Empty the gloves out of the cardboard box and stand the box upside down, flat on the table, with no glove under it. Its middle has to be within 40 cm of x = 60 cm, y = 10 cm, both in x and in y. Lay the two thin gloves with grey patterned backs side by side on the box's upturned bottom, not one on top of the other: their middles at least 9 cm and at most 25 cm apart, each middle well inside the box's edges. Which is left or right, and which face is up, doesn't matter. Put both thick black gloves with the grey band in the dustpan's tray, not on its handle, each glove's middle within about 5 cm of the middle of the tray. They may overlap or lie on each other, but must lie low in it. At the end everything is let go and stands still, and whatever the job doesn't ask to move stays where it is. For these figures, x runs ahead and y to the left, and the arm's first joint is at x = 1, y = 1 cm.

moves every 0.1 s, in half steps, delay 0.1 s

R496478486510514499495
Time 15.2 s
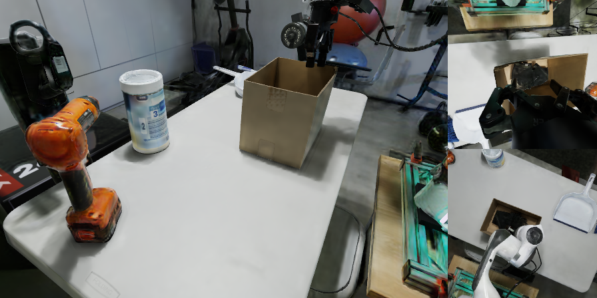C534 R569554431498597477437481425088e662465371

R492454473518526500495
R488436451534546500491
R487424433548562500494
R490436421557572501488
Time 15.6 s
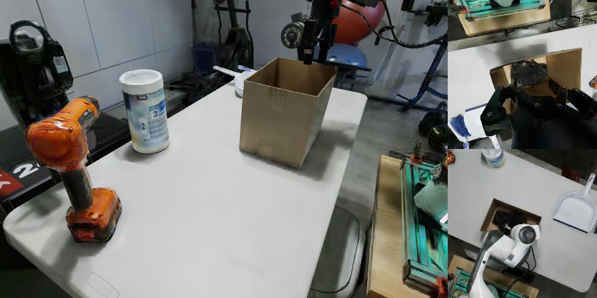C534 R564547424497600491422492438076e667466365

R495450418561578500492
R498470424561580502488
R499484432561582502494
R496498438561582502489
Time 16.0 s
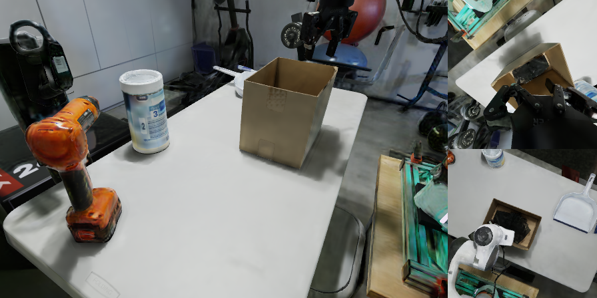C534 R562541410500598521404506472062e672468352

R494506440561582502494
R492518441561582500490
R492526441558582498495
R488528441556580499491
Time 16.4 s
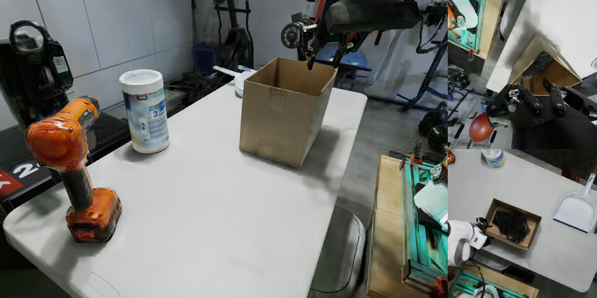C534 R562545398514587548401508514051e668470344

R480532440552578499495
R475526451542564501494
R473522461532552500500
R475508481516534500500
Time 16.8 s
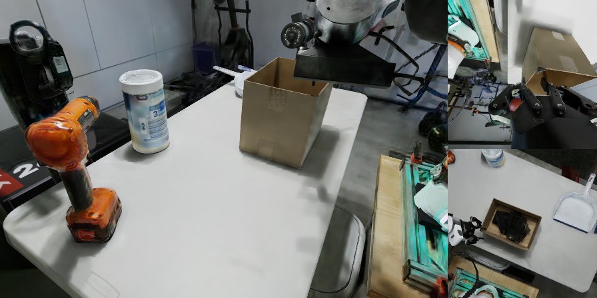C534 R561550389530574561410501544045e657470343

R481500494506522499500
R486492502500512500500
R490490501500508500500
R494490499
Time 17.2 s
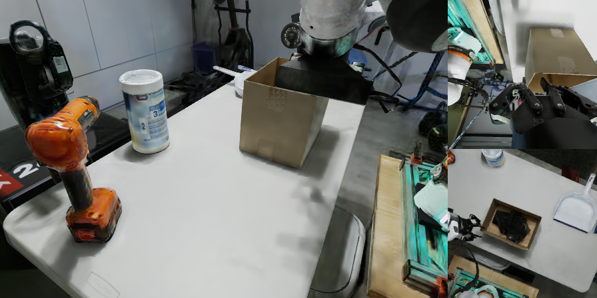C534 R559551389533573559413500549045e652469347

R496490499
R496494501
R496496501
hold
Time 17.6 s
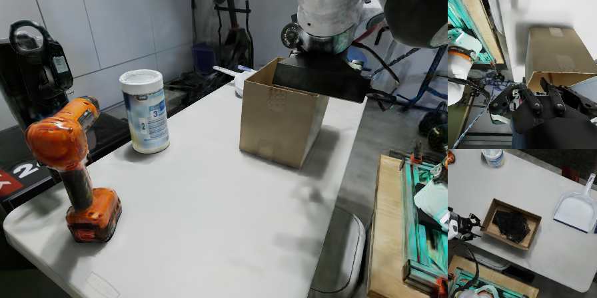C534 R559550389534573560413500550045e650468348

hold
hold
hold
hold
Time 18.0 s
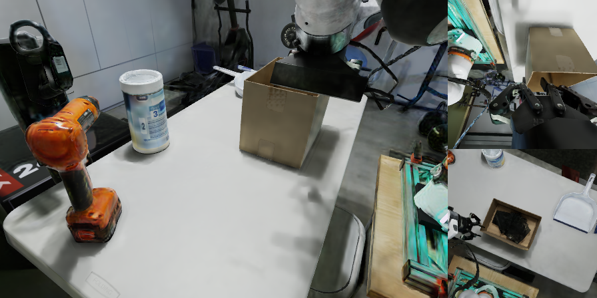C534 R558550389534573559414500550045e650468349

hold
R510518517
R518536532
R529556551500498500494
R533572564500498502494
R535572564500498502493
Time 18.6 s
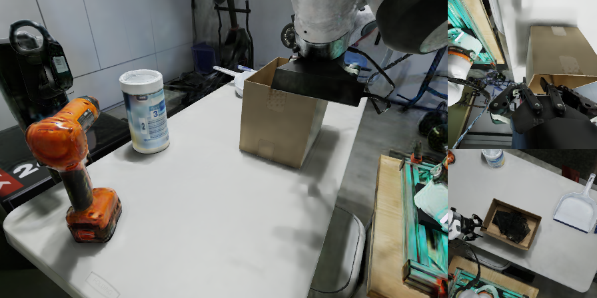C534 R561556393536573558414501551038e650468349

R534564560
R524542541502496504492
R514522526502496504494
R506508515502496504495
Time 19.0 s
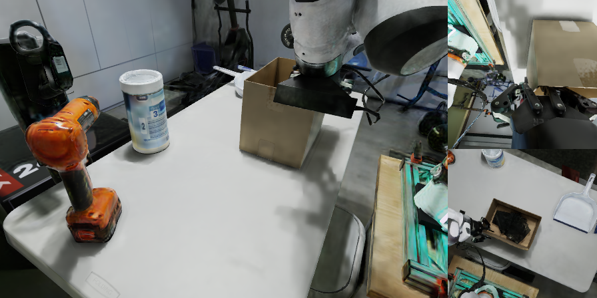C534 R565564399537573558414502551030e650468350

R504500512502496504500
R503500510502496504500
R503500510502496504500
R503500510
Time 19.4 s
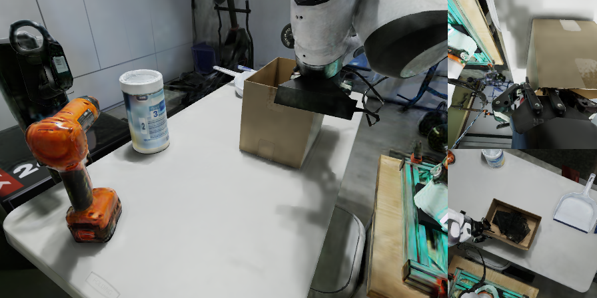C534 R564564400536573558414501551030e650468349

R505500505
R504500501
R502500500
R499500496498500500470
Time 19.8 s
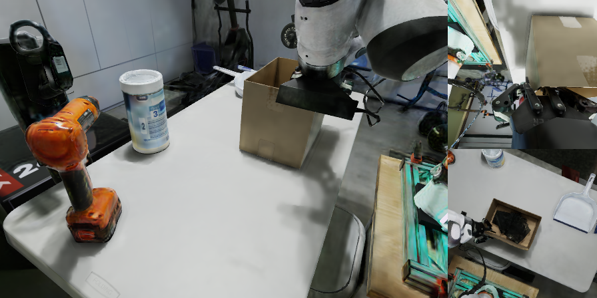C534 R565563401534572560413500550028e652468347

R499502494498500500470
R499502494498500500473
R499502496498500500483
R499502496498502500491
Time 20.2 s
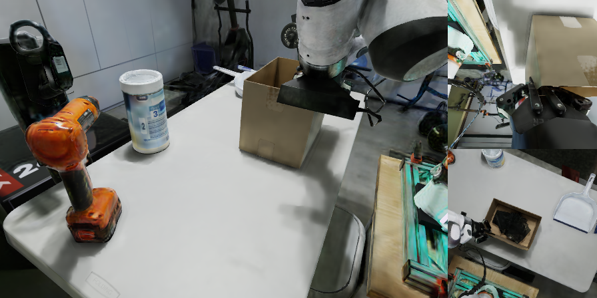C534 R565563401534572560413500549005e652469347

hold
hold
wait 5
R505484505489502506496
R510466513481500509496
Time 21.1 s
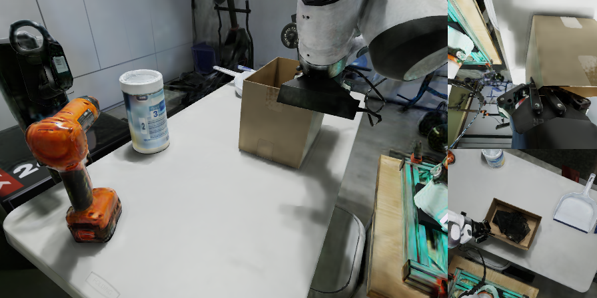C534 R565563401534573559414500550005e653469347

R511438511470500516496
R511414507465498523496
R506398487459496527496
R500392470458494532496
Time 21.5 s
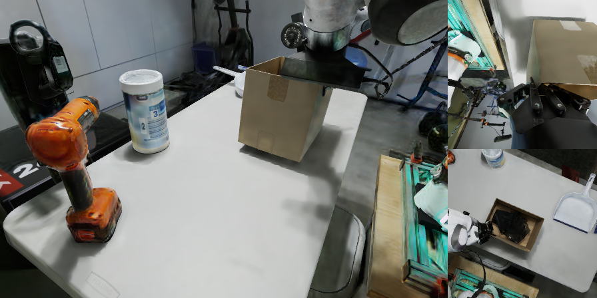C534 R566554402526588539415502553005e661469345

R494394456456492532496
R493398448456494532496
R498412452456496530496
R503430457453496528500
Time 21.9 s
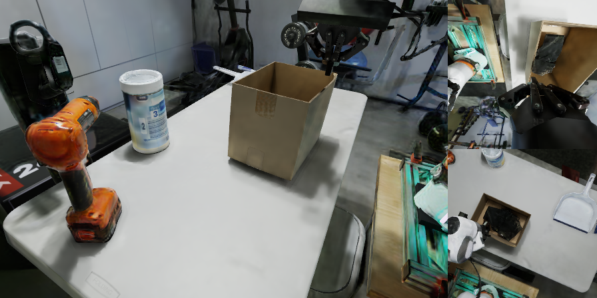C534 R564540395509598515414500551000e670470344

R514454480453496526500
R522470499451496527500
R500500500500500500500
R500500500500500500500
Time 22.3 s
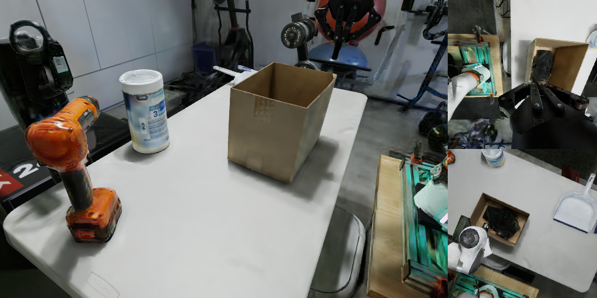C534 R564535394497600496414499551000e674471345

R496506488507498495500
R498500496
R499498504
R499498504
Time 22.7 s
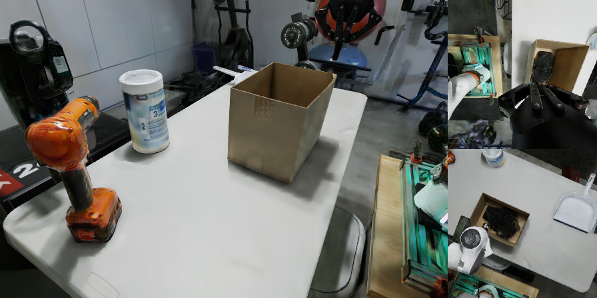C534 R564535393498600497413500549000e674471345

R499498504
R491506493515504492514
R482516484526506484506
R465532466545506474515
R452544454558506464507
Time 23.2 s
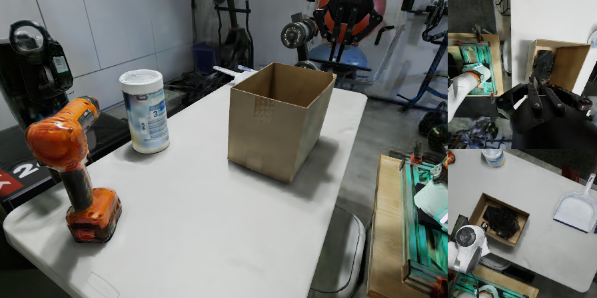C534 R562538389506599510414500551012e670470344

R441552447563506459521
R437552448565506457512
R437548452561508458521
R440542459555508459513
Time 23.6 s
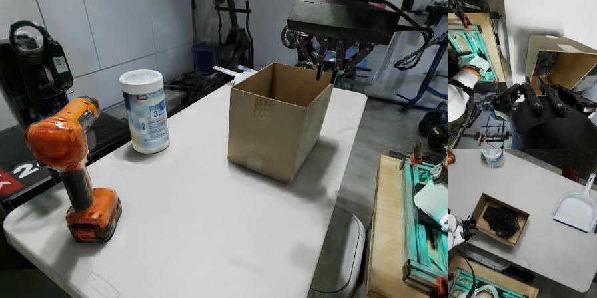C534 R556545380523588541415498552029e658469348

R446526473537508471510
R447520481524508481509
R452516486514510484505
R464514491506508487500
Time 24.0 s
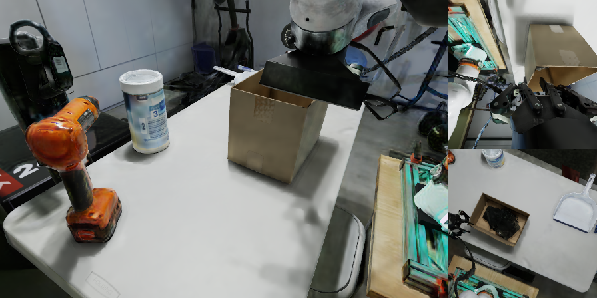C534 R551548376534573559416496554044e639468363

R474516489501506492500
R485512490497504494500
R493500493
R497490494
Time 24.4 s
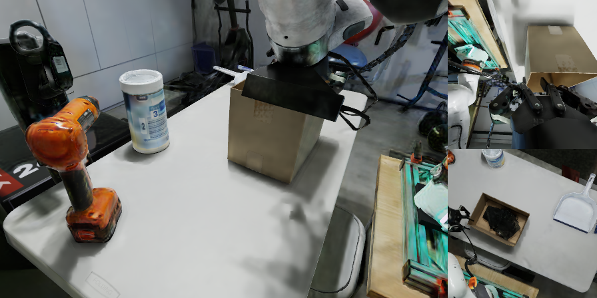C534 R548552376539573556418500557044e628470377

R499488496
R501490496
hold
hold
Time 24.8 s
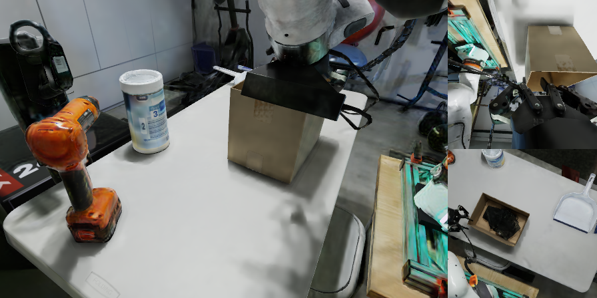C534 R548550374538572558417499556044e627471377

R499504504
R499504504
R498504502
R500502502
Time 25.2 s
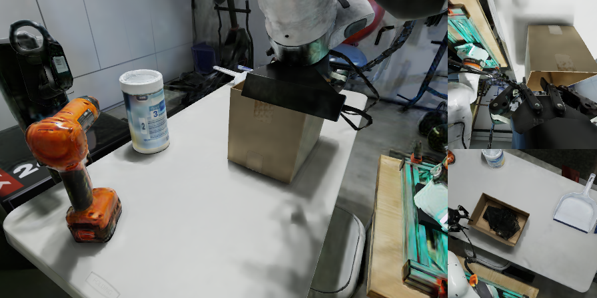C534 R547550375539572558417500556044e626471378

hold
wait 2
R512516515
R522534529
R534554544498498500494
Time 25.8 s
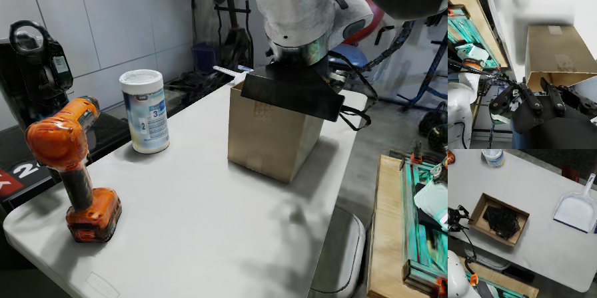C534 R548551376539572558417500556044e627471377

R545570553498496500494
R549566554500496500493
R551558552
R541538535502494502492
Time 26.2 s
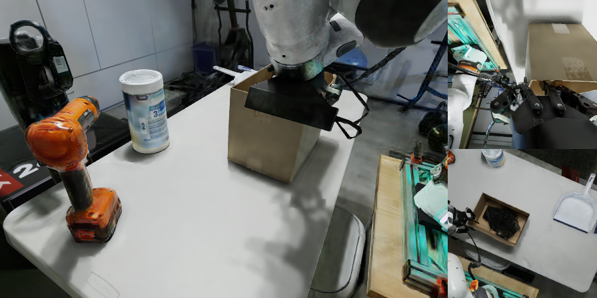C534 R552561382539573556418501557036e632469374

R529522522502496502494e548488431
R520508514e537492445
R513502510
R511504507
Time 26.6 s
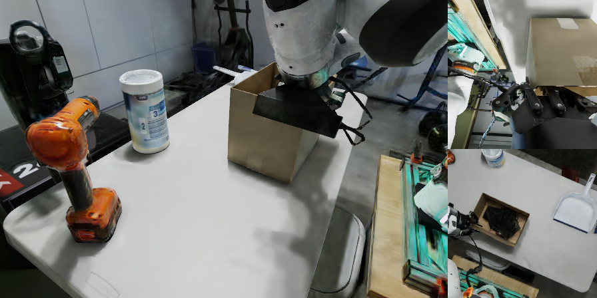C534 R554563384538572558417499556029e636468369

R509508507
R509506507
R507502505
R502500504
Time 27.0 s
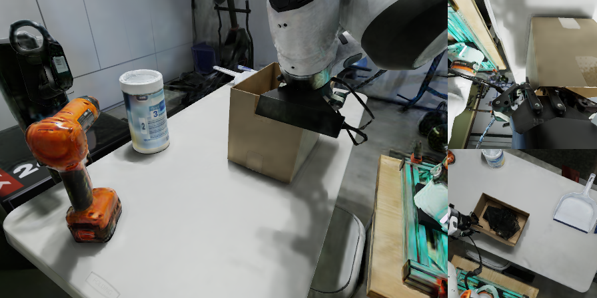C534 R555564385538573557417500555029e637467366

hold
R498500498500498500470
R498500496498500498470
R499502496498500498473
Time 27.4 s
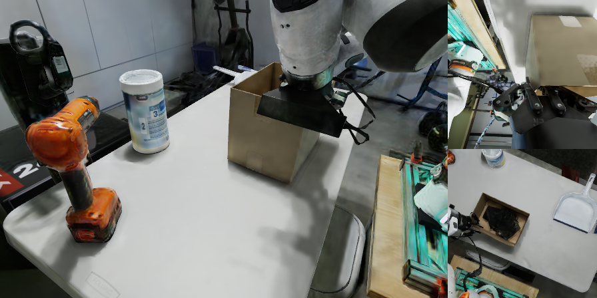C534 R556563385537573558416499555013e638467365

R499502496498500498483
R500502498500500498491
R498500498
hold
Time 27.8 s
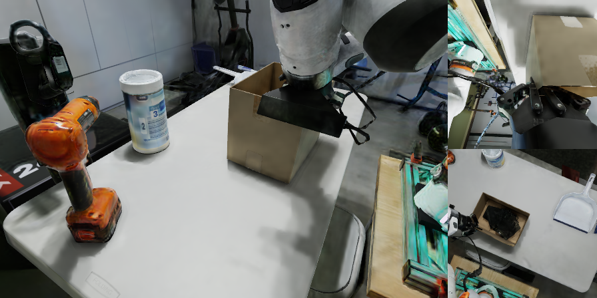C534 R556563385537573558416500555005e638467365

hold
hold
hold
hold
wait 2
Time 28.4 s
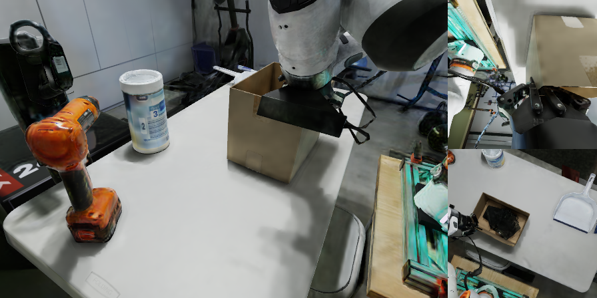C534 R556563385538572558416501554005e637467366

hold
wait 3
R501494504497500504496
R503488508493500507496
R508470513485500512496
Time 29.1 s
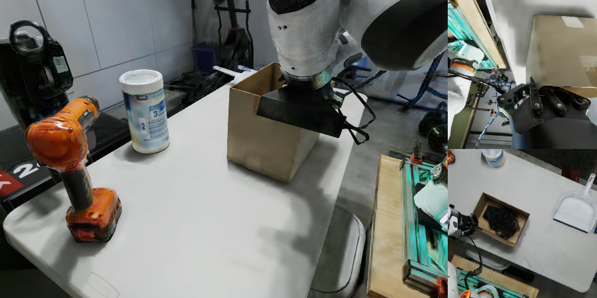C534 R555563385538574555417501555005e639467364

R515454520480500515496
R519430524475498521496
R521412523471496526496
R520400512466494531496
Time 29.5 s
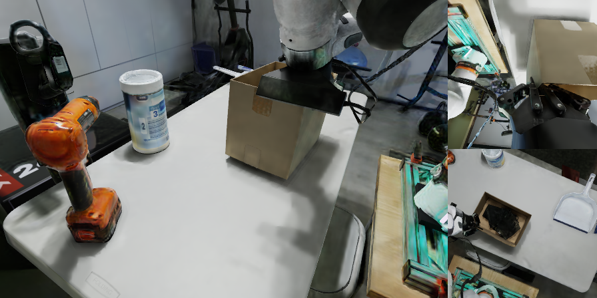C534 R556557387533584542418504558005e648467355

R514394502462494535496
R509396495459494538496
R505400491455494540496
R505414493453494542496
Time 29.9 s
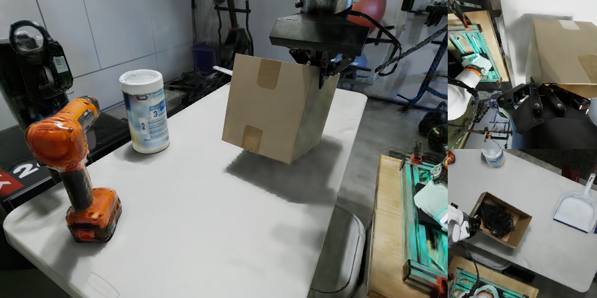C534 R557545387522594525418504557005e658468348

R506426497453494542496
R516442512453494544496
R523454525453494544496
R541474553453494544496
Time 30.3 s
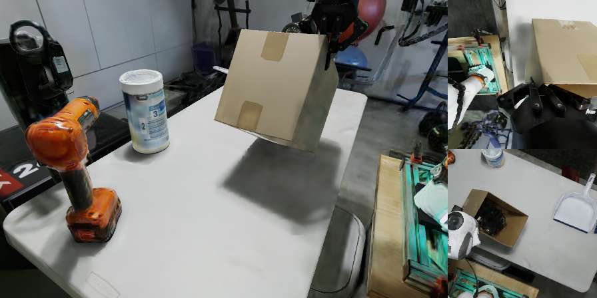C534 R558538388506600500418505557005e666469347

R556488575453496544496
R569506598453496544496
R577518611454498546496
R577534615455498544496
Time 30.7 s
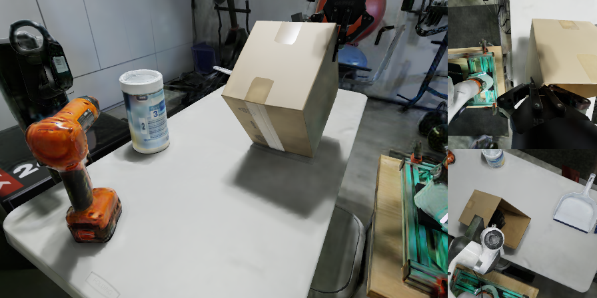C534 R567538402490596476417506556005e671468350

R578548617457498544496
R571556612461498539496
R562560607462500535496
R548558593466500533496
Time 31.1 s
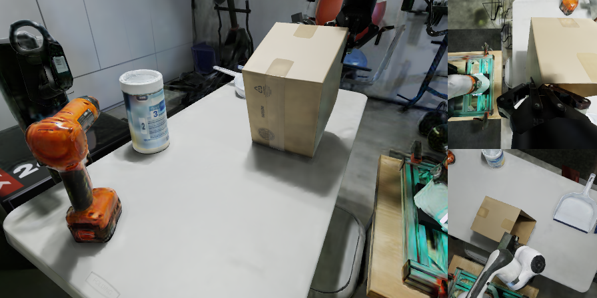C534 R581546419475586456417503555005e671467357

R537552580468500530496
R527546565471498526496
R519542554477498523496
R512534545481498521496
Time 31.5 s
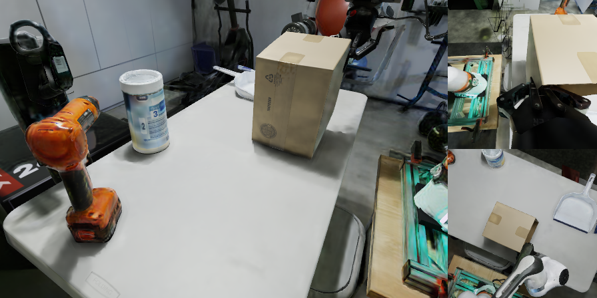C534 R588555431465574443417503555005e665465369

R509528539482498520496
R506514533482498520496
R506500533482498520496
R509492535482498520496
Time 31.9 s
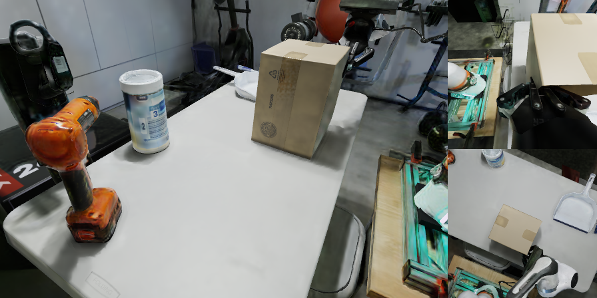C534 R590558434462567437416504555005e660465377

R514492543484498520496
R516494548484500520496
R519494552482500520496
R521496554483500522496
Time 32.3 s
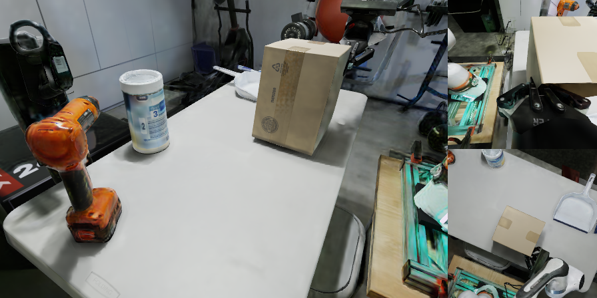C534 R592557438458559431416504554005e656466384

R521498556483502522496
R523500555483502522496
R523502555483502522496
R521502554484502520496
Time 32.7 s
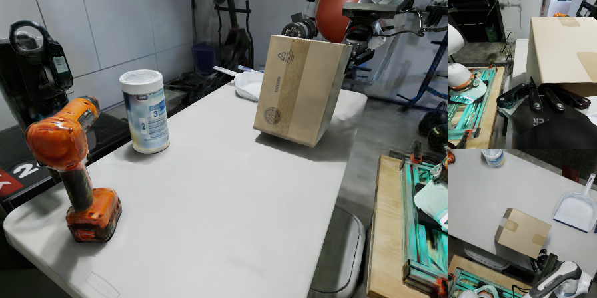C534 R596557444454547425416504554005e651468395

R519502552486500520496
R513502541492500515496
R506500531498500512496
R501500522503502510496
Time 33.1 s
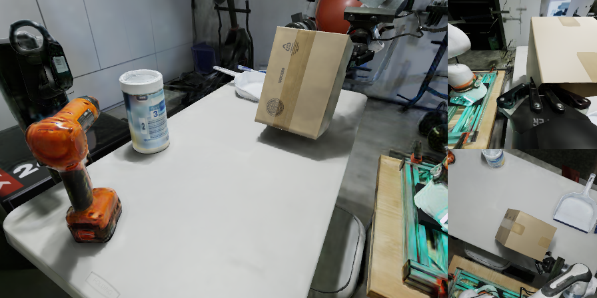C534 R599558447452539421416504553005e648471401

R498500518505502507496
R498498516507502507496
R498498516507502507496
R496498517507502507496
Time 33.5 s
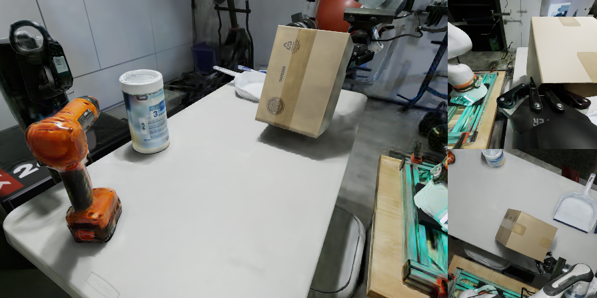C534 R599558448452539421415504553005e648471403

R496498515505504505496
R495498511504502503496
R497498506
R496498502
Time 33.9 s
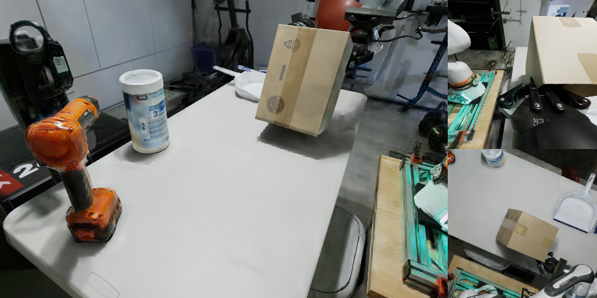C534 R599558449451539422416501554005e648472403

R496498501
R496498501
hold
hold
hold
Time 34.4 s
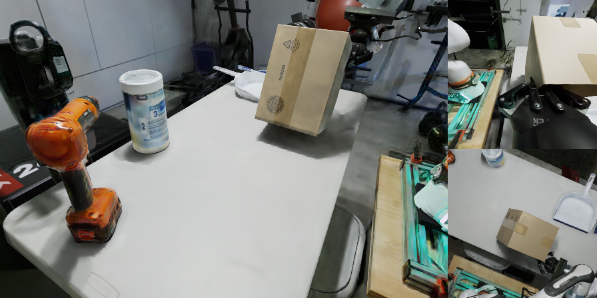C534 R598558450451540423416500554005e647472404

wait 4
R506502513492500503496
R512506529487500508496
R527512549476500515496
R541516565466498521496
R550522574461498525496
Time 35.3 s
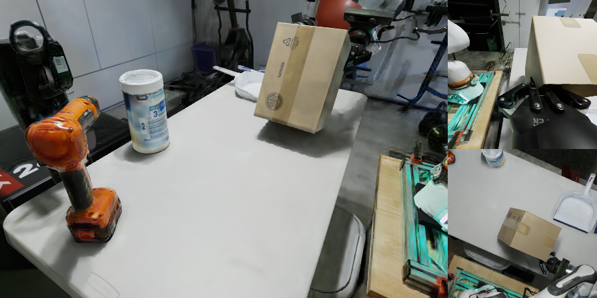C534 R600559455447531421417500555005e645477412

R555526580457496528496
R555532582457496528496
R555536582457494528496
R557542583468494520496
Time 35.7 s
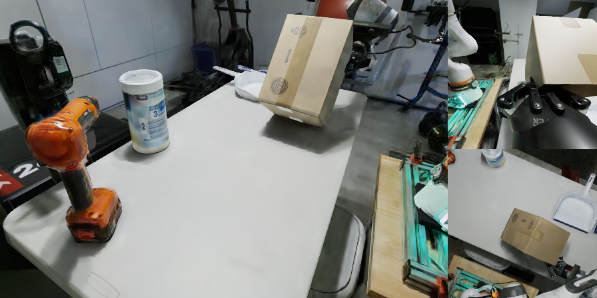C534 R606562463444510418417500556005e644489427

R558548589478494515496
R555544580489494507496e523614584
R547538570495494505496e522596564
R536520548498492502495
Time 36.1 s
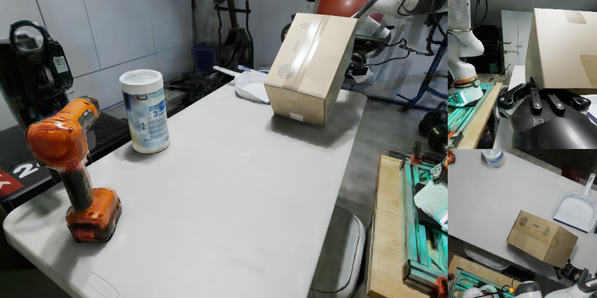C534 R612570473444500417417501556005e646503439

R526506531498494502495
R505496491498494502495
R487492459
R466492426
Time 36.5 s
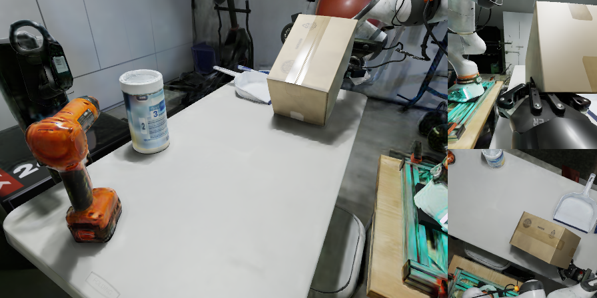C534 R612571475445499416416500555005e646506442

R448492394
R435490359
R428488336
R428486316
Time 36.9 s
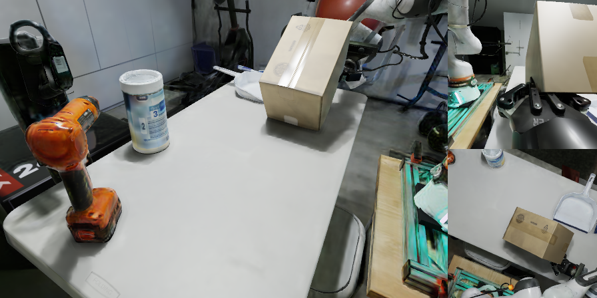C534 R602572463446498416416500554005e641499435

R426486302
R427484294
R426486292
R423486292
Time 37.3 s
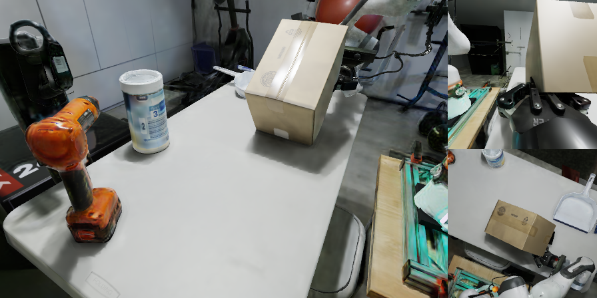C534 R588572439447498415415500553005e636487422

R423486294
R423482296
R425484298
R426482300
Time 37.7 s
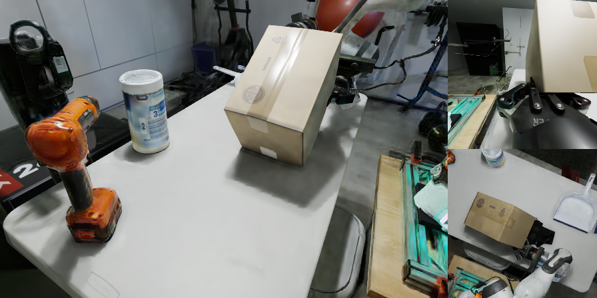C534 R574573412446498416416500554005e635477409

R428484302
R430482303
R431482307
R433482313
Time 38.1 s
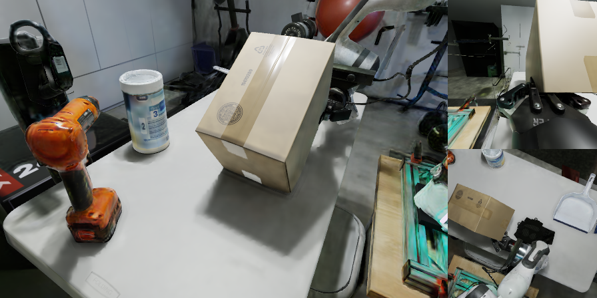C534 R560573385446498416416500554005e635472397

R436482321
R450480351
R466482381
R487484429
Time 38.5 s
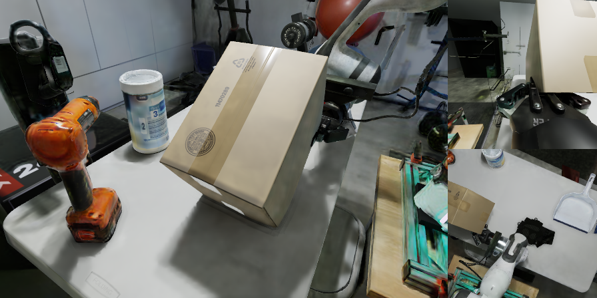C534 R548573360446499416416500554005e635469388

R501482464
R508482487
R511482493
R511482493
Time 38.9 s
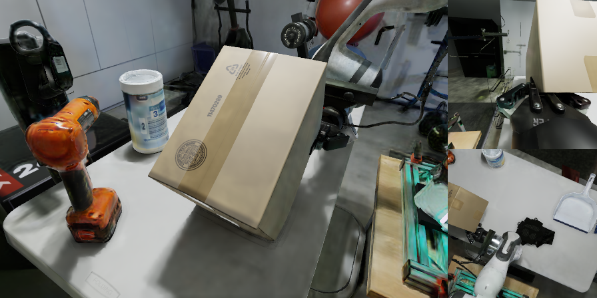C534 R547573358446499416416500554005e635469385

R511482493
R511484493
R509484495
R506488497
R502492500
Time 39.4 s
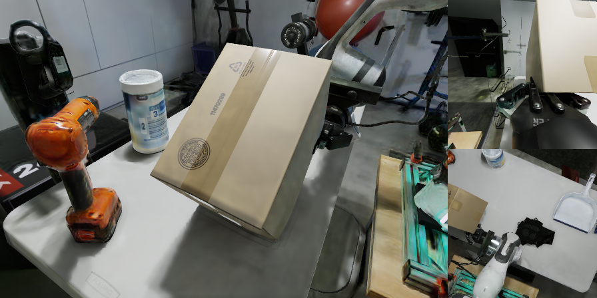C534 R549571357446500416416499554005e637468384

R500496500
hold
hold
hold
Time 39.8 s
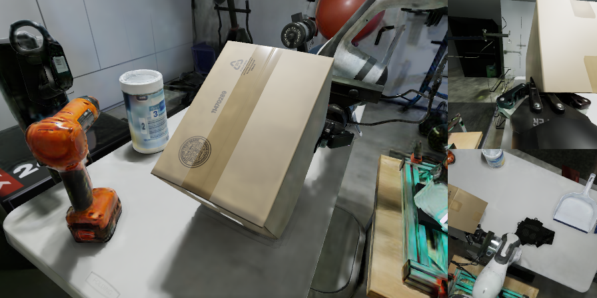C534 R549570357446499416416500554005e638468384

hold
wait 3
R508514517500498498496
R519526534
R529536549502498498496
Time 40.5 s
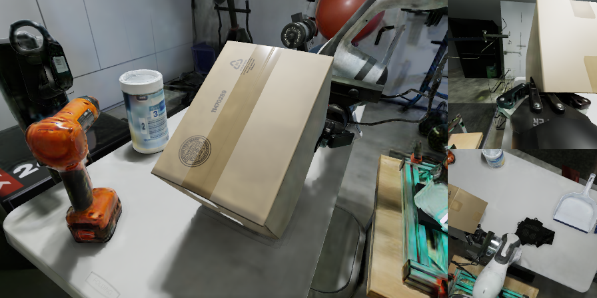C534 R550571358446499416416501554005e637468385

R534544560504498499496
R534552560508498499514
R532564556513498494507
R529578551521496489517
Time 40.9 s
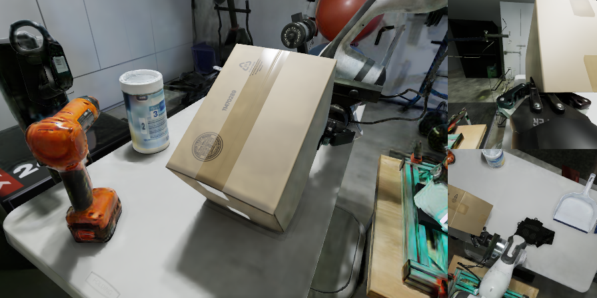C534 R554575366445500416416502554014e636469389

R528584547527496488508
R531592548536494483508
R533598552542494478500
R538600558547496476500
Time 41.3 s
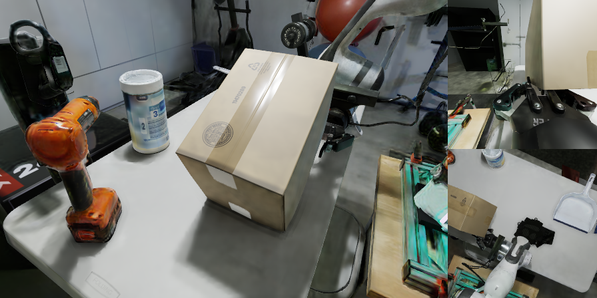C534 R558586372446514417416502554022e635470391

R538596562549496473500
R538584562547496474500
R538568558545496474500
R538550558541496476500
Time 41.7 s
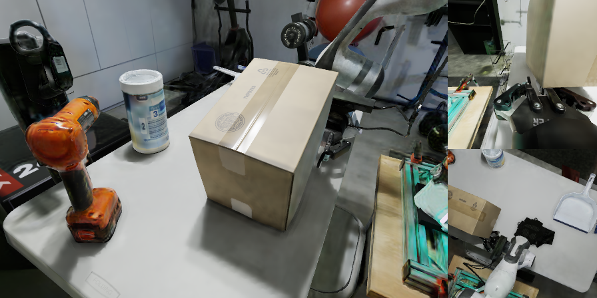C534 R564601382451540423416501554022e636470390

R540538557536498479500
R544522559526498484500
R548512562519498491500
R551492564519498491506
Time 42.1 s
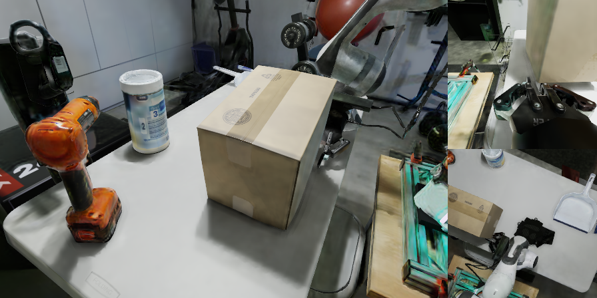C534 R568604389454550427416501554022e639469389

R549476566521498489506
R541426567536496481525
R531380571551492475520
R507350588566472481529
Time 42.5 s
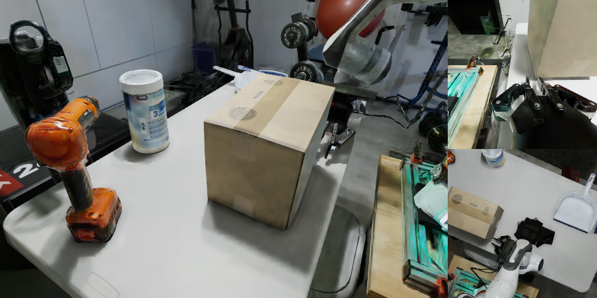C534 R574596399463563432413503550040e649466381

R487336605572454493521
R467350621569436503520
R457370631562424508511
R449404636555416507511
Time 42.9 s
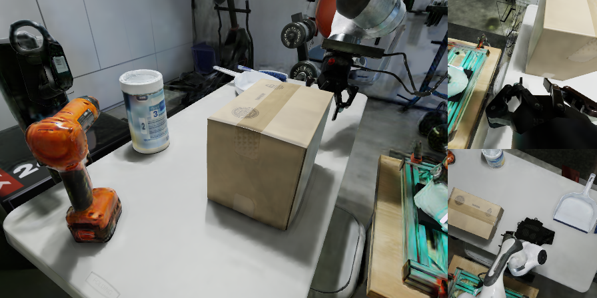C534 R571572415479584449403489521065e658465372

R443426638551408507505
R439450637547404508508
R435464636547402508500
R432478632547400506506
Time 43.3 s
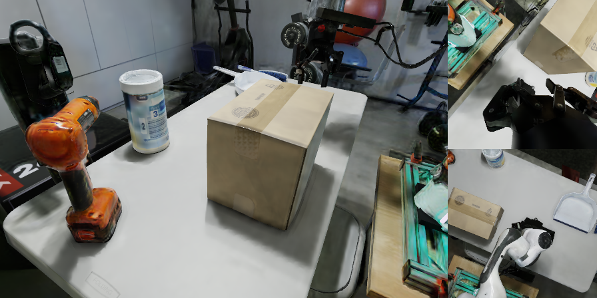C534 R566563431492593465403485481073e653465375

R432484628549400506500
R431486624549402508505
R431488622548404510500
R441490603541418509500
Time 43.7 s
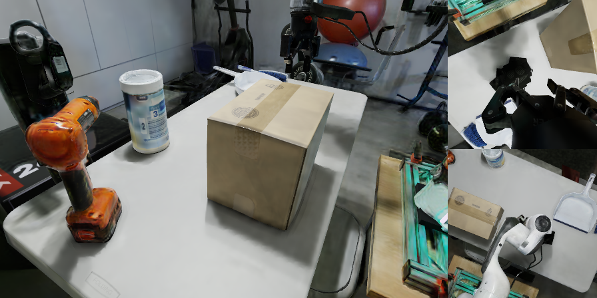C534 R558561449502599488426493433079e646466381

R449490585533432508500
R461492556523454505500
R468494536515470504500
R475494523510480503500
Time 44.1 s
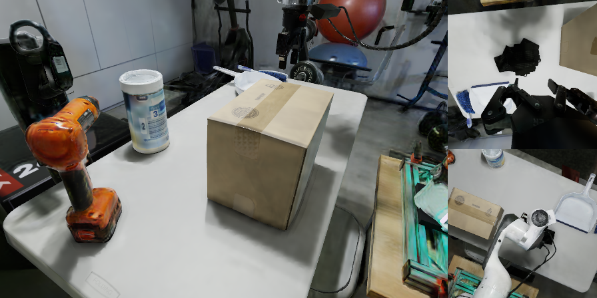C534 R555560456501600497439498420079e644466382

R476496519508484503500
R476496517508486503500
R478496515508488503500
R481498512506492501500
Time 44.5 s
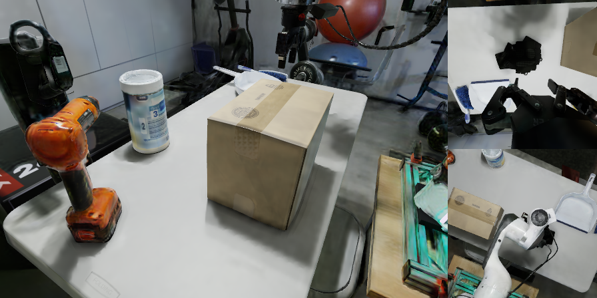C534 R554560457501600499443500418079e643467383

R487498510504494501500
R495500507
R501500506
R502500502
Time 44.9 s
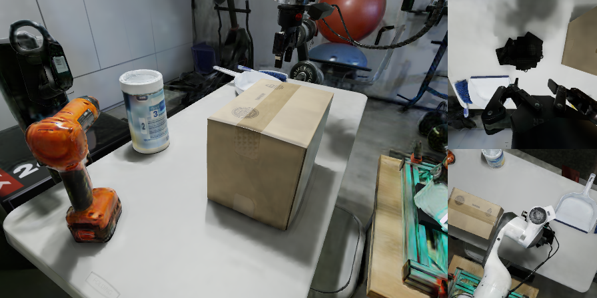C534 R552560458500600501445501416079e643467383

hold
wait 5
R517528492
R530556484
R555602473
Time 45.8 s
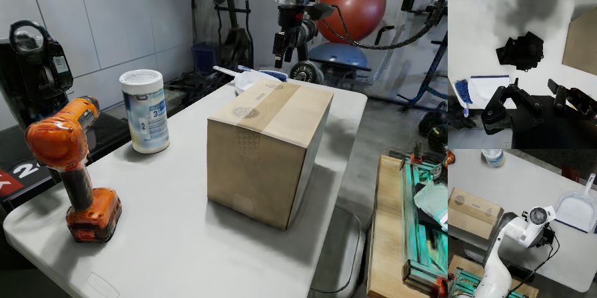C534 R553564458500600501445501416079e643467383

R575636460500498500500
R583644457
R585638455500496500500
R568612465
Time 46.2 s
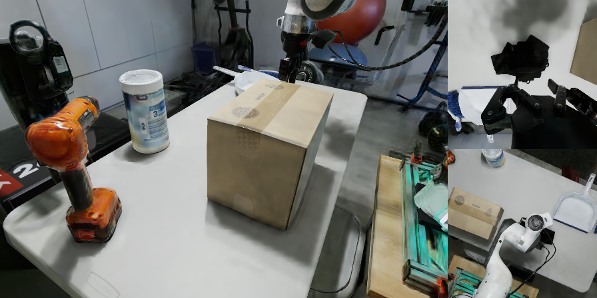C534 R561583454501600500446501416079e643467384

R551592473
R534576485
R521572493
R514552500
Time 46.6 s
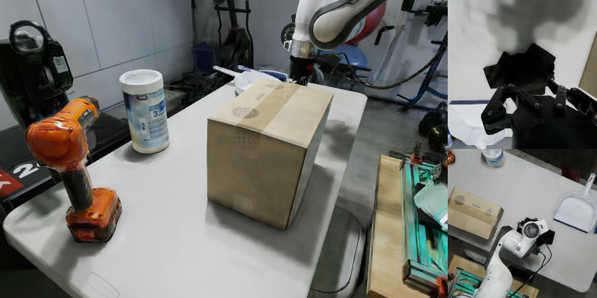C534 R566595451500600501446501416079e642467384

R510534503
R510516503500498500460
R510508501500498500460
R510508501500498500460
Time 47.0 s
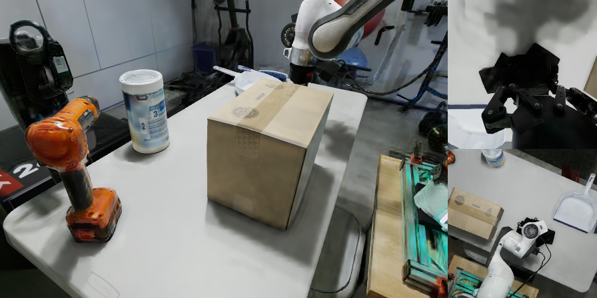C534 R566599451500600501447501415067e640468386

R510508497500500500460
R512508498498500500460
R514510498498500498460
R514512500498502498460
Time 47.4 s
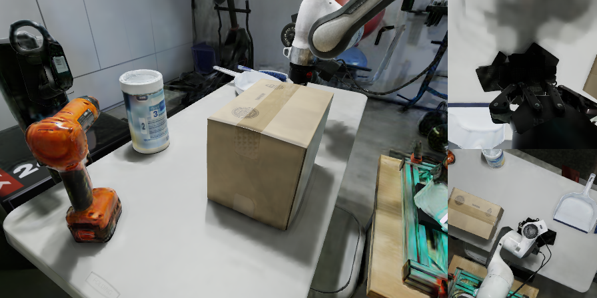C534 R566598451500600501448501415042e641468385

R514512498498502498460
R514512498498502498460
R514512498
R514512498
R514512498
R514512496
R514482496
R514454496
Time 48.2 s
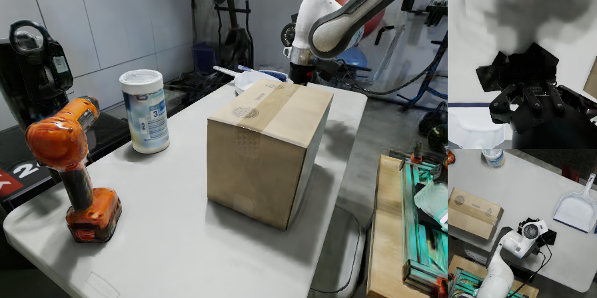C534 R566598451499600502447501415042e642467384

R511402491
R506358483
R494324471
R486306455
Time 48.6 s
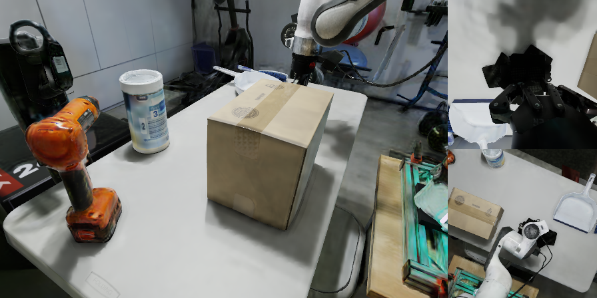C534 R566585451500600501447501415042e647466380

R483310444
R480320436
R480356442
R481386448
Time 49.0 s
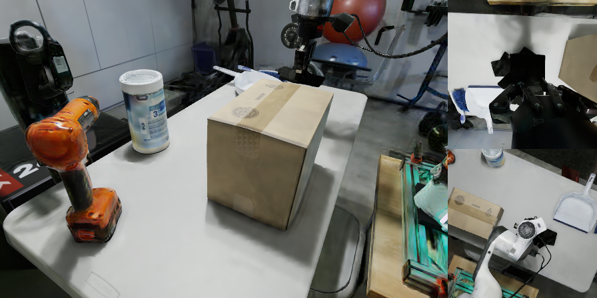C534 R563557444500600503449502414042e655465372

R487430461496504501490
R490462473494506501490
R493482479494506501490
R495488480494506499490
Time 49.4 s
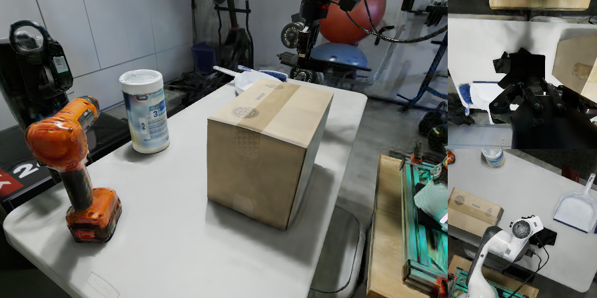C534 R563552443500600503449503414042e657465369

R495488480494506499490
R493488481494506499490
R492488485
R493490489
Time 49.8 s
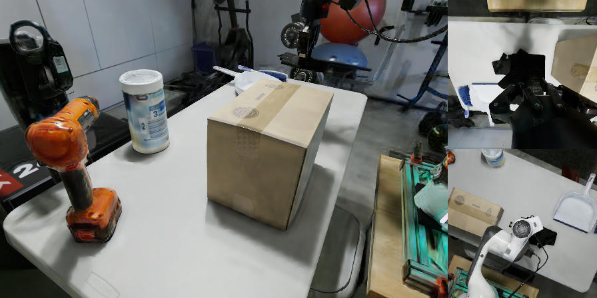C534 R563551441500600501447501415042e657465369

R495494495
hold
hold
hold
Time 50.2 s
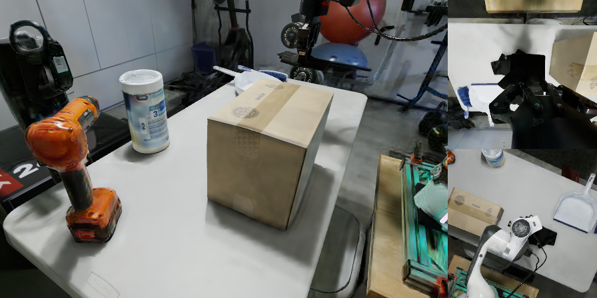C534 R562551440501600500447501415042e657465369

hold
R489482479
R480464454
R460440412
R448424380
R440434352
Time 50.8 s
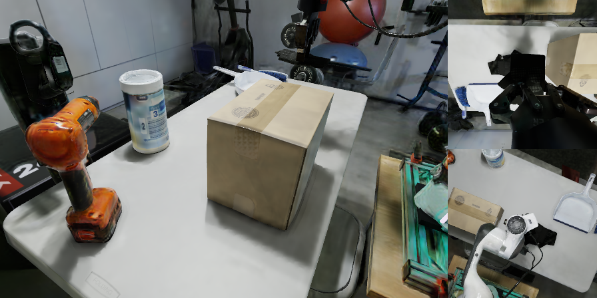C534 R557545430501600499447500415042e658465368

R439450341
R438474337
R439492339
R437500341
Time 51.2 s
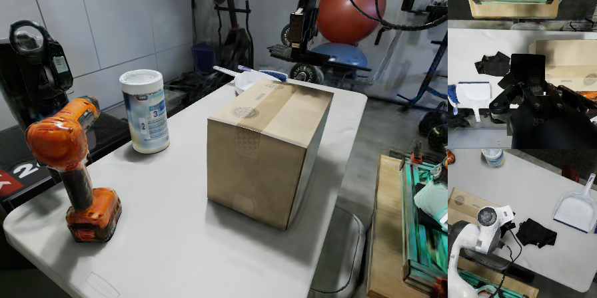C534 R546539405500600500447500415042e658465364

R435502343
R431504344
R425506344
R424508351
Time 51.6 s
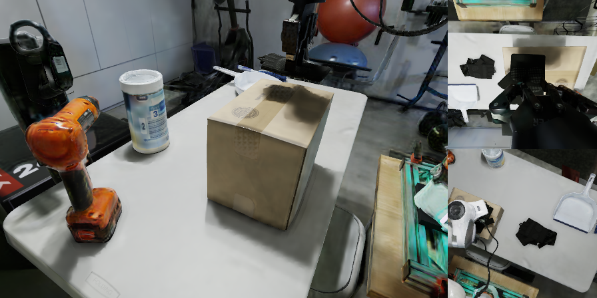C534 R536539376501600501447501415042e654465363

R423510355
R433528388
R443544419
R459562463
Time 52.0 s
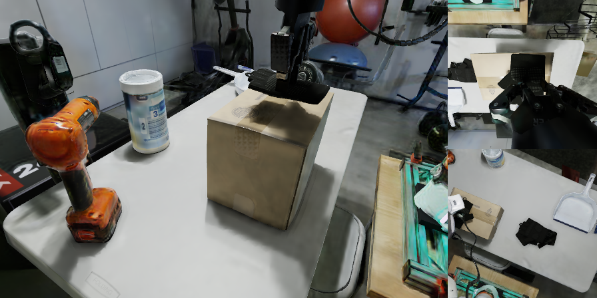C534 R528543356502600499447500415042e647466365

R471570492
R481554507504500503490
R488534514507498505490
R494516513507498505539
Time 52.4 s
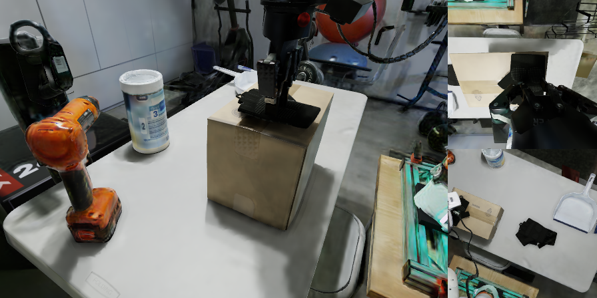C534 R525550355503600497446499416042e643466367

R498506512509498505539
R497504510509498505539
R497504510509498505531
R501506508507500505523
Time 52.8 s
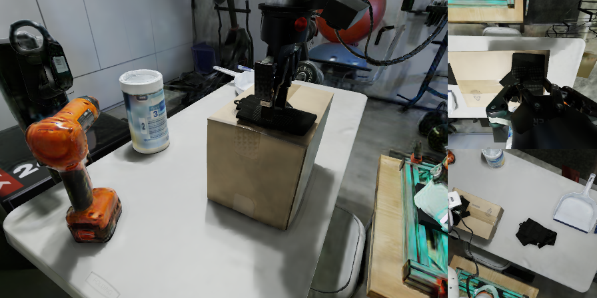C534 R525550355501600499447500415070e642466367

R503506508504500503514
R505502505502500502506
R505500505
R504498503
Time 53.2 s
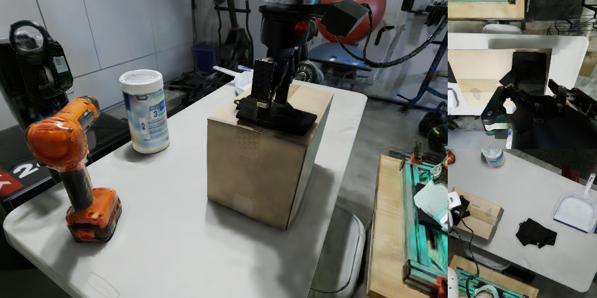C534 R525551356500600501447501415080e643466366

R502498502
hold
hold
hold
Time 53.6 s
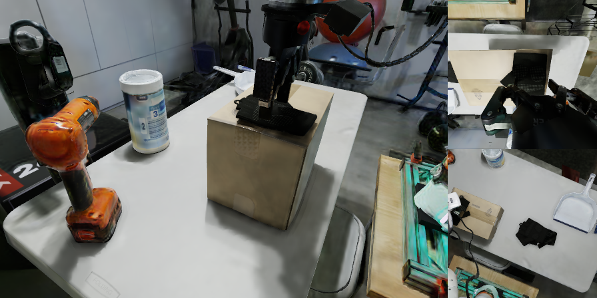C534 R525551356500600501447501415080e644466366

hold
R498468502
R498438502
R518424546498518500500
R538420590498536498500
R557446632498554498500
R570472652496562497500
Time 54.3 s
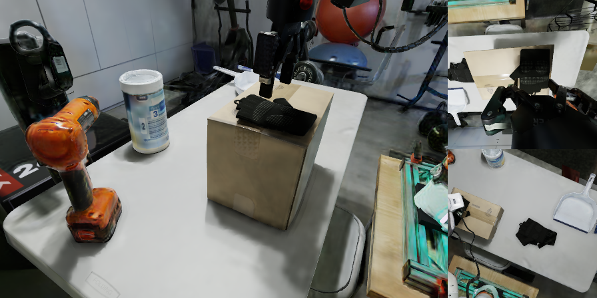C534 R528541367498600503436501423080e648465365

R577498657496566497500
R581512655494568497500
R582518651494570499500
R578520647494570499500
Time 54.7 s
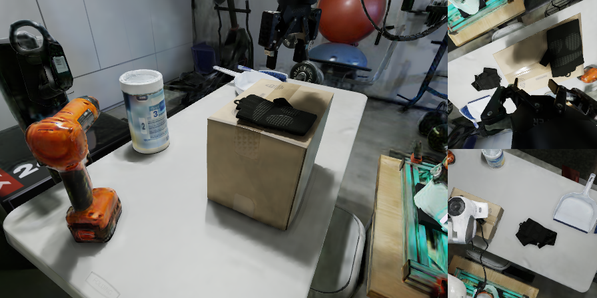C534 R540541397501600502412502453080e654465364

R573528646496568501500e521498505
R567536645496568502500
R563548645498566502500
R564556649500566500500
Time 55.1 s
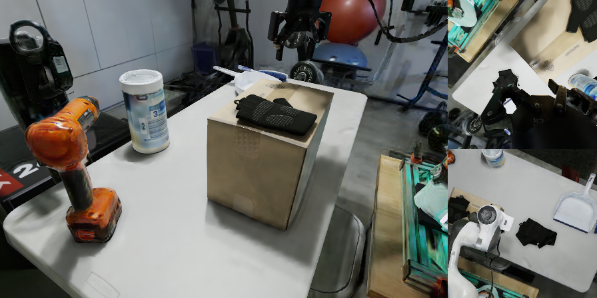C534 R549545417500600501402500481080e656465365

R562562651500564500500
R558566654500564498500
R555570656498564498500
R551572657498564498500
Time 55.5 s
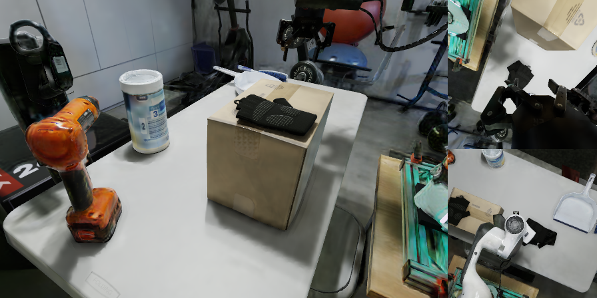C534 R560553441499600501401499514080e655465369

R548570655498564498500
R546568651498562498500
R533554627498550498500
R520542604498540498500
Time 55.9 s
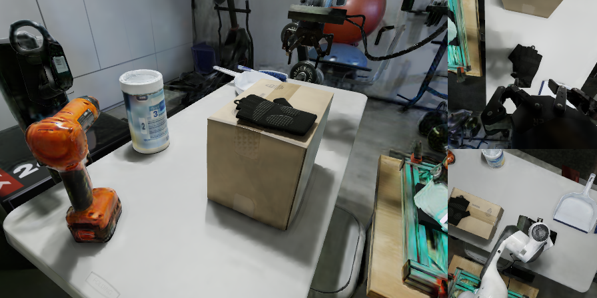C534 R571564464499600501411499546080e650465378

R503524566498524496500
R493512537499514496500
R486504518500506498500
R487500510
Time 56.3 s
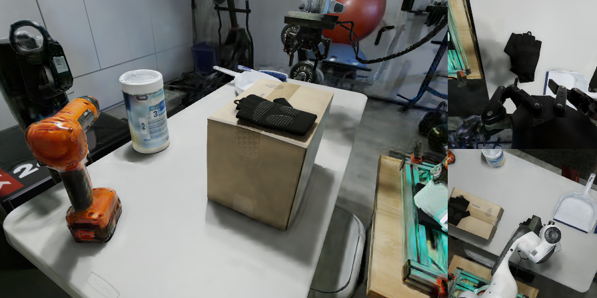C534 R572566470500600500415499553080e647466382

R487500508
R489500507
R489502506
R492504503
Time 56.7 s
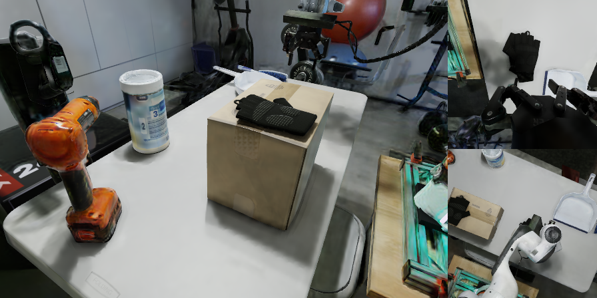C534 R571566470499600501416499554080e647466383

R496504501
hold
hold
R504498498
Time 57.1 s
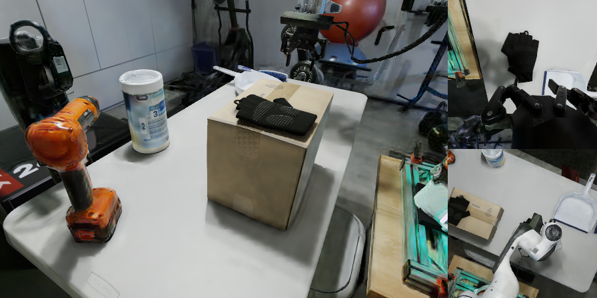C534 R570567471500600501416500554080e646466384

R504496498
R504498498
R504498498
hold
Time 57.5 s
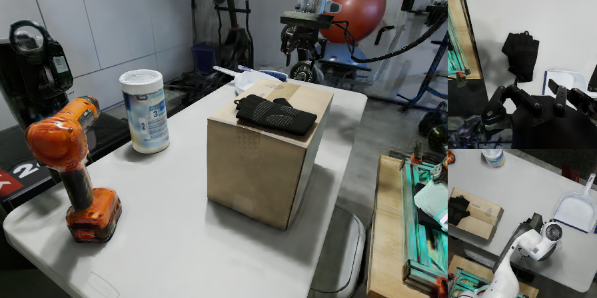C534 R570566471500600500416500554080e646466384

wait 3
R498526488
R495552476
R486598457502502498500
R479636444
R476648443
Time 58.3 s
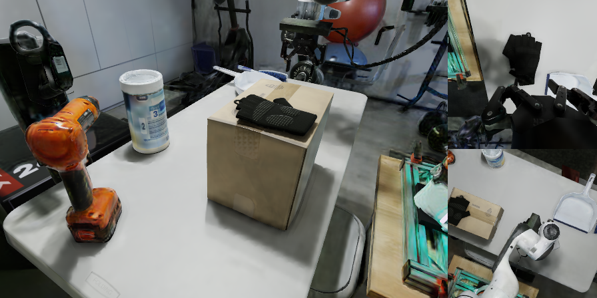C534 R569575466502600500416501554080e644467385

R479644448504502499500
R485622466
R489602479
R491586493
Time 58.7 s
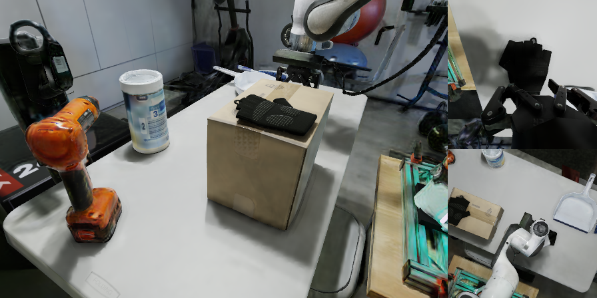C534 R567596459503600500416503555080e639469389

R494576499
R494554501
R494534501
R494518501502500504460
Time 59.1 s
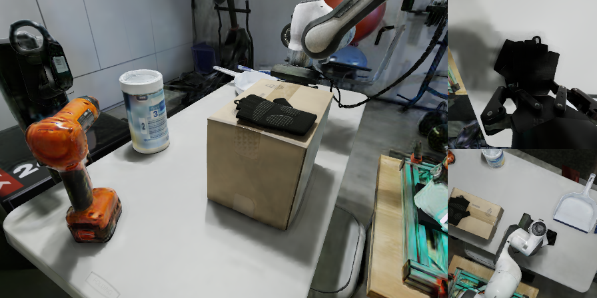C534 R567602459503600500416503555080e637470392

R494510501502500504460
R498512498502500502460
R499512496502500502460
R499512496500500500460
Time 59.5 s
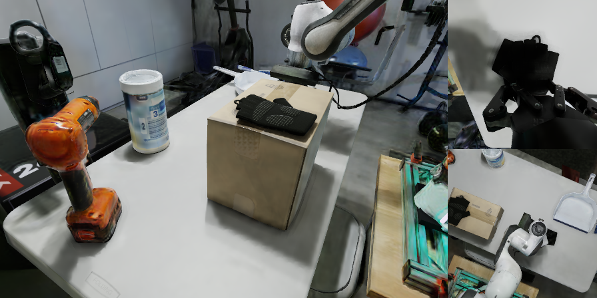C534 R566603459502600502416501555071e637470392

R499510496500500500460
R501510496
R501510496
R501510496
R501510496
R501484496
R499460496
R497424508
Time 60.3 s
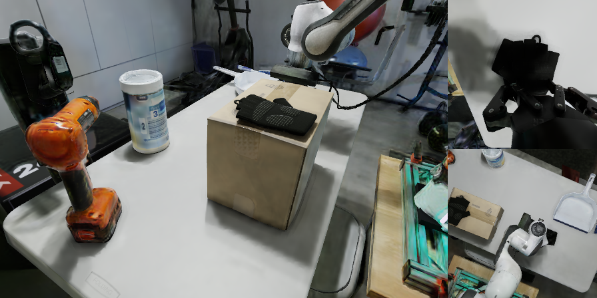C534 R566602460502600502416500555071e637470392

R494396519496500501490
R492394529
R490404534494500503490
R493434521494498503490
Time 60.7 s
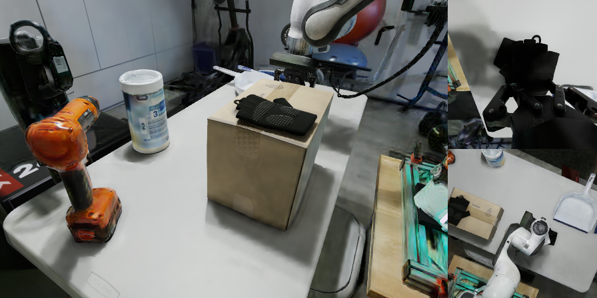C534 R565590464502600503417500556071e639469389

R497462508492498503490
R500480498492496503490
R501486494492496501490
R501486494492496501490
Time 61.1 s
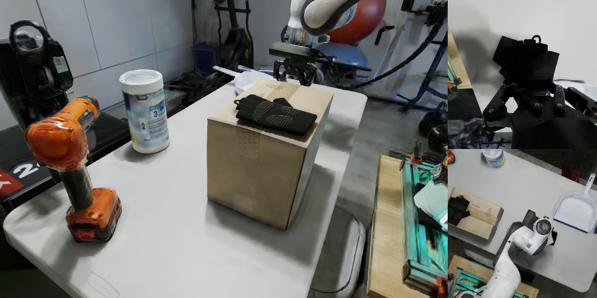C534 R565587465501600503417500556071e640468389

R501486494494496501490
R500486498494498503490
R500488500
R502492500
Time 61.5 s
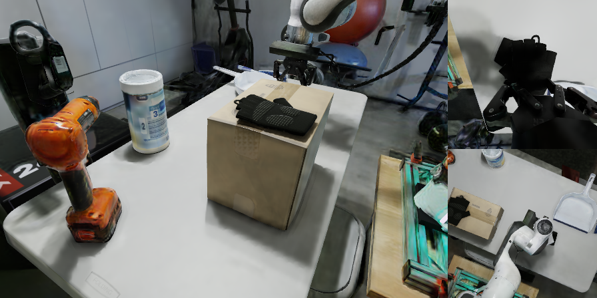C534 R564585465500600500416500555060e640468389

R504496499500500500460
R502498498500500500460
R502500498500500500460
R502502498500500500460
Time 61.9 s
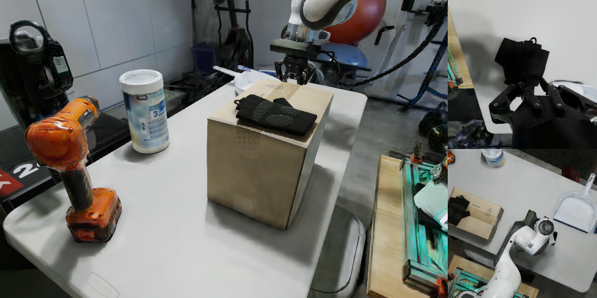C534 R564585465500600500416500555033e640468389

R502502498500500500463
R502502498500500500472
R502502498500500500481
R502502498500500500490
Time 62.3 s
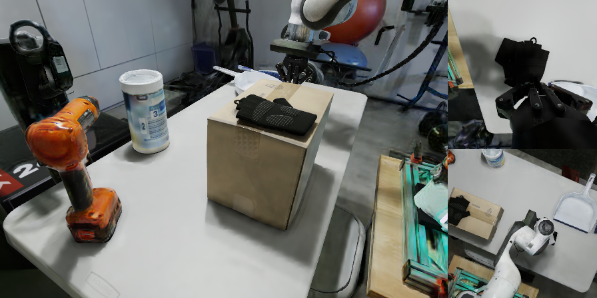C534 R564585465500600500416500555001e640468389

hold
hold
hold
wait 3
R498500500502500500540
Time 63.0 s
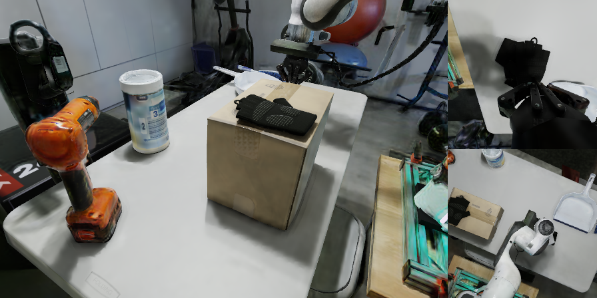C534 R565585465500600499416501555000e640468389

R498500500502500500540
R498500500502500500540
R498500502502500500540
R500500502502500500540
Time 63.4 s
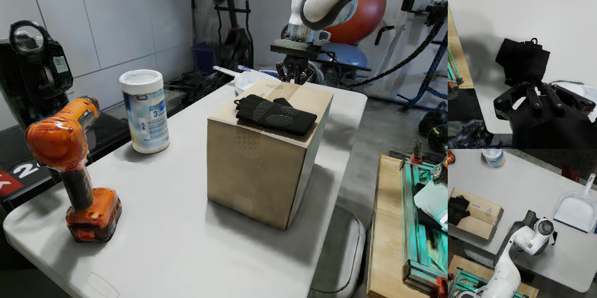C534 R565585465500600500416501555028e641468388

R500500502502500500540
R500500502502500500540
R501500504502500500538
R501502504502500500529
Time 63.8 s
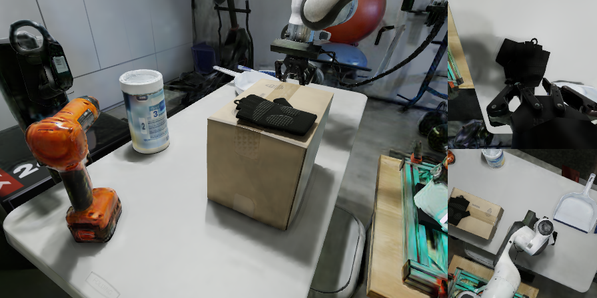C534 R565585464500600500416500555062e641468388

R501502504502500500521
R500502502500500500512
hold
hold
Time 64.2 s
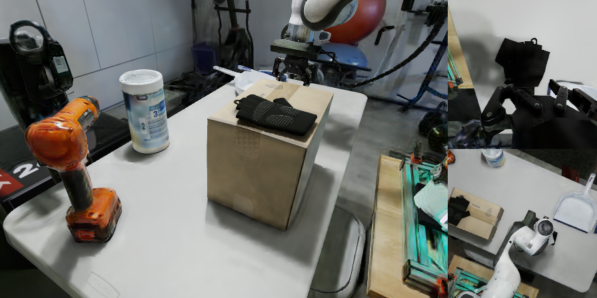C534 R565585465500600500416500555083e640468389

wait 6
R492530499498498486500
R481562496495498474500
R481586494494498472500
R475598497493500477500
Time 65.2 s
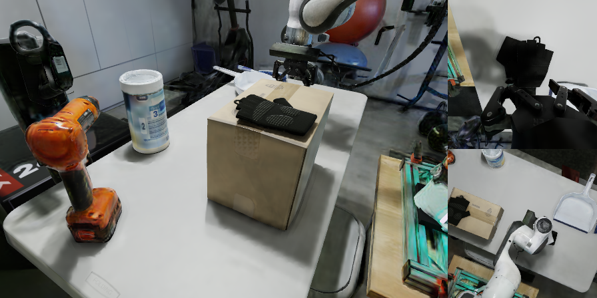C534 R565590464507600500415506553083e638470391

R482596502494502485500
R491586505495502491500
R491556507
R489532509
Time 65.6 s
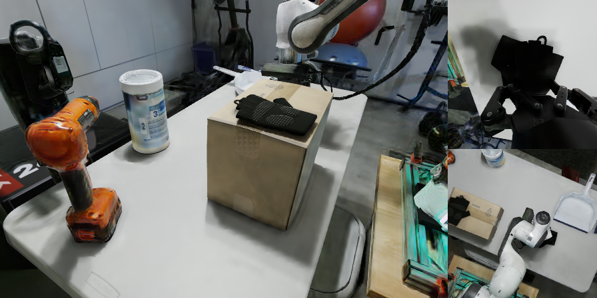C534 R564603463514599497416513552083e632473398

R489512509502502498460
R491508509502502500460
R493510507502502498460
R496514502500504498460
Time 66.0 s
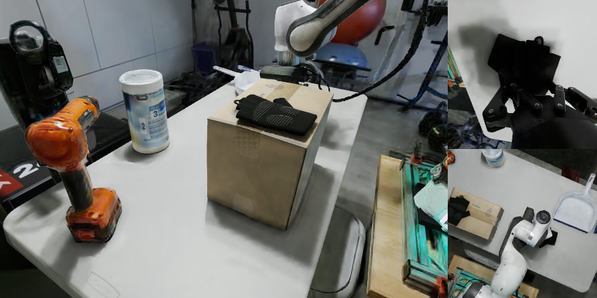C534 R564603464513599498416513552071e631474399

R496514502500502498460
R496512502500502498460
R496510502
R496506501
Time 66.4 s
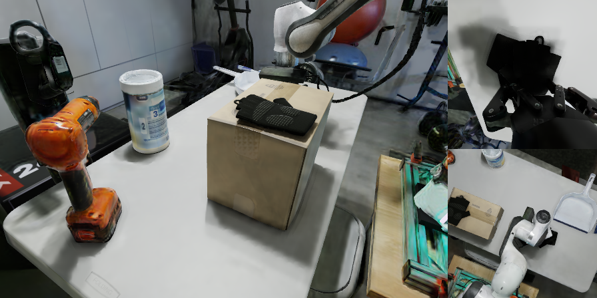C534 R563604464514599498416513553071e630475399

R498504500
hold
R498478500
R498452500
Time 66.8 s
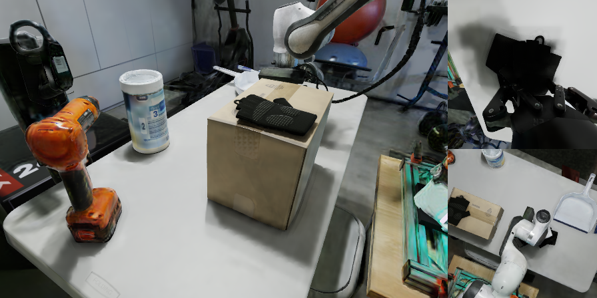C534 R563604464514599498416513553071e630475399

R493418511501500508490
R491388521502500518490
R493386525503498524490
R497392525501498526490
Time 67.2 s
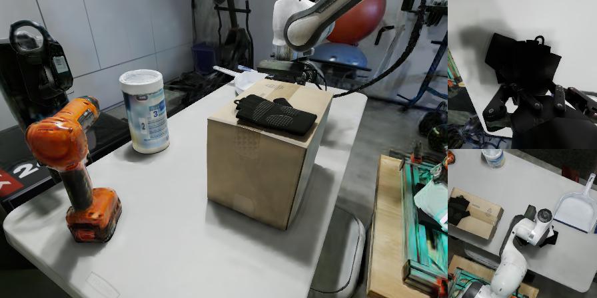C534 R560596468510600500417508555071e632473398

R504420514501496520490
R506446501498496514490
R505466493497496510490
R504476487497496508490
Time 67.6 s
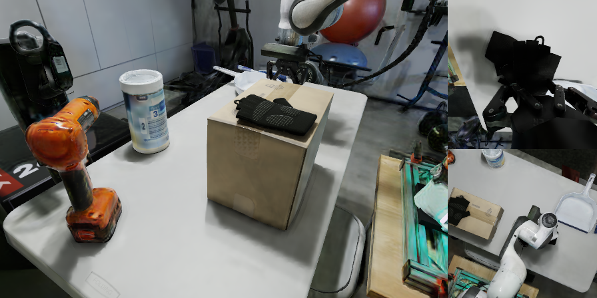C534 R560589471504600501416502555071e635471395

R505478489499496506490
R507478489499496506490
R507478489499496506490
R507482491
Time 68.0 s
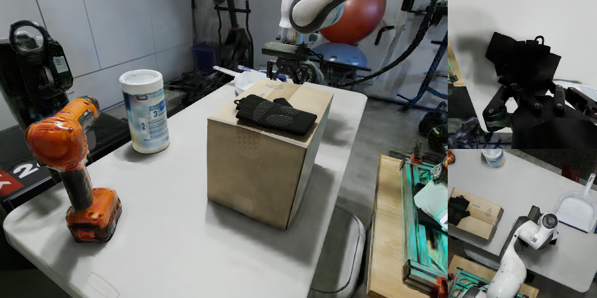C534 R560587471502600500416501554071e636471394

R505488493
R503494494
R499502496
R498504500
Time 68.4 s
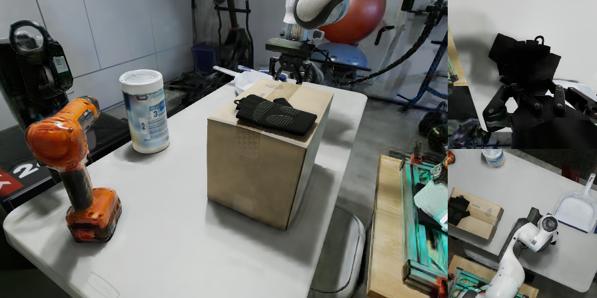C534 R561585470500600500415500553071e638470392

R496506502
R497504504
R497502504
R497502504
R497502504
R497502504
R497502504
R487504538
R477504572
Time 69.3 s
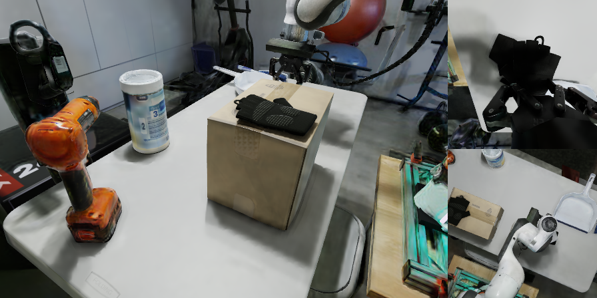C534 R561585471500600500415500553071e636471395

R462506626
R453510665
R448514692
R444516703497498494490
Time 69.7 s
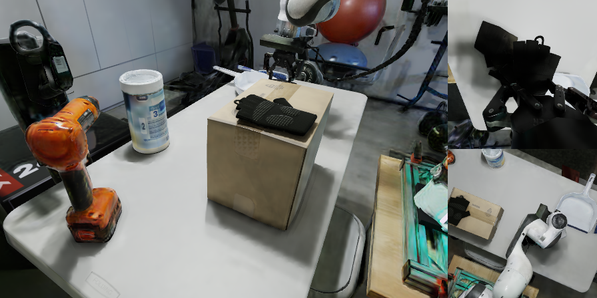C534 R555585492498600501416497554071e630479406

R440518707497498492490
R439518700497498492490
R451514652499498492490
R450514640
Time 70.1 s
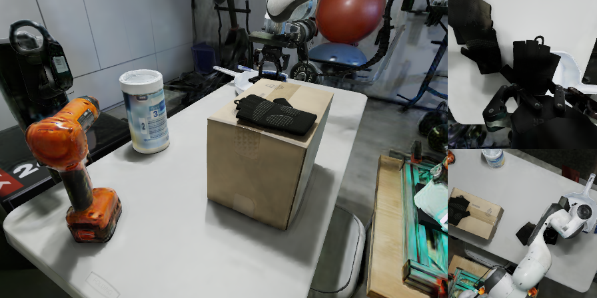C534 R550590513499600498416500554071e622493421

R452514627503498496490
R466540595503496496490
R475570574503496496490
R486584546503498494490
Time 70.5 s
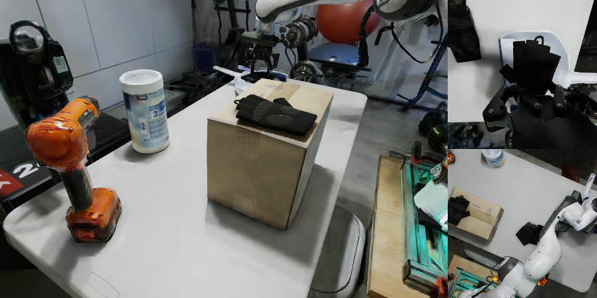C534 R545595527498600499416499554071e616510431

R493584527503498494490
R496552517503498494490
R496520515505496493490
R498496512505496495514
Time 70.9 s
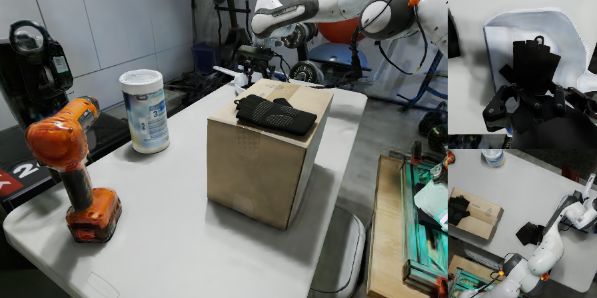C534 R544606530498600497416500554071e614519435

R499492508505496495509
R501494506505498493509
R501496506505498493500
R501496504505498493500
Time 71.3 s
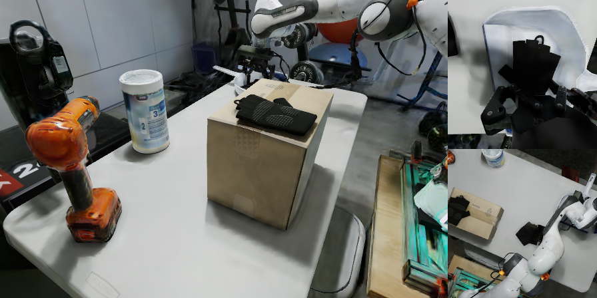C534 R544605531498600499416499554079e614520435

R500498500503498494500
hold
hold
hold
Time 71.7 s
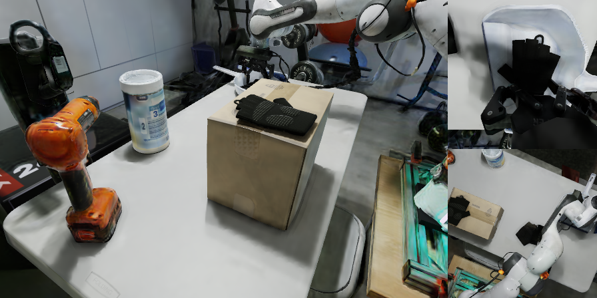C534 R543605531501600500415501552079e613520435

hold
hold
R502466500
R502434498
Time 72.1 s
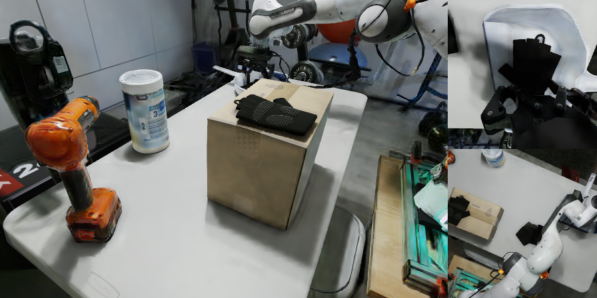C534 R544605531502600500415501553079e613519434

R522410471500500502500
R529418462
R559410426498496500500
R590414389496492501500
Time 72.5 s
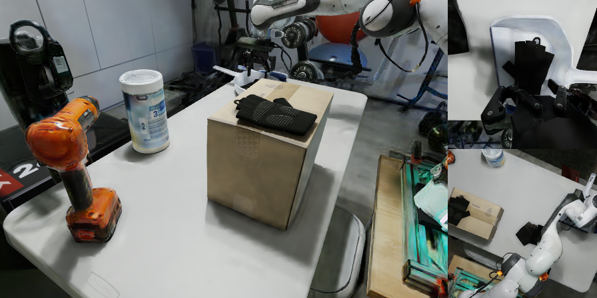C534 R546592528501600501415500553079e617509430

R615418358496488501500
R634422333496486501500
R648434307496484501500
R654458290494482499500
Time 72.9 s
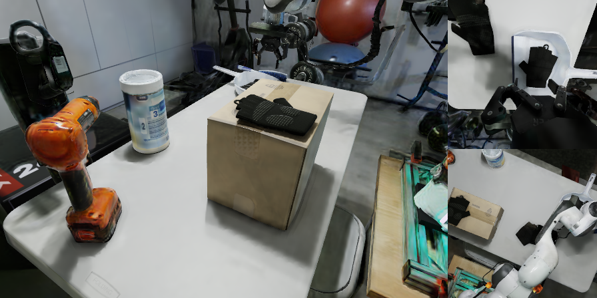C534 R558574517500600504413498549079e626488417

R657480280490482499500
R638502303490484499500
R608500339494488503500
R569498392499492506500
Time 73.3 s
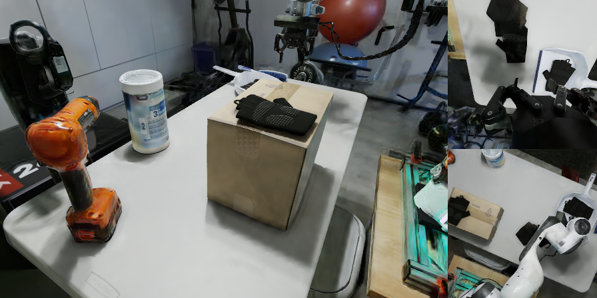C534 R575572496504600500410504544079e636474403

R537500429501494508500
R518504453501496508500
R508510469501496508500
R505510475499496506500
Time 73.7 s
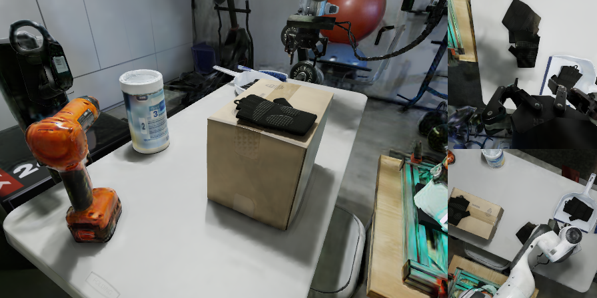C534 R579570490503600500410503543079e642470395

R503510477499496506500
R505506479499496506500
R506504483
R506502487
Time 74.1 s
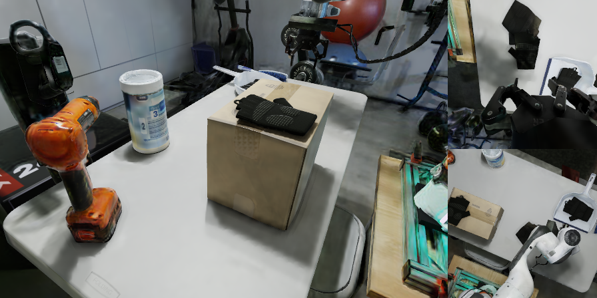C534 R579571488501600500409500542079e642469394

R503502492
hold
hold
R497502504
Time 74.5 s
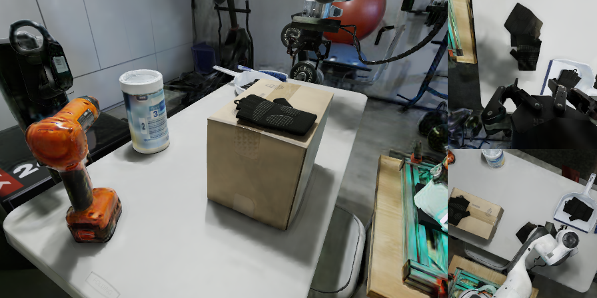C534 R580571487500600500409500541079e643469392

R497502504
R497502504
R497502504
R497502504
R497500504
R497500504
R497502504
R493530493
R488558481
R481604460500498498500
R476640443
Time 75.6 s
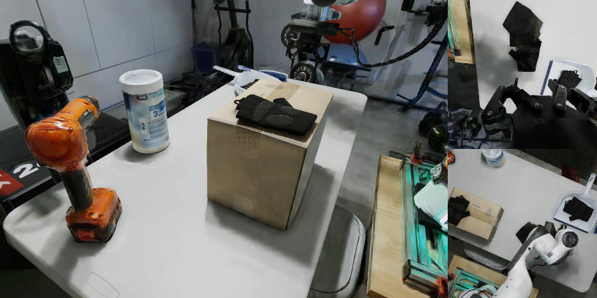C534 R578579485500600500408500540079e641470394

R478644438
R483634444
R491608461502500498500
R499588474
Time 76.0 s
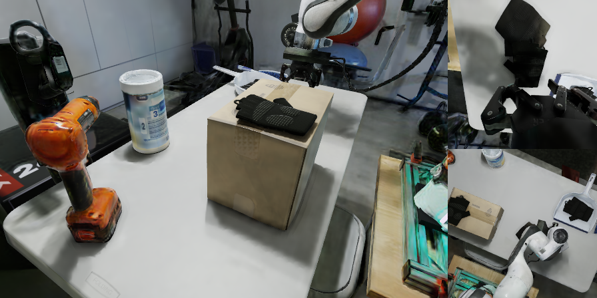C534 R574598478500600499408500539079e638472398

R502572486
R505566491
R505544493
R503526494
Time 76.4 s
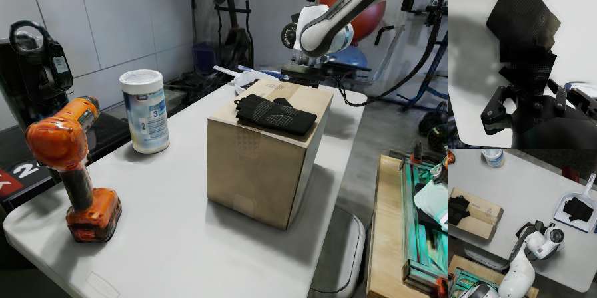C534 R574608477499600498408500539079e635474402

R505510495503500496460
R505506495503500496460
R505506495503500496460
R505510493503502496460
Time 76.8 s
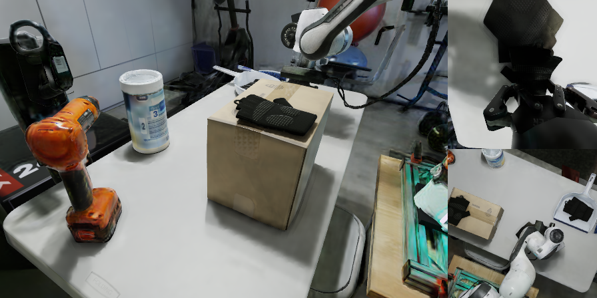C534 R574608478498600499408499539059e635474403

R509514489501502494460
R516518486501502494460
R518520486499500492460
R518520486499500492460
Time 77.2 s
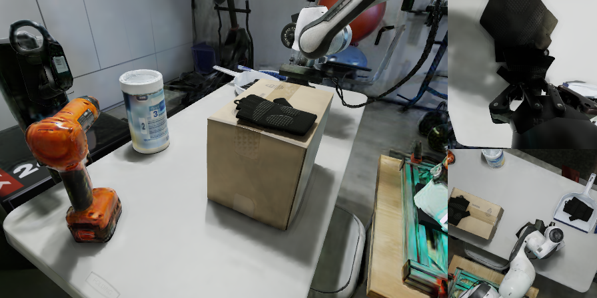C534 R573607478498600500408498539042e635474402

R518520486499500494460
R518518486
R516518486
R516518486
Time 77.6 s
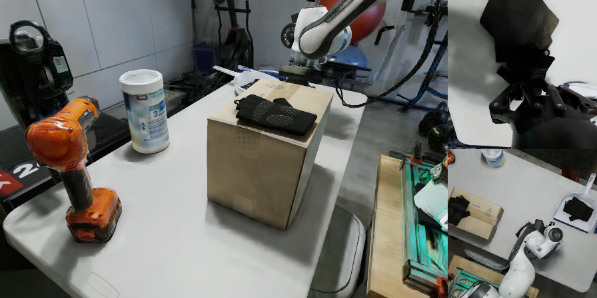C534 R573607478499600501408498539042e635474401

R516518486
R516484486
R516450486
R510398468
R500348452
R480316424
R464304398
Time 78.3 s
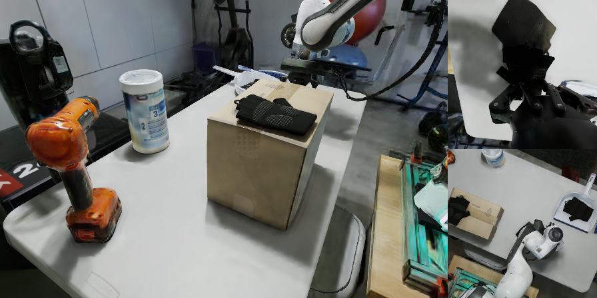C534 R573592473502600500408502539042e640470393

R453310375
R452320363
R456332365
R459340368
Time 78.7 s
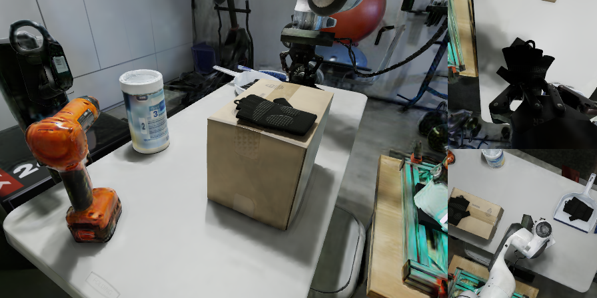C534 R566570457502600501408502538042e647466380

R468366391
R473388413
R483426446
R490454469
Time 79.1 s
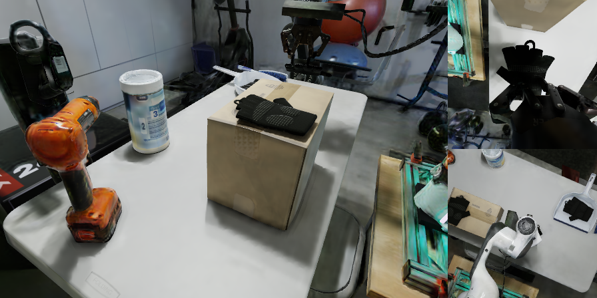C534 R561555444501600502408501538042e652465371

R494472483
R496480486
R494480487
R495480491
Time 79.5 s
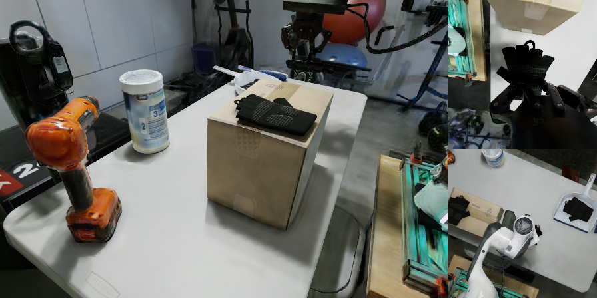C534 R561553443501600501408501539041e653465369

R497484492
R499488496
R501494496
hold
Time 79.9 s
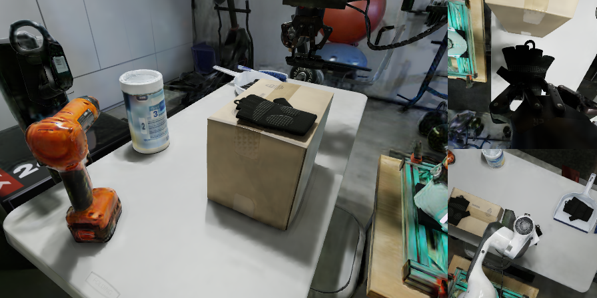C534 R561551442501600500408500539041e653465369

hold
hold
R500504500
R500504500
R500504500
R500504500
R502504500
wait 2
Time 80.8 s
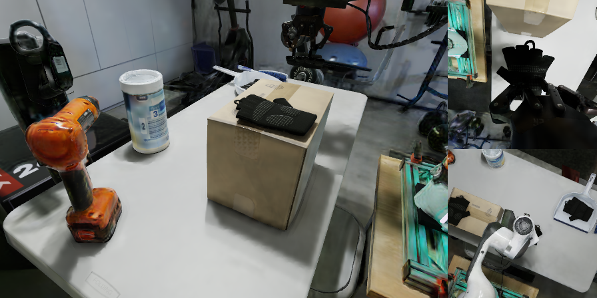C534 R561551442501600500408501539041e654465369

hold
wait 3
R487480479500484500490
R476458459500468500490
R455434417500440500490
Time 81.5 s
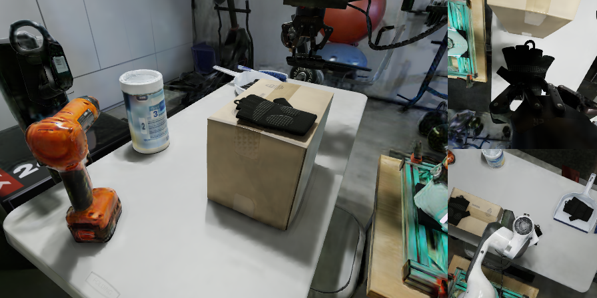C534 R559550438501600500405501531041e654465368

R441416387500418500490
R432428364500402500490
R429448356500394500490
R431474356498390498490
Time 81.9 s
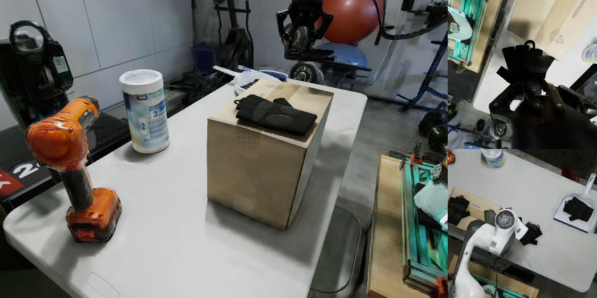C534 R550541421500600502400500492041e656465365

R429490360498388496490
R430500366498392496490
R427506372498394496490
R436524397498412496490
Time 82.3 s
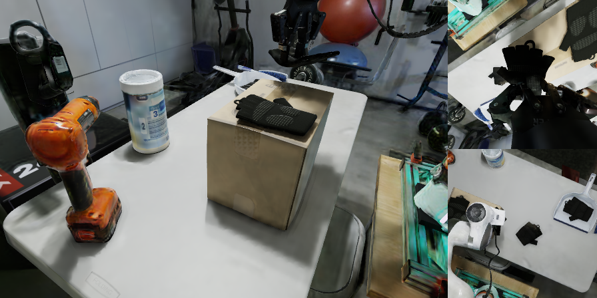C534 R541540399499600502419501441041e656465364

R444542423496430497490
R457558461496456499490
R468568490498474498490
R478552505498486500490
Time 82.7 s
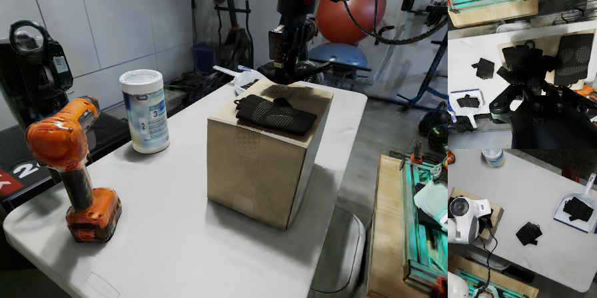C534 R535548388501600500439501421041e652465366

R487534510500492500490
R489514507500494502539
R491502507502496502539
R493500507502496502539
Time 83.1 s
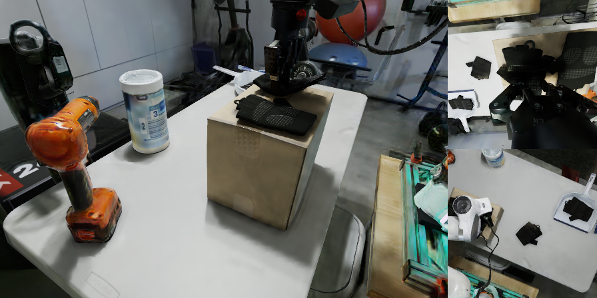C534 R534551388501600500440501420048e650465367

R493500507502496502531
R493500507502496502523
R495500507502498500514
R497500506502498500506
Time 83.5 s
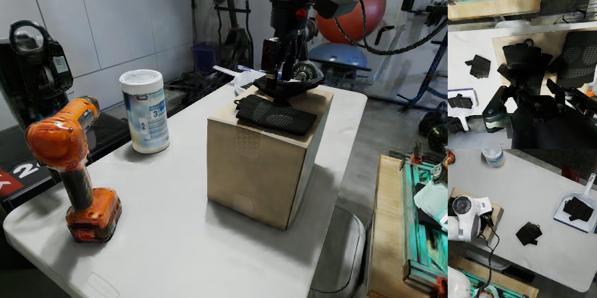C534 R534550388500600500441500419081e650465367

R499502504
R499502504
hold
hold
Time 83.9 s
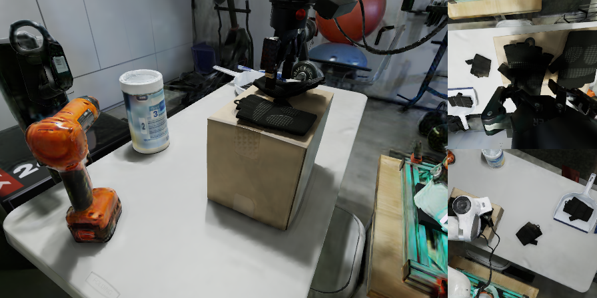C534 R534551389500600501441501419080e650465367

hold
hold
hold
R498466500
R498436502
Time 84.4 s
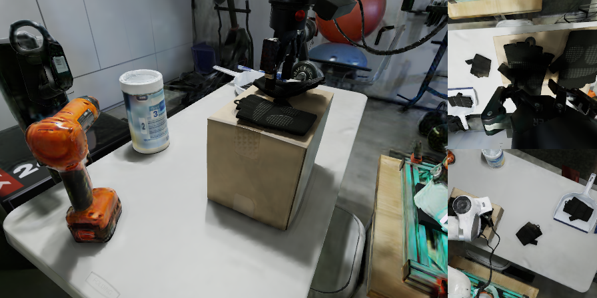C534 R533551389500600501441501419080e650465367

R518428546500508500500
R542430589500516498500
R564468633498524498500
R576502653498526496500
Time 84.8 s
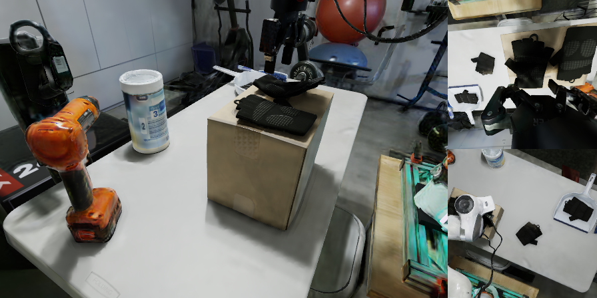C534 R536542402499600501435500424080e651465368

R578540653498528496500
R579566645499526496500
R572584636500526498500
R566594633500524500500
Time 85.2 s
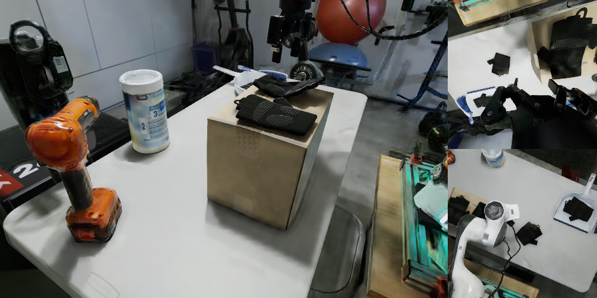C534 R546548424500600501426501432080e651465370

R564598633500524500500
R562598633500524500500
R559596631500524500500
R557592628498524500500
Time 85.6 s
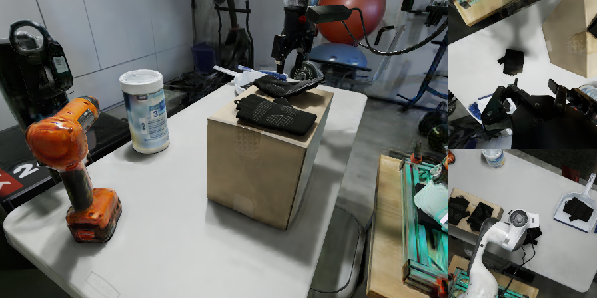C534 R555563445500600501418501442080e648465376

R546576603498520500500
R535560582500516500500
R518534546500508500500
R507514519
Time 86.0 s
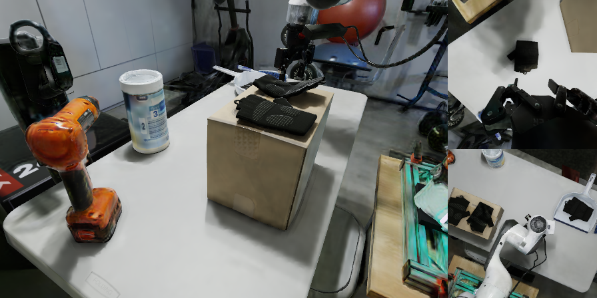C534 R562574460501600500413501450080e644466382

hold
R498494500
R498492500
R500494500
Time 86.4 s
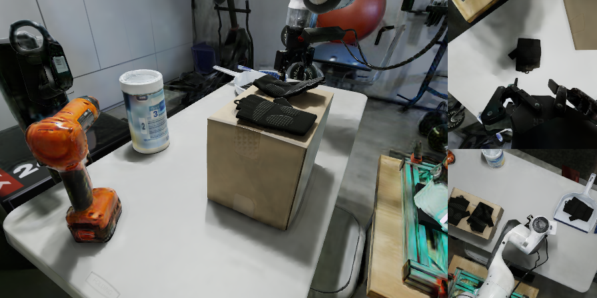C534 R561574460501600500413501450080e644467383

R500496498
R502496498
R502498498
R502498498
R502498498
R502498498
R502498498
R502498498
R502498498
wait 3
R501500496
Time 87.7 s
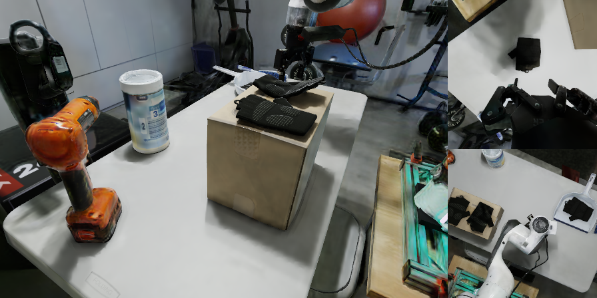C534 R561574460500600501413501450080e644467383

R512526482
R520554469500502500500
R533596447
R542628432500506502500
R541632430500506502500
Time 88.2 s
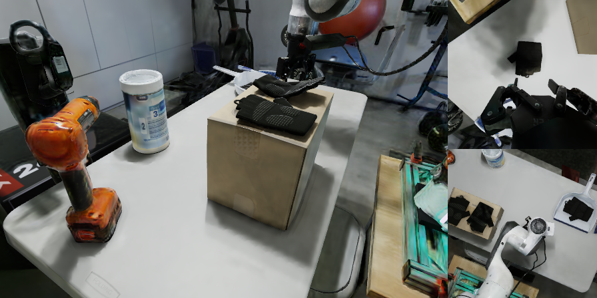C534 R564583455502600500414501450080e644467383

R538624437502508502500
R524604454502506504500
R511590472502506504500
R500580488502506504500
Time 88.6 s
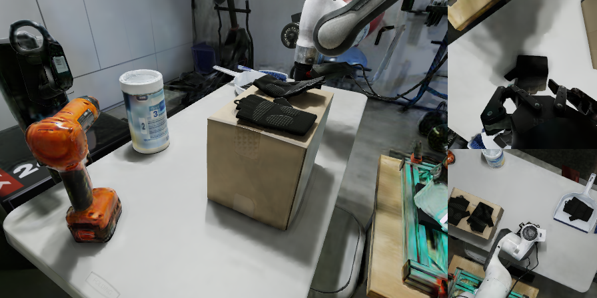C534 R571601446502600500413501451080e642467384

R496576497502504504500
R492558499
R490540501
R490522503502504502460
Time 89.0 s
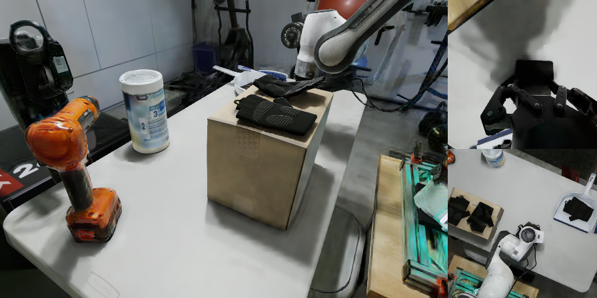C534 R571608446501600499413500451080e640468386

R490512503502504502460
R492510503502504500460
R494512501502504500460
R494512501502504500460
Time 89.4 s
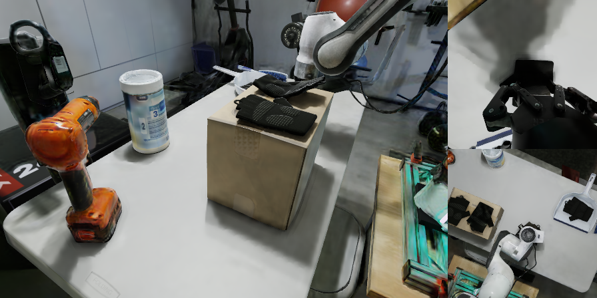C534 R570608446501600500412501452071e639468387

R496512501500502500460
R496512501
R498512500
R498510500
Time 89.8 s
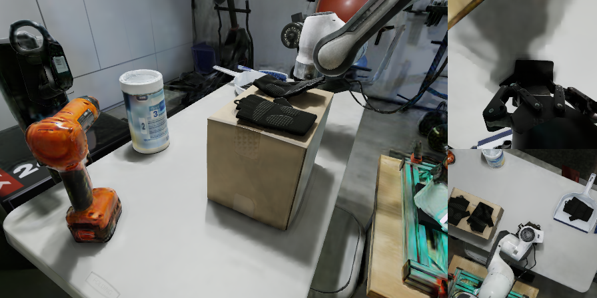C534 R570608446501600500412501453071e639468387

R498510500
R498486500
R498460500
R494424513
R493392523
R492386531
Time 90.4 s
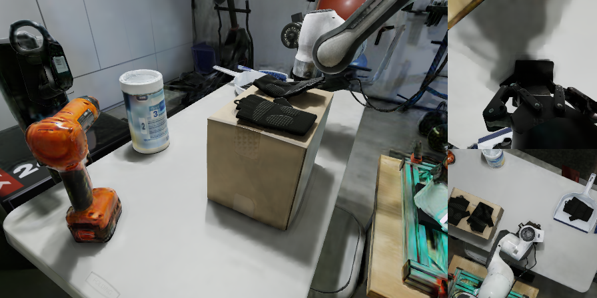C534 R568602449501600501412501453071e641468386

R494394535
R501424522
R505452509
R508470501
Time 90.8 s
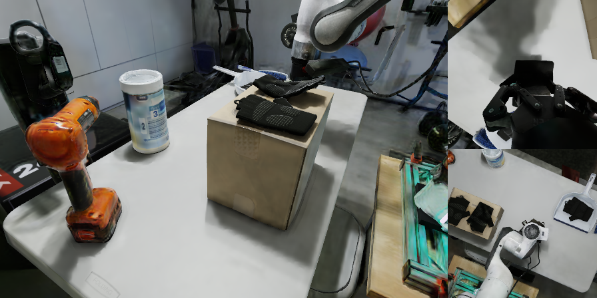C534 R567593452500600502411501454071e643467384

R510476497
R508478497
R506482497
R504488498
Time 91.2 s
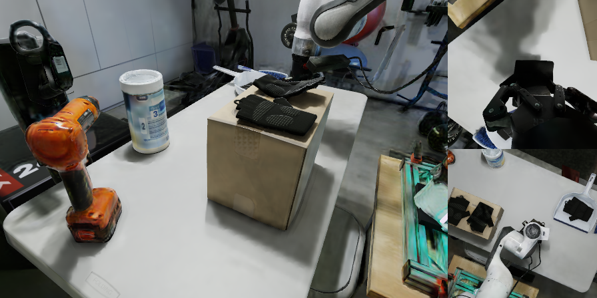C534 R568591452501600500412501452071e644467383

R502494500
hold
R500504500
R500506498
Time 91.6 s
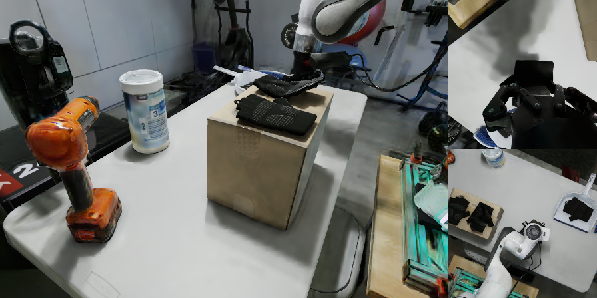C534 R568590452501600500412501452071e644466382

R500506498
R500506498
R498506498
R498504498
R498504500
R498504500
R498502502
R498502502
R496502502
R496502502
R484498532502510502490
R474494562502518502490
R454488611502534500490
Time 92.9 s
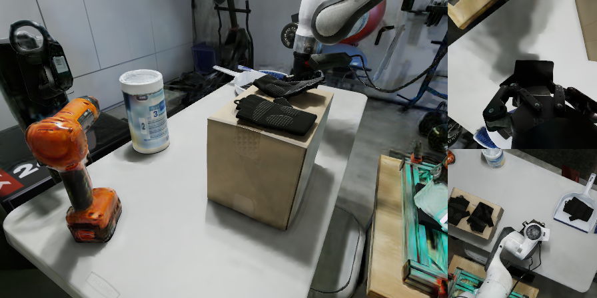C534 R568590454500600500411500455071e643467385

R439488651500544500490
R430488676500552498490
R426492687497554494490
R424494689497556494490
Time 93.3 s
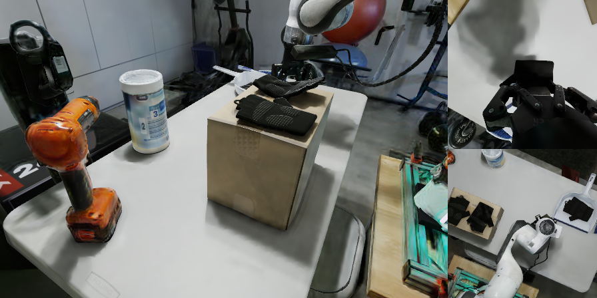C534 R560587475498600501403498476071e636472395

R420494690497556494490
R420492690497556494490
R418490690497556494490
R424502673497550494490
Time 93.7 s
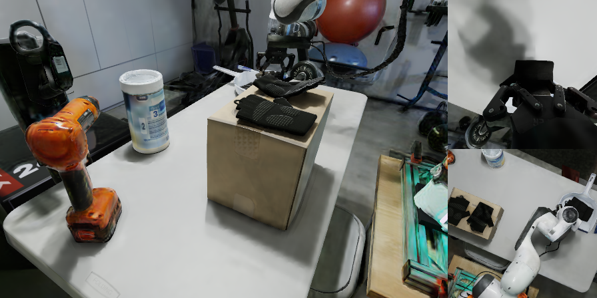C534 R551585500498600501400498503071e624484411

R428512659498546496490
R441538619499534496490
R455560585499524496490
R468572551501514496490
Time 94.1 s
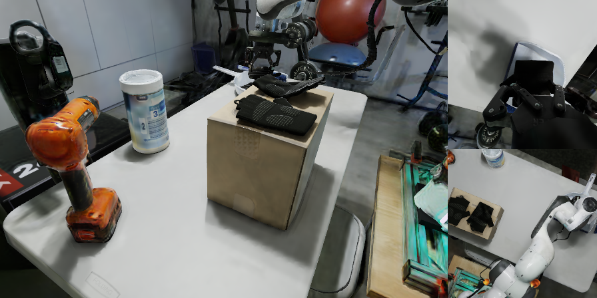C534 R543590519499600500402499521071e616500424

R479572527501508496490
R486544516501506496490
R487516512
R489494511504504498514
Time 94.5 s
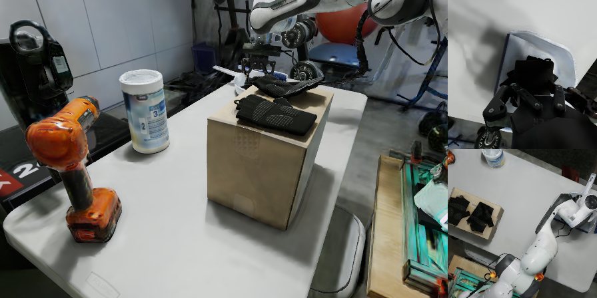C534 R542601521500600498403500524071e613508428

R489486509504502499510
R491486507504502498510
R494492503
hold
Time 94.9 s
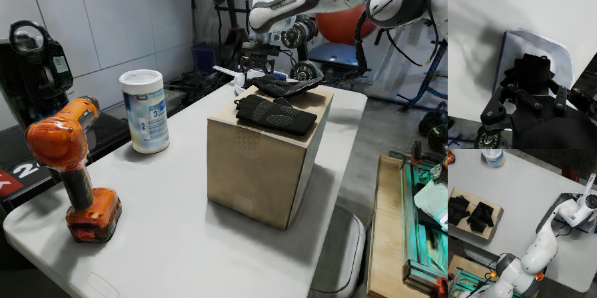C534 R541598522499600500403499524081e612509428

R500504498
R502504498
R504504499
R504500501
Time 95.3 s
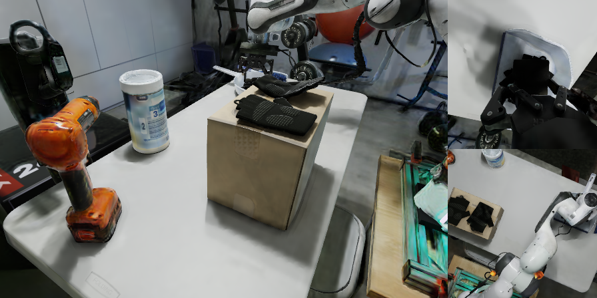C534 R540599522501600500403501525081e611510428

R504498501
hold
R502472500
R502446498
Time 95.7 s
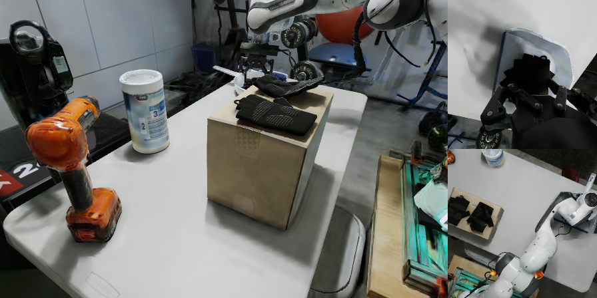C534 R541599522501600500403501525081e611510428

R502404498500500500506
R504372498500500500506
R505374495500500500506
R505392495
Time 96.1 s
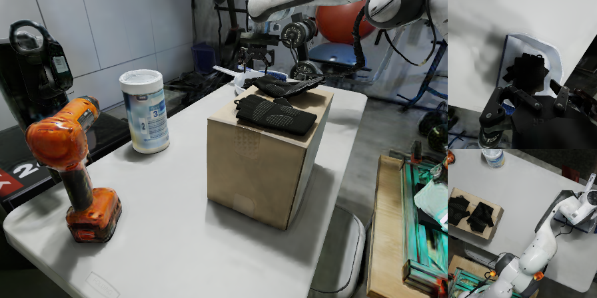C534 R540582522501600500403501525087e612508428

R506434497
R506470499
R506494501
R506502501
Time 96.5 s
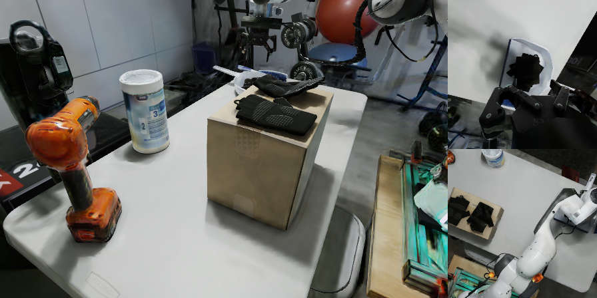C534 R540576522501600500403501524088e613507427

R506502501
R506502501
R504502501
R504502499
hold
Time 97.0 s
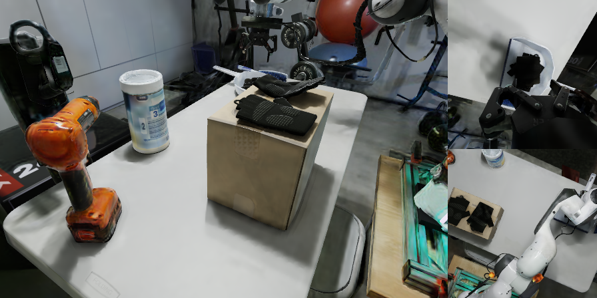C534 R541576522501600500403501525088e613507427

hold
hold
hold
hold
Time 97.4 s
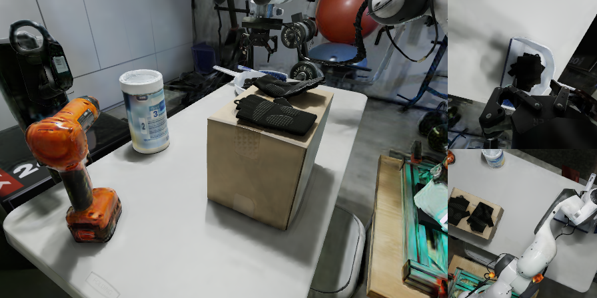C534 R541577522502600500403502525088e613507427

hold
hold
hold
hold
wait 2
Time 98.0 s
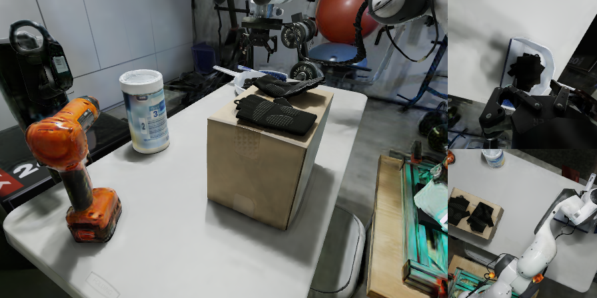C534 R541577522501600500403501525088e613507427

hold
hold
hold
hold
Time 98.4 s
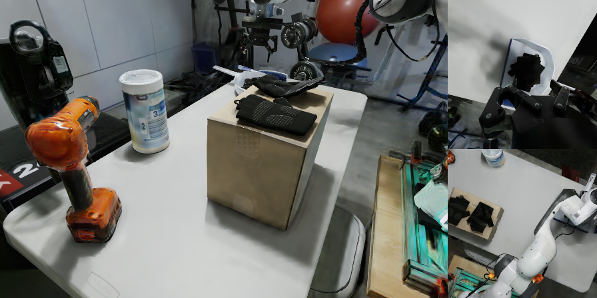C534 R541576522501600500403501525088e613506427

hold
hold
hold
hold
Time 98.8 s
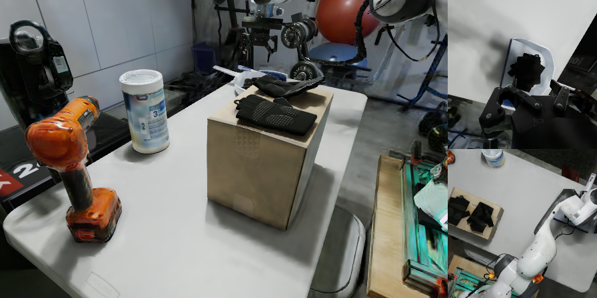C534 R541577522501600500403501525088e613506427

hold
hold
hold
hold
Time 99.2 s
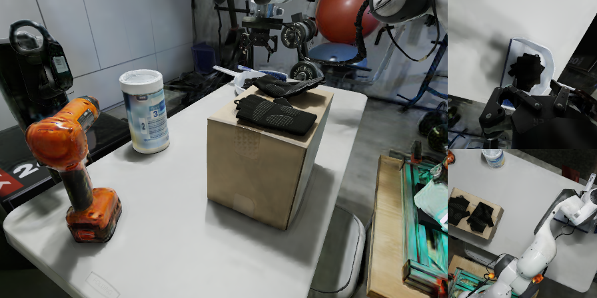C534 R541577522501600500403501525088e613506427

hold
hold
hold
hold
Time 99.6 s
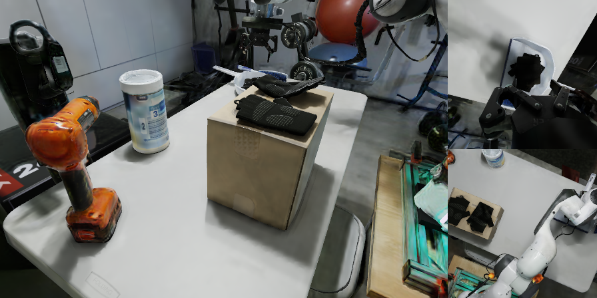C534 R541577522501600500403501525088e613506427

done
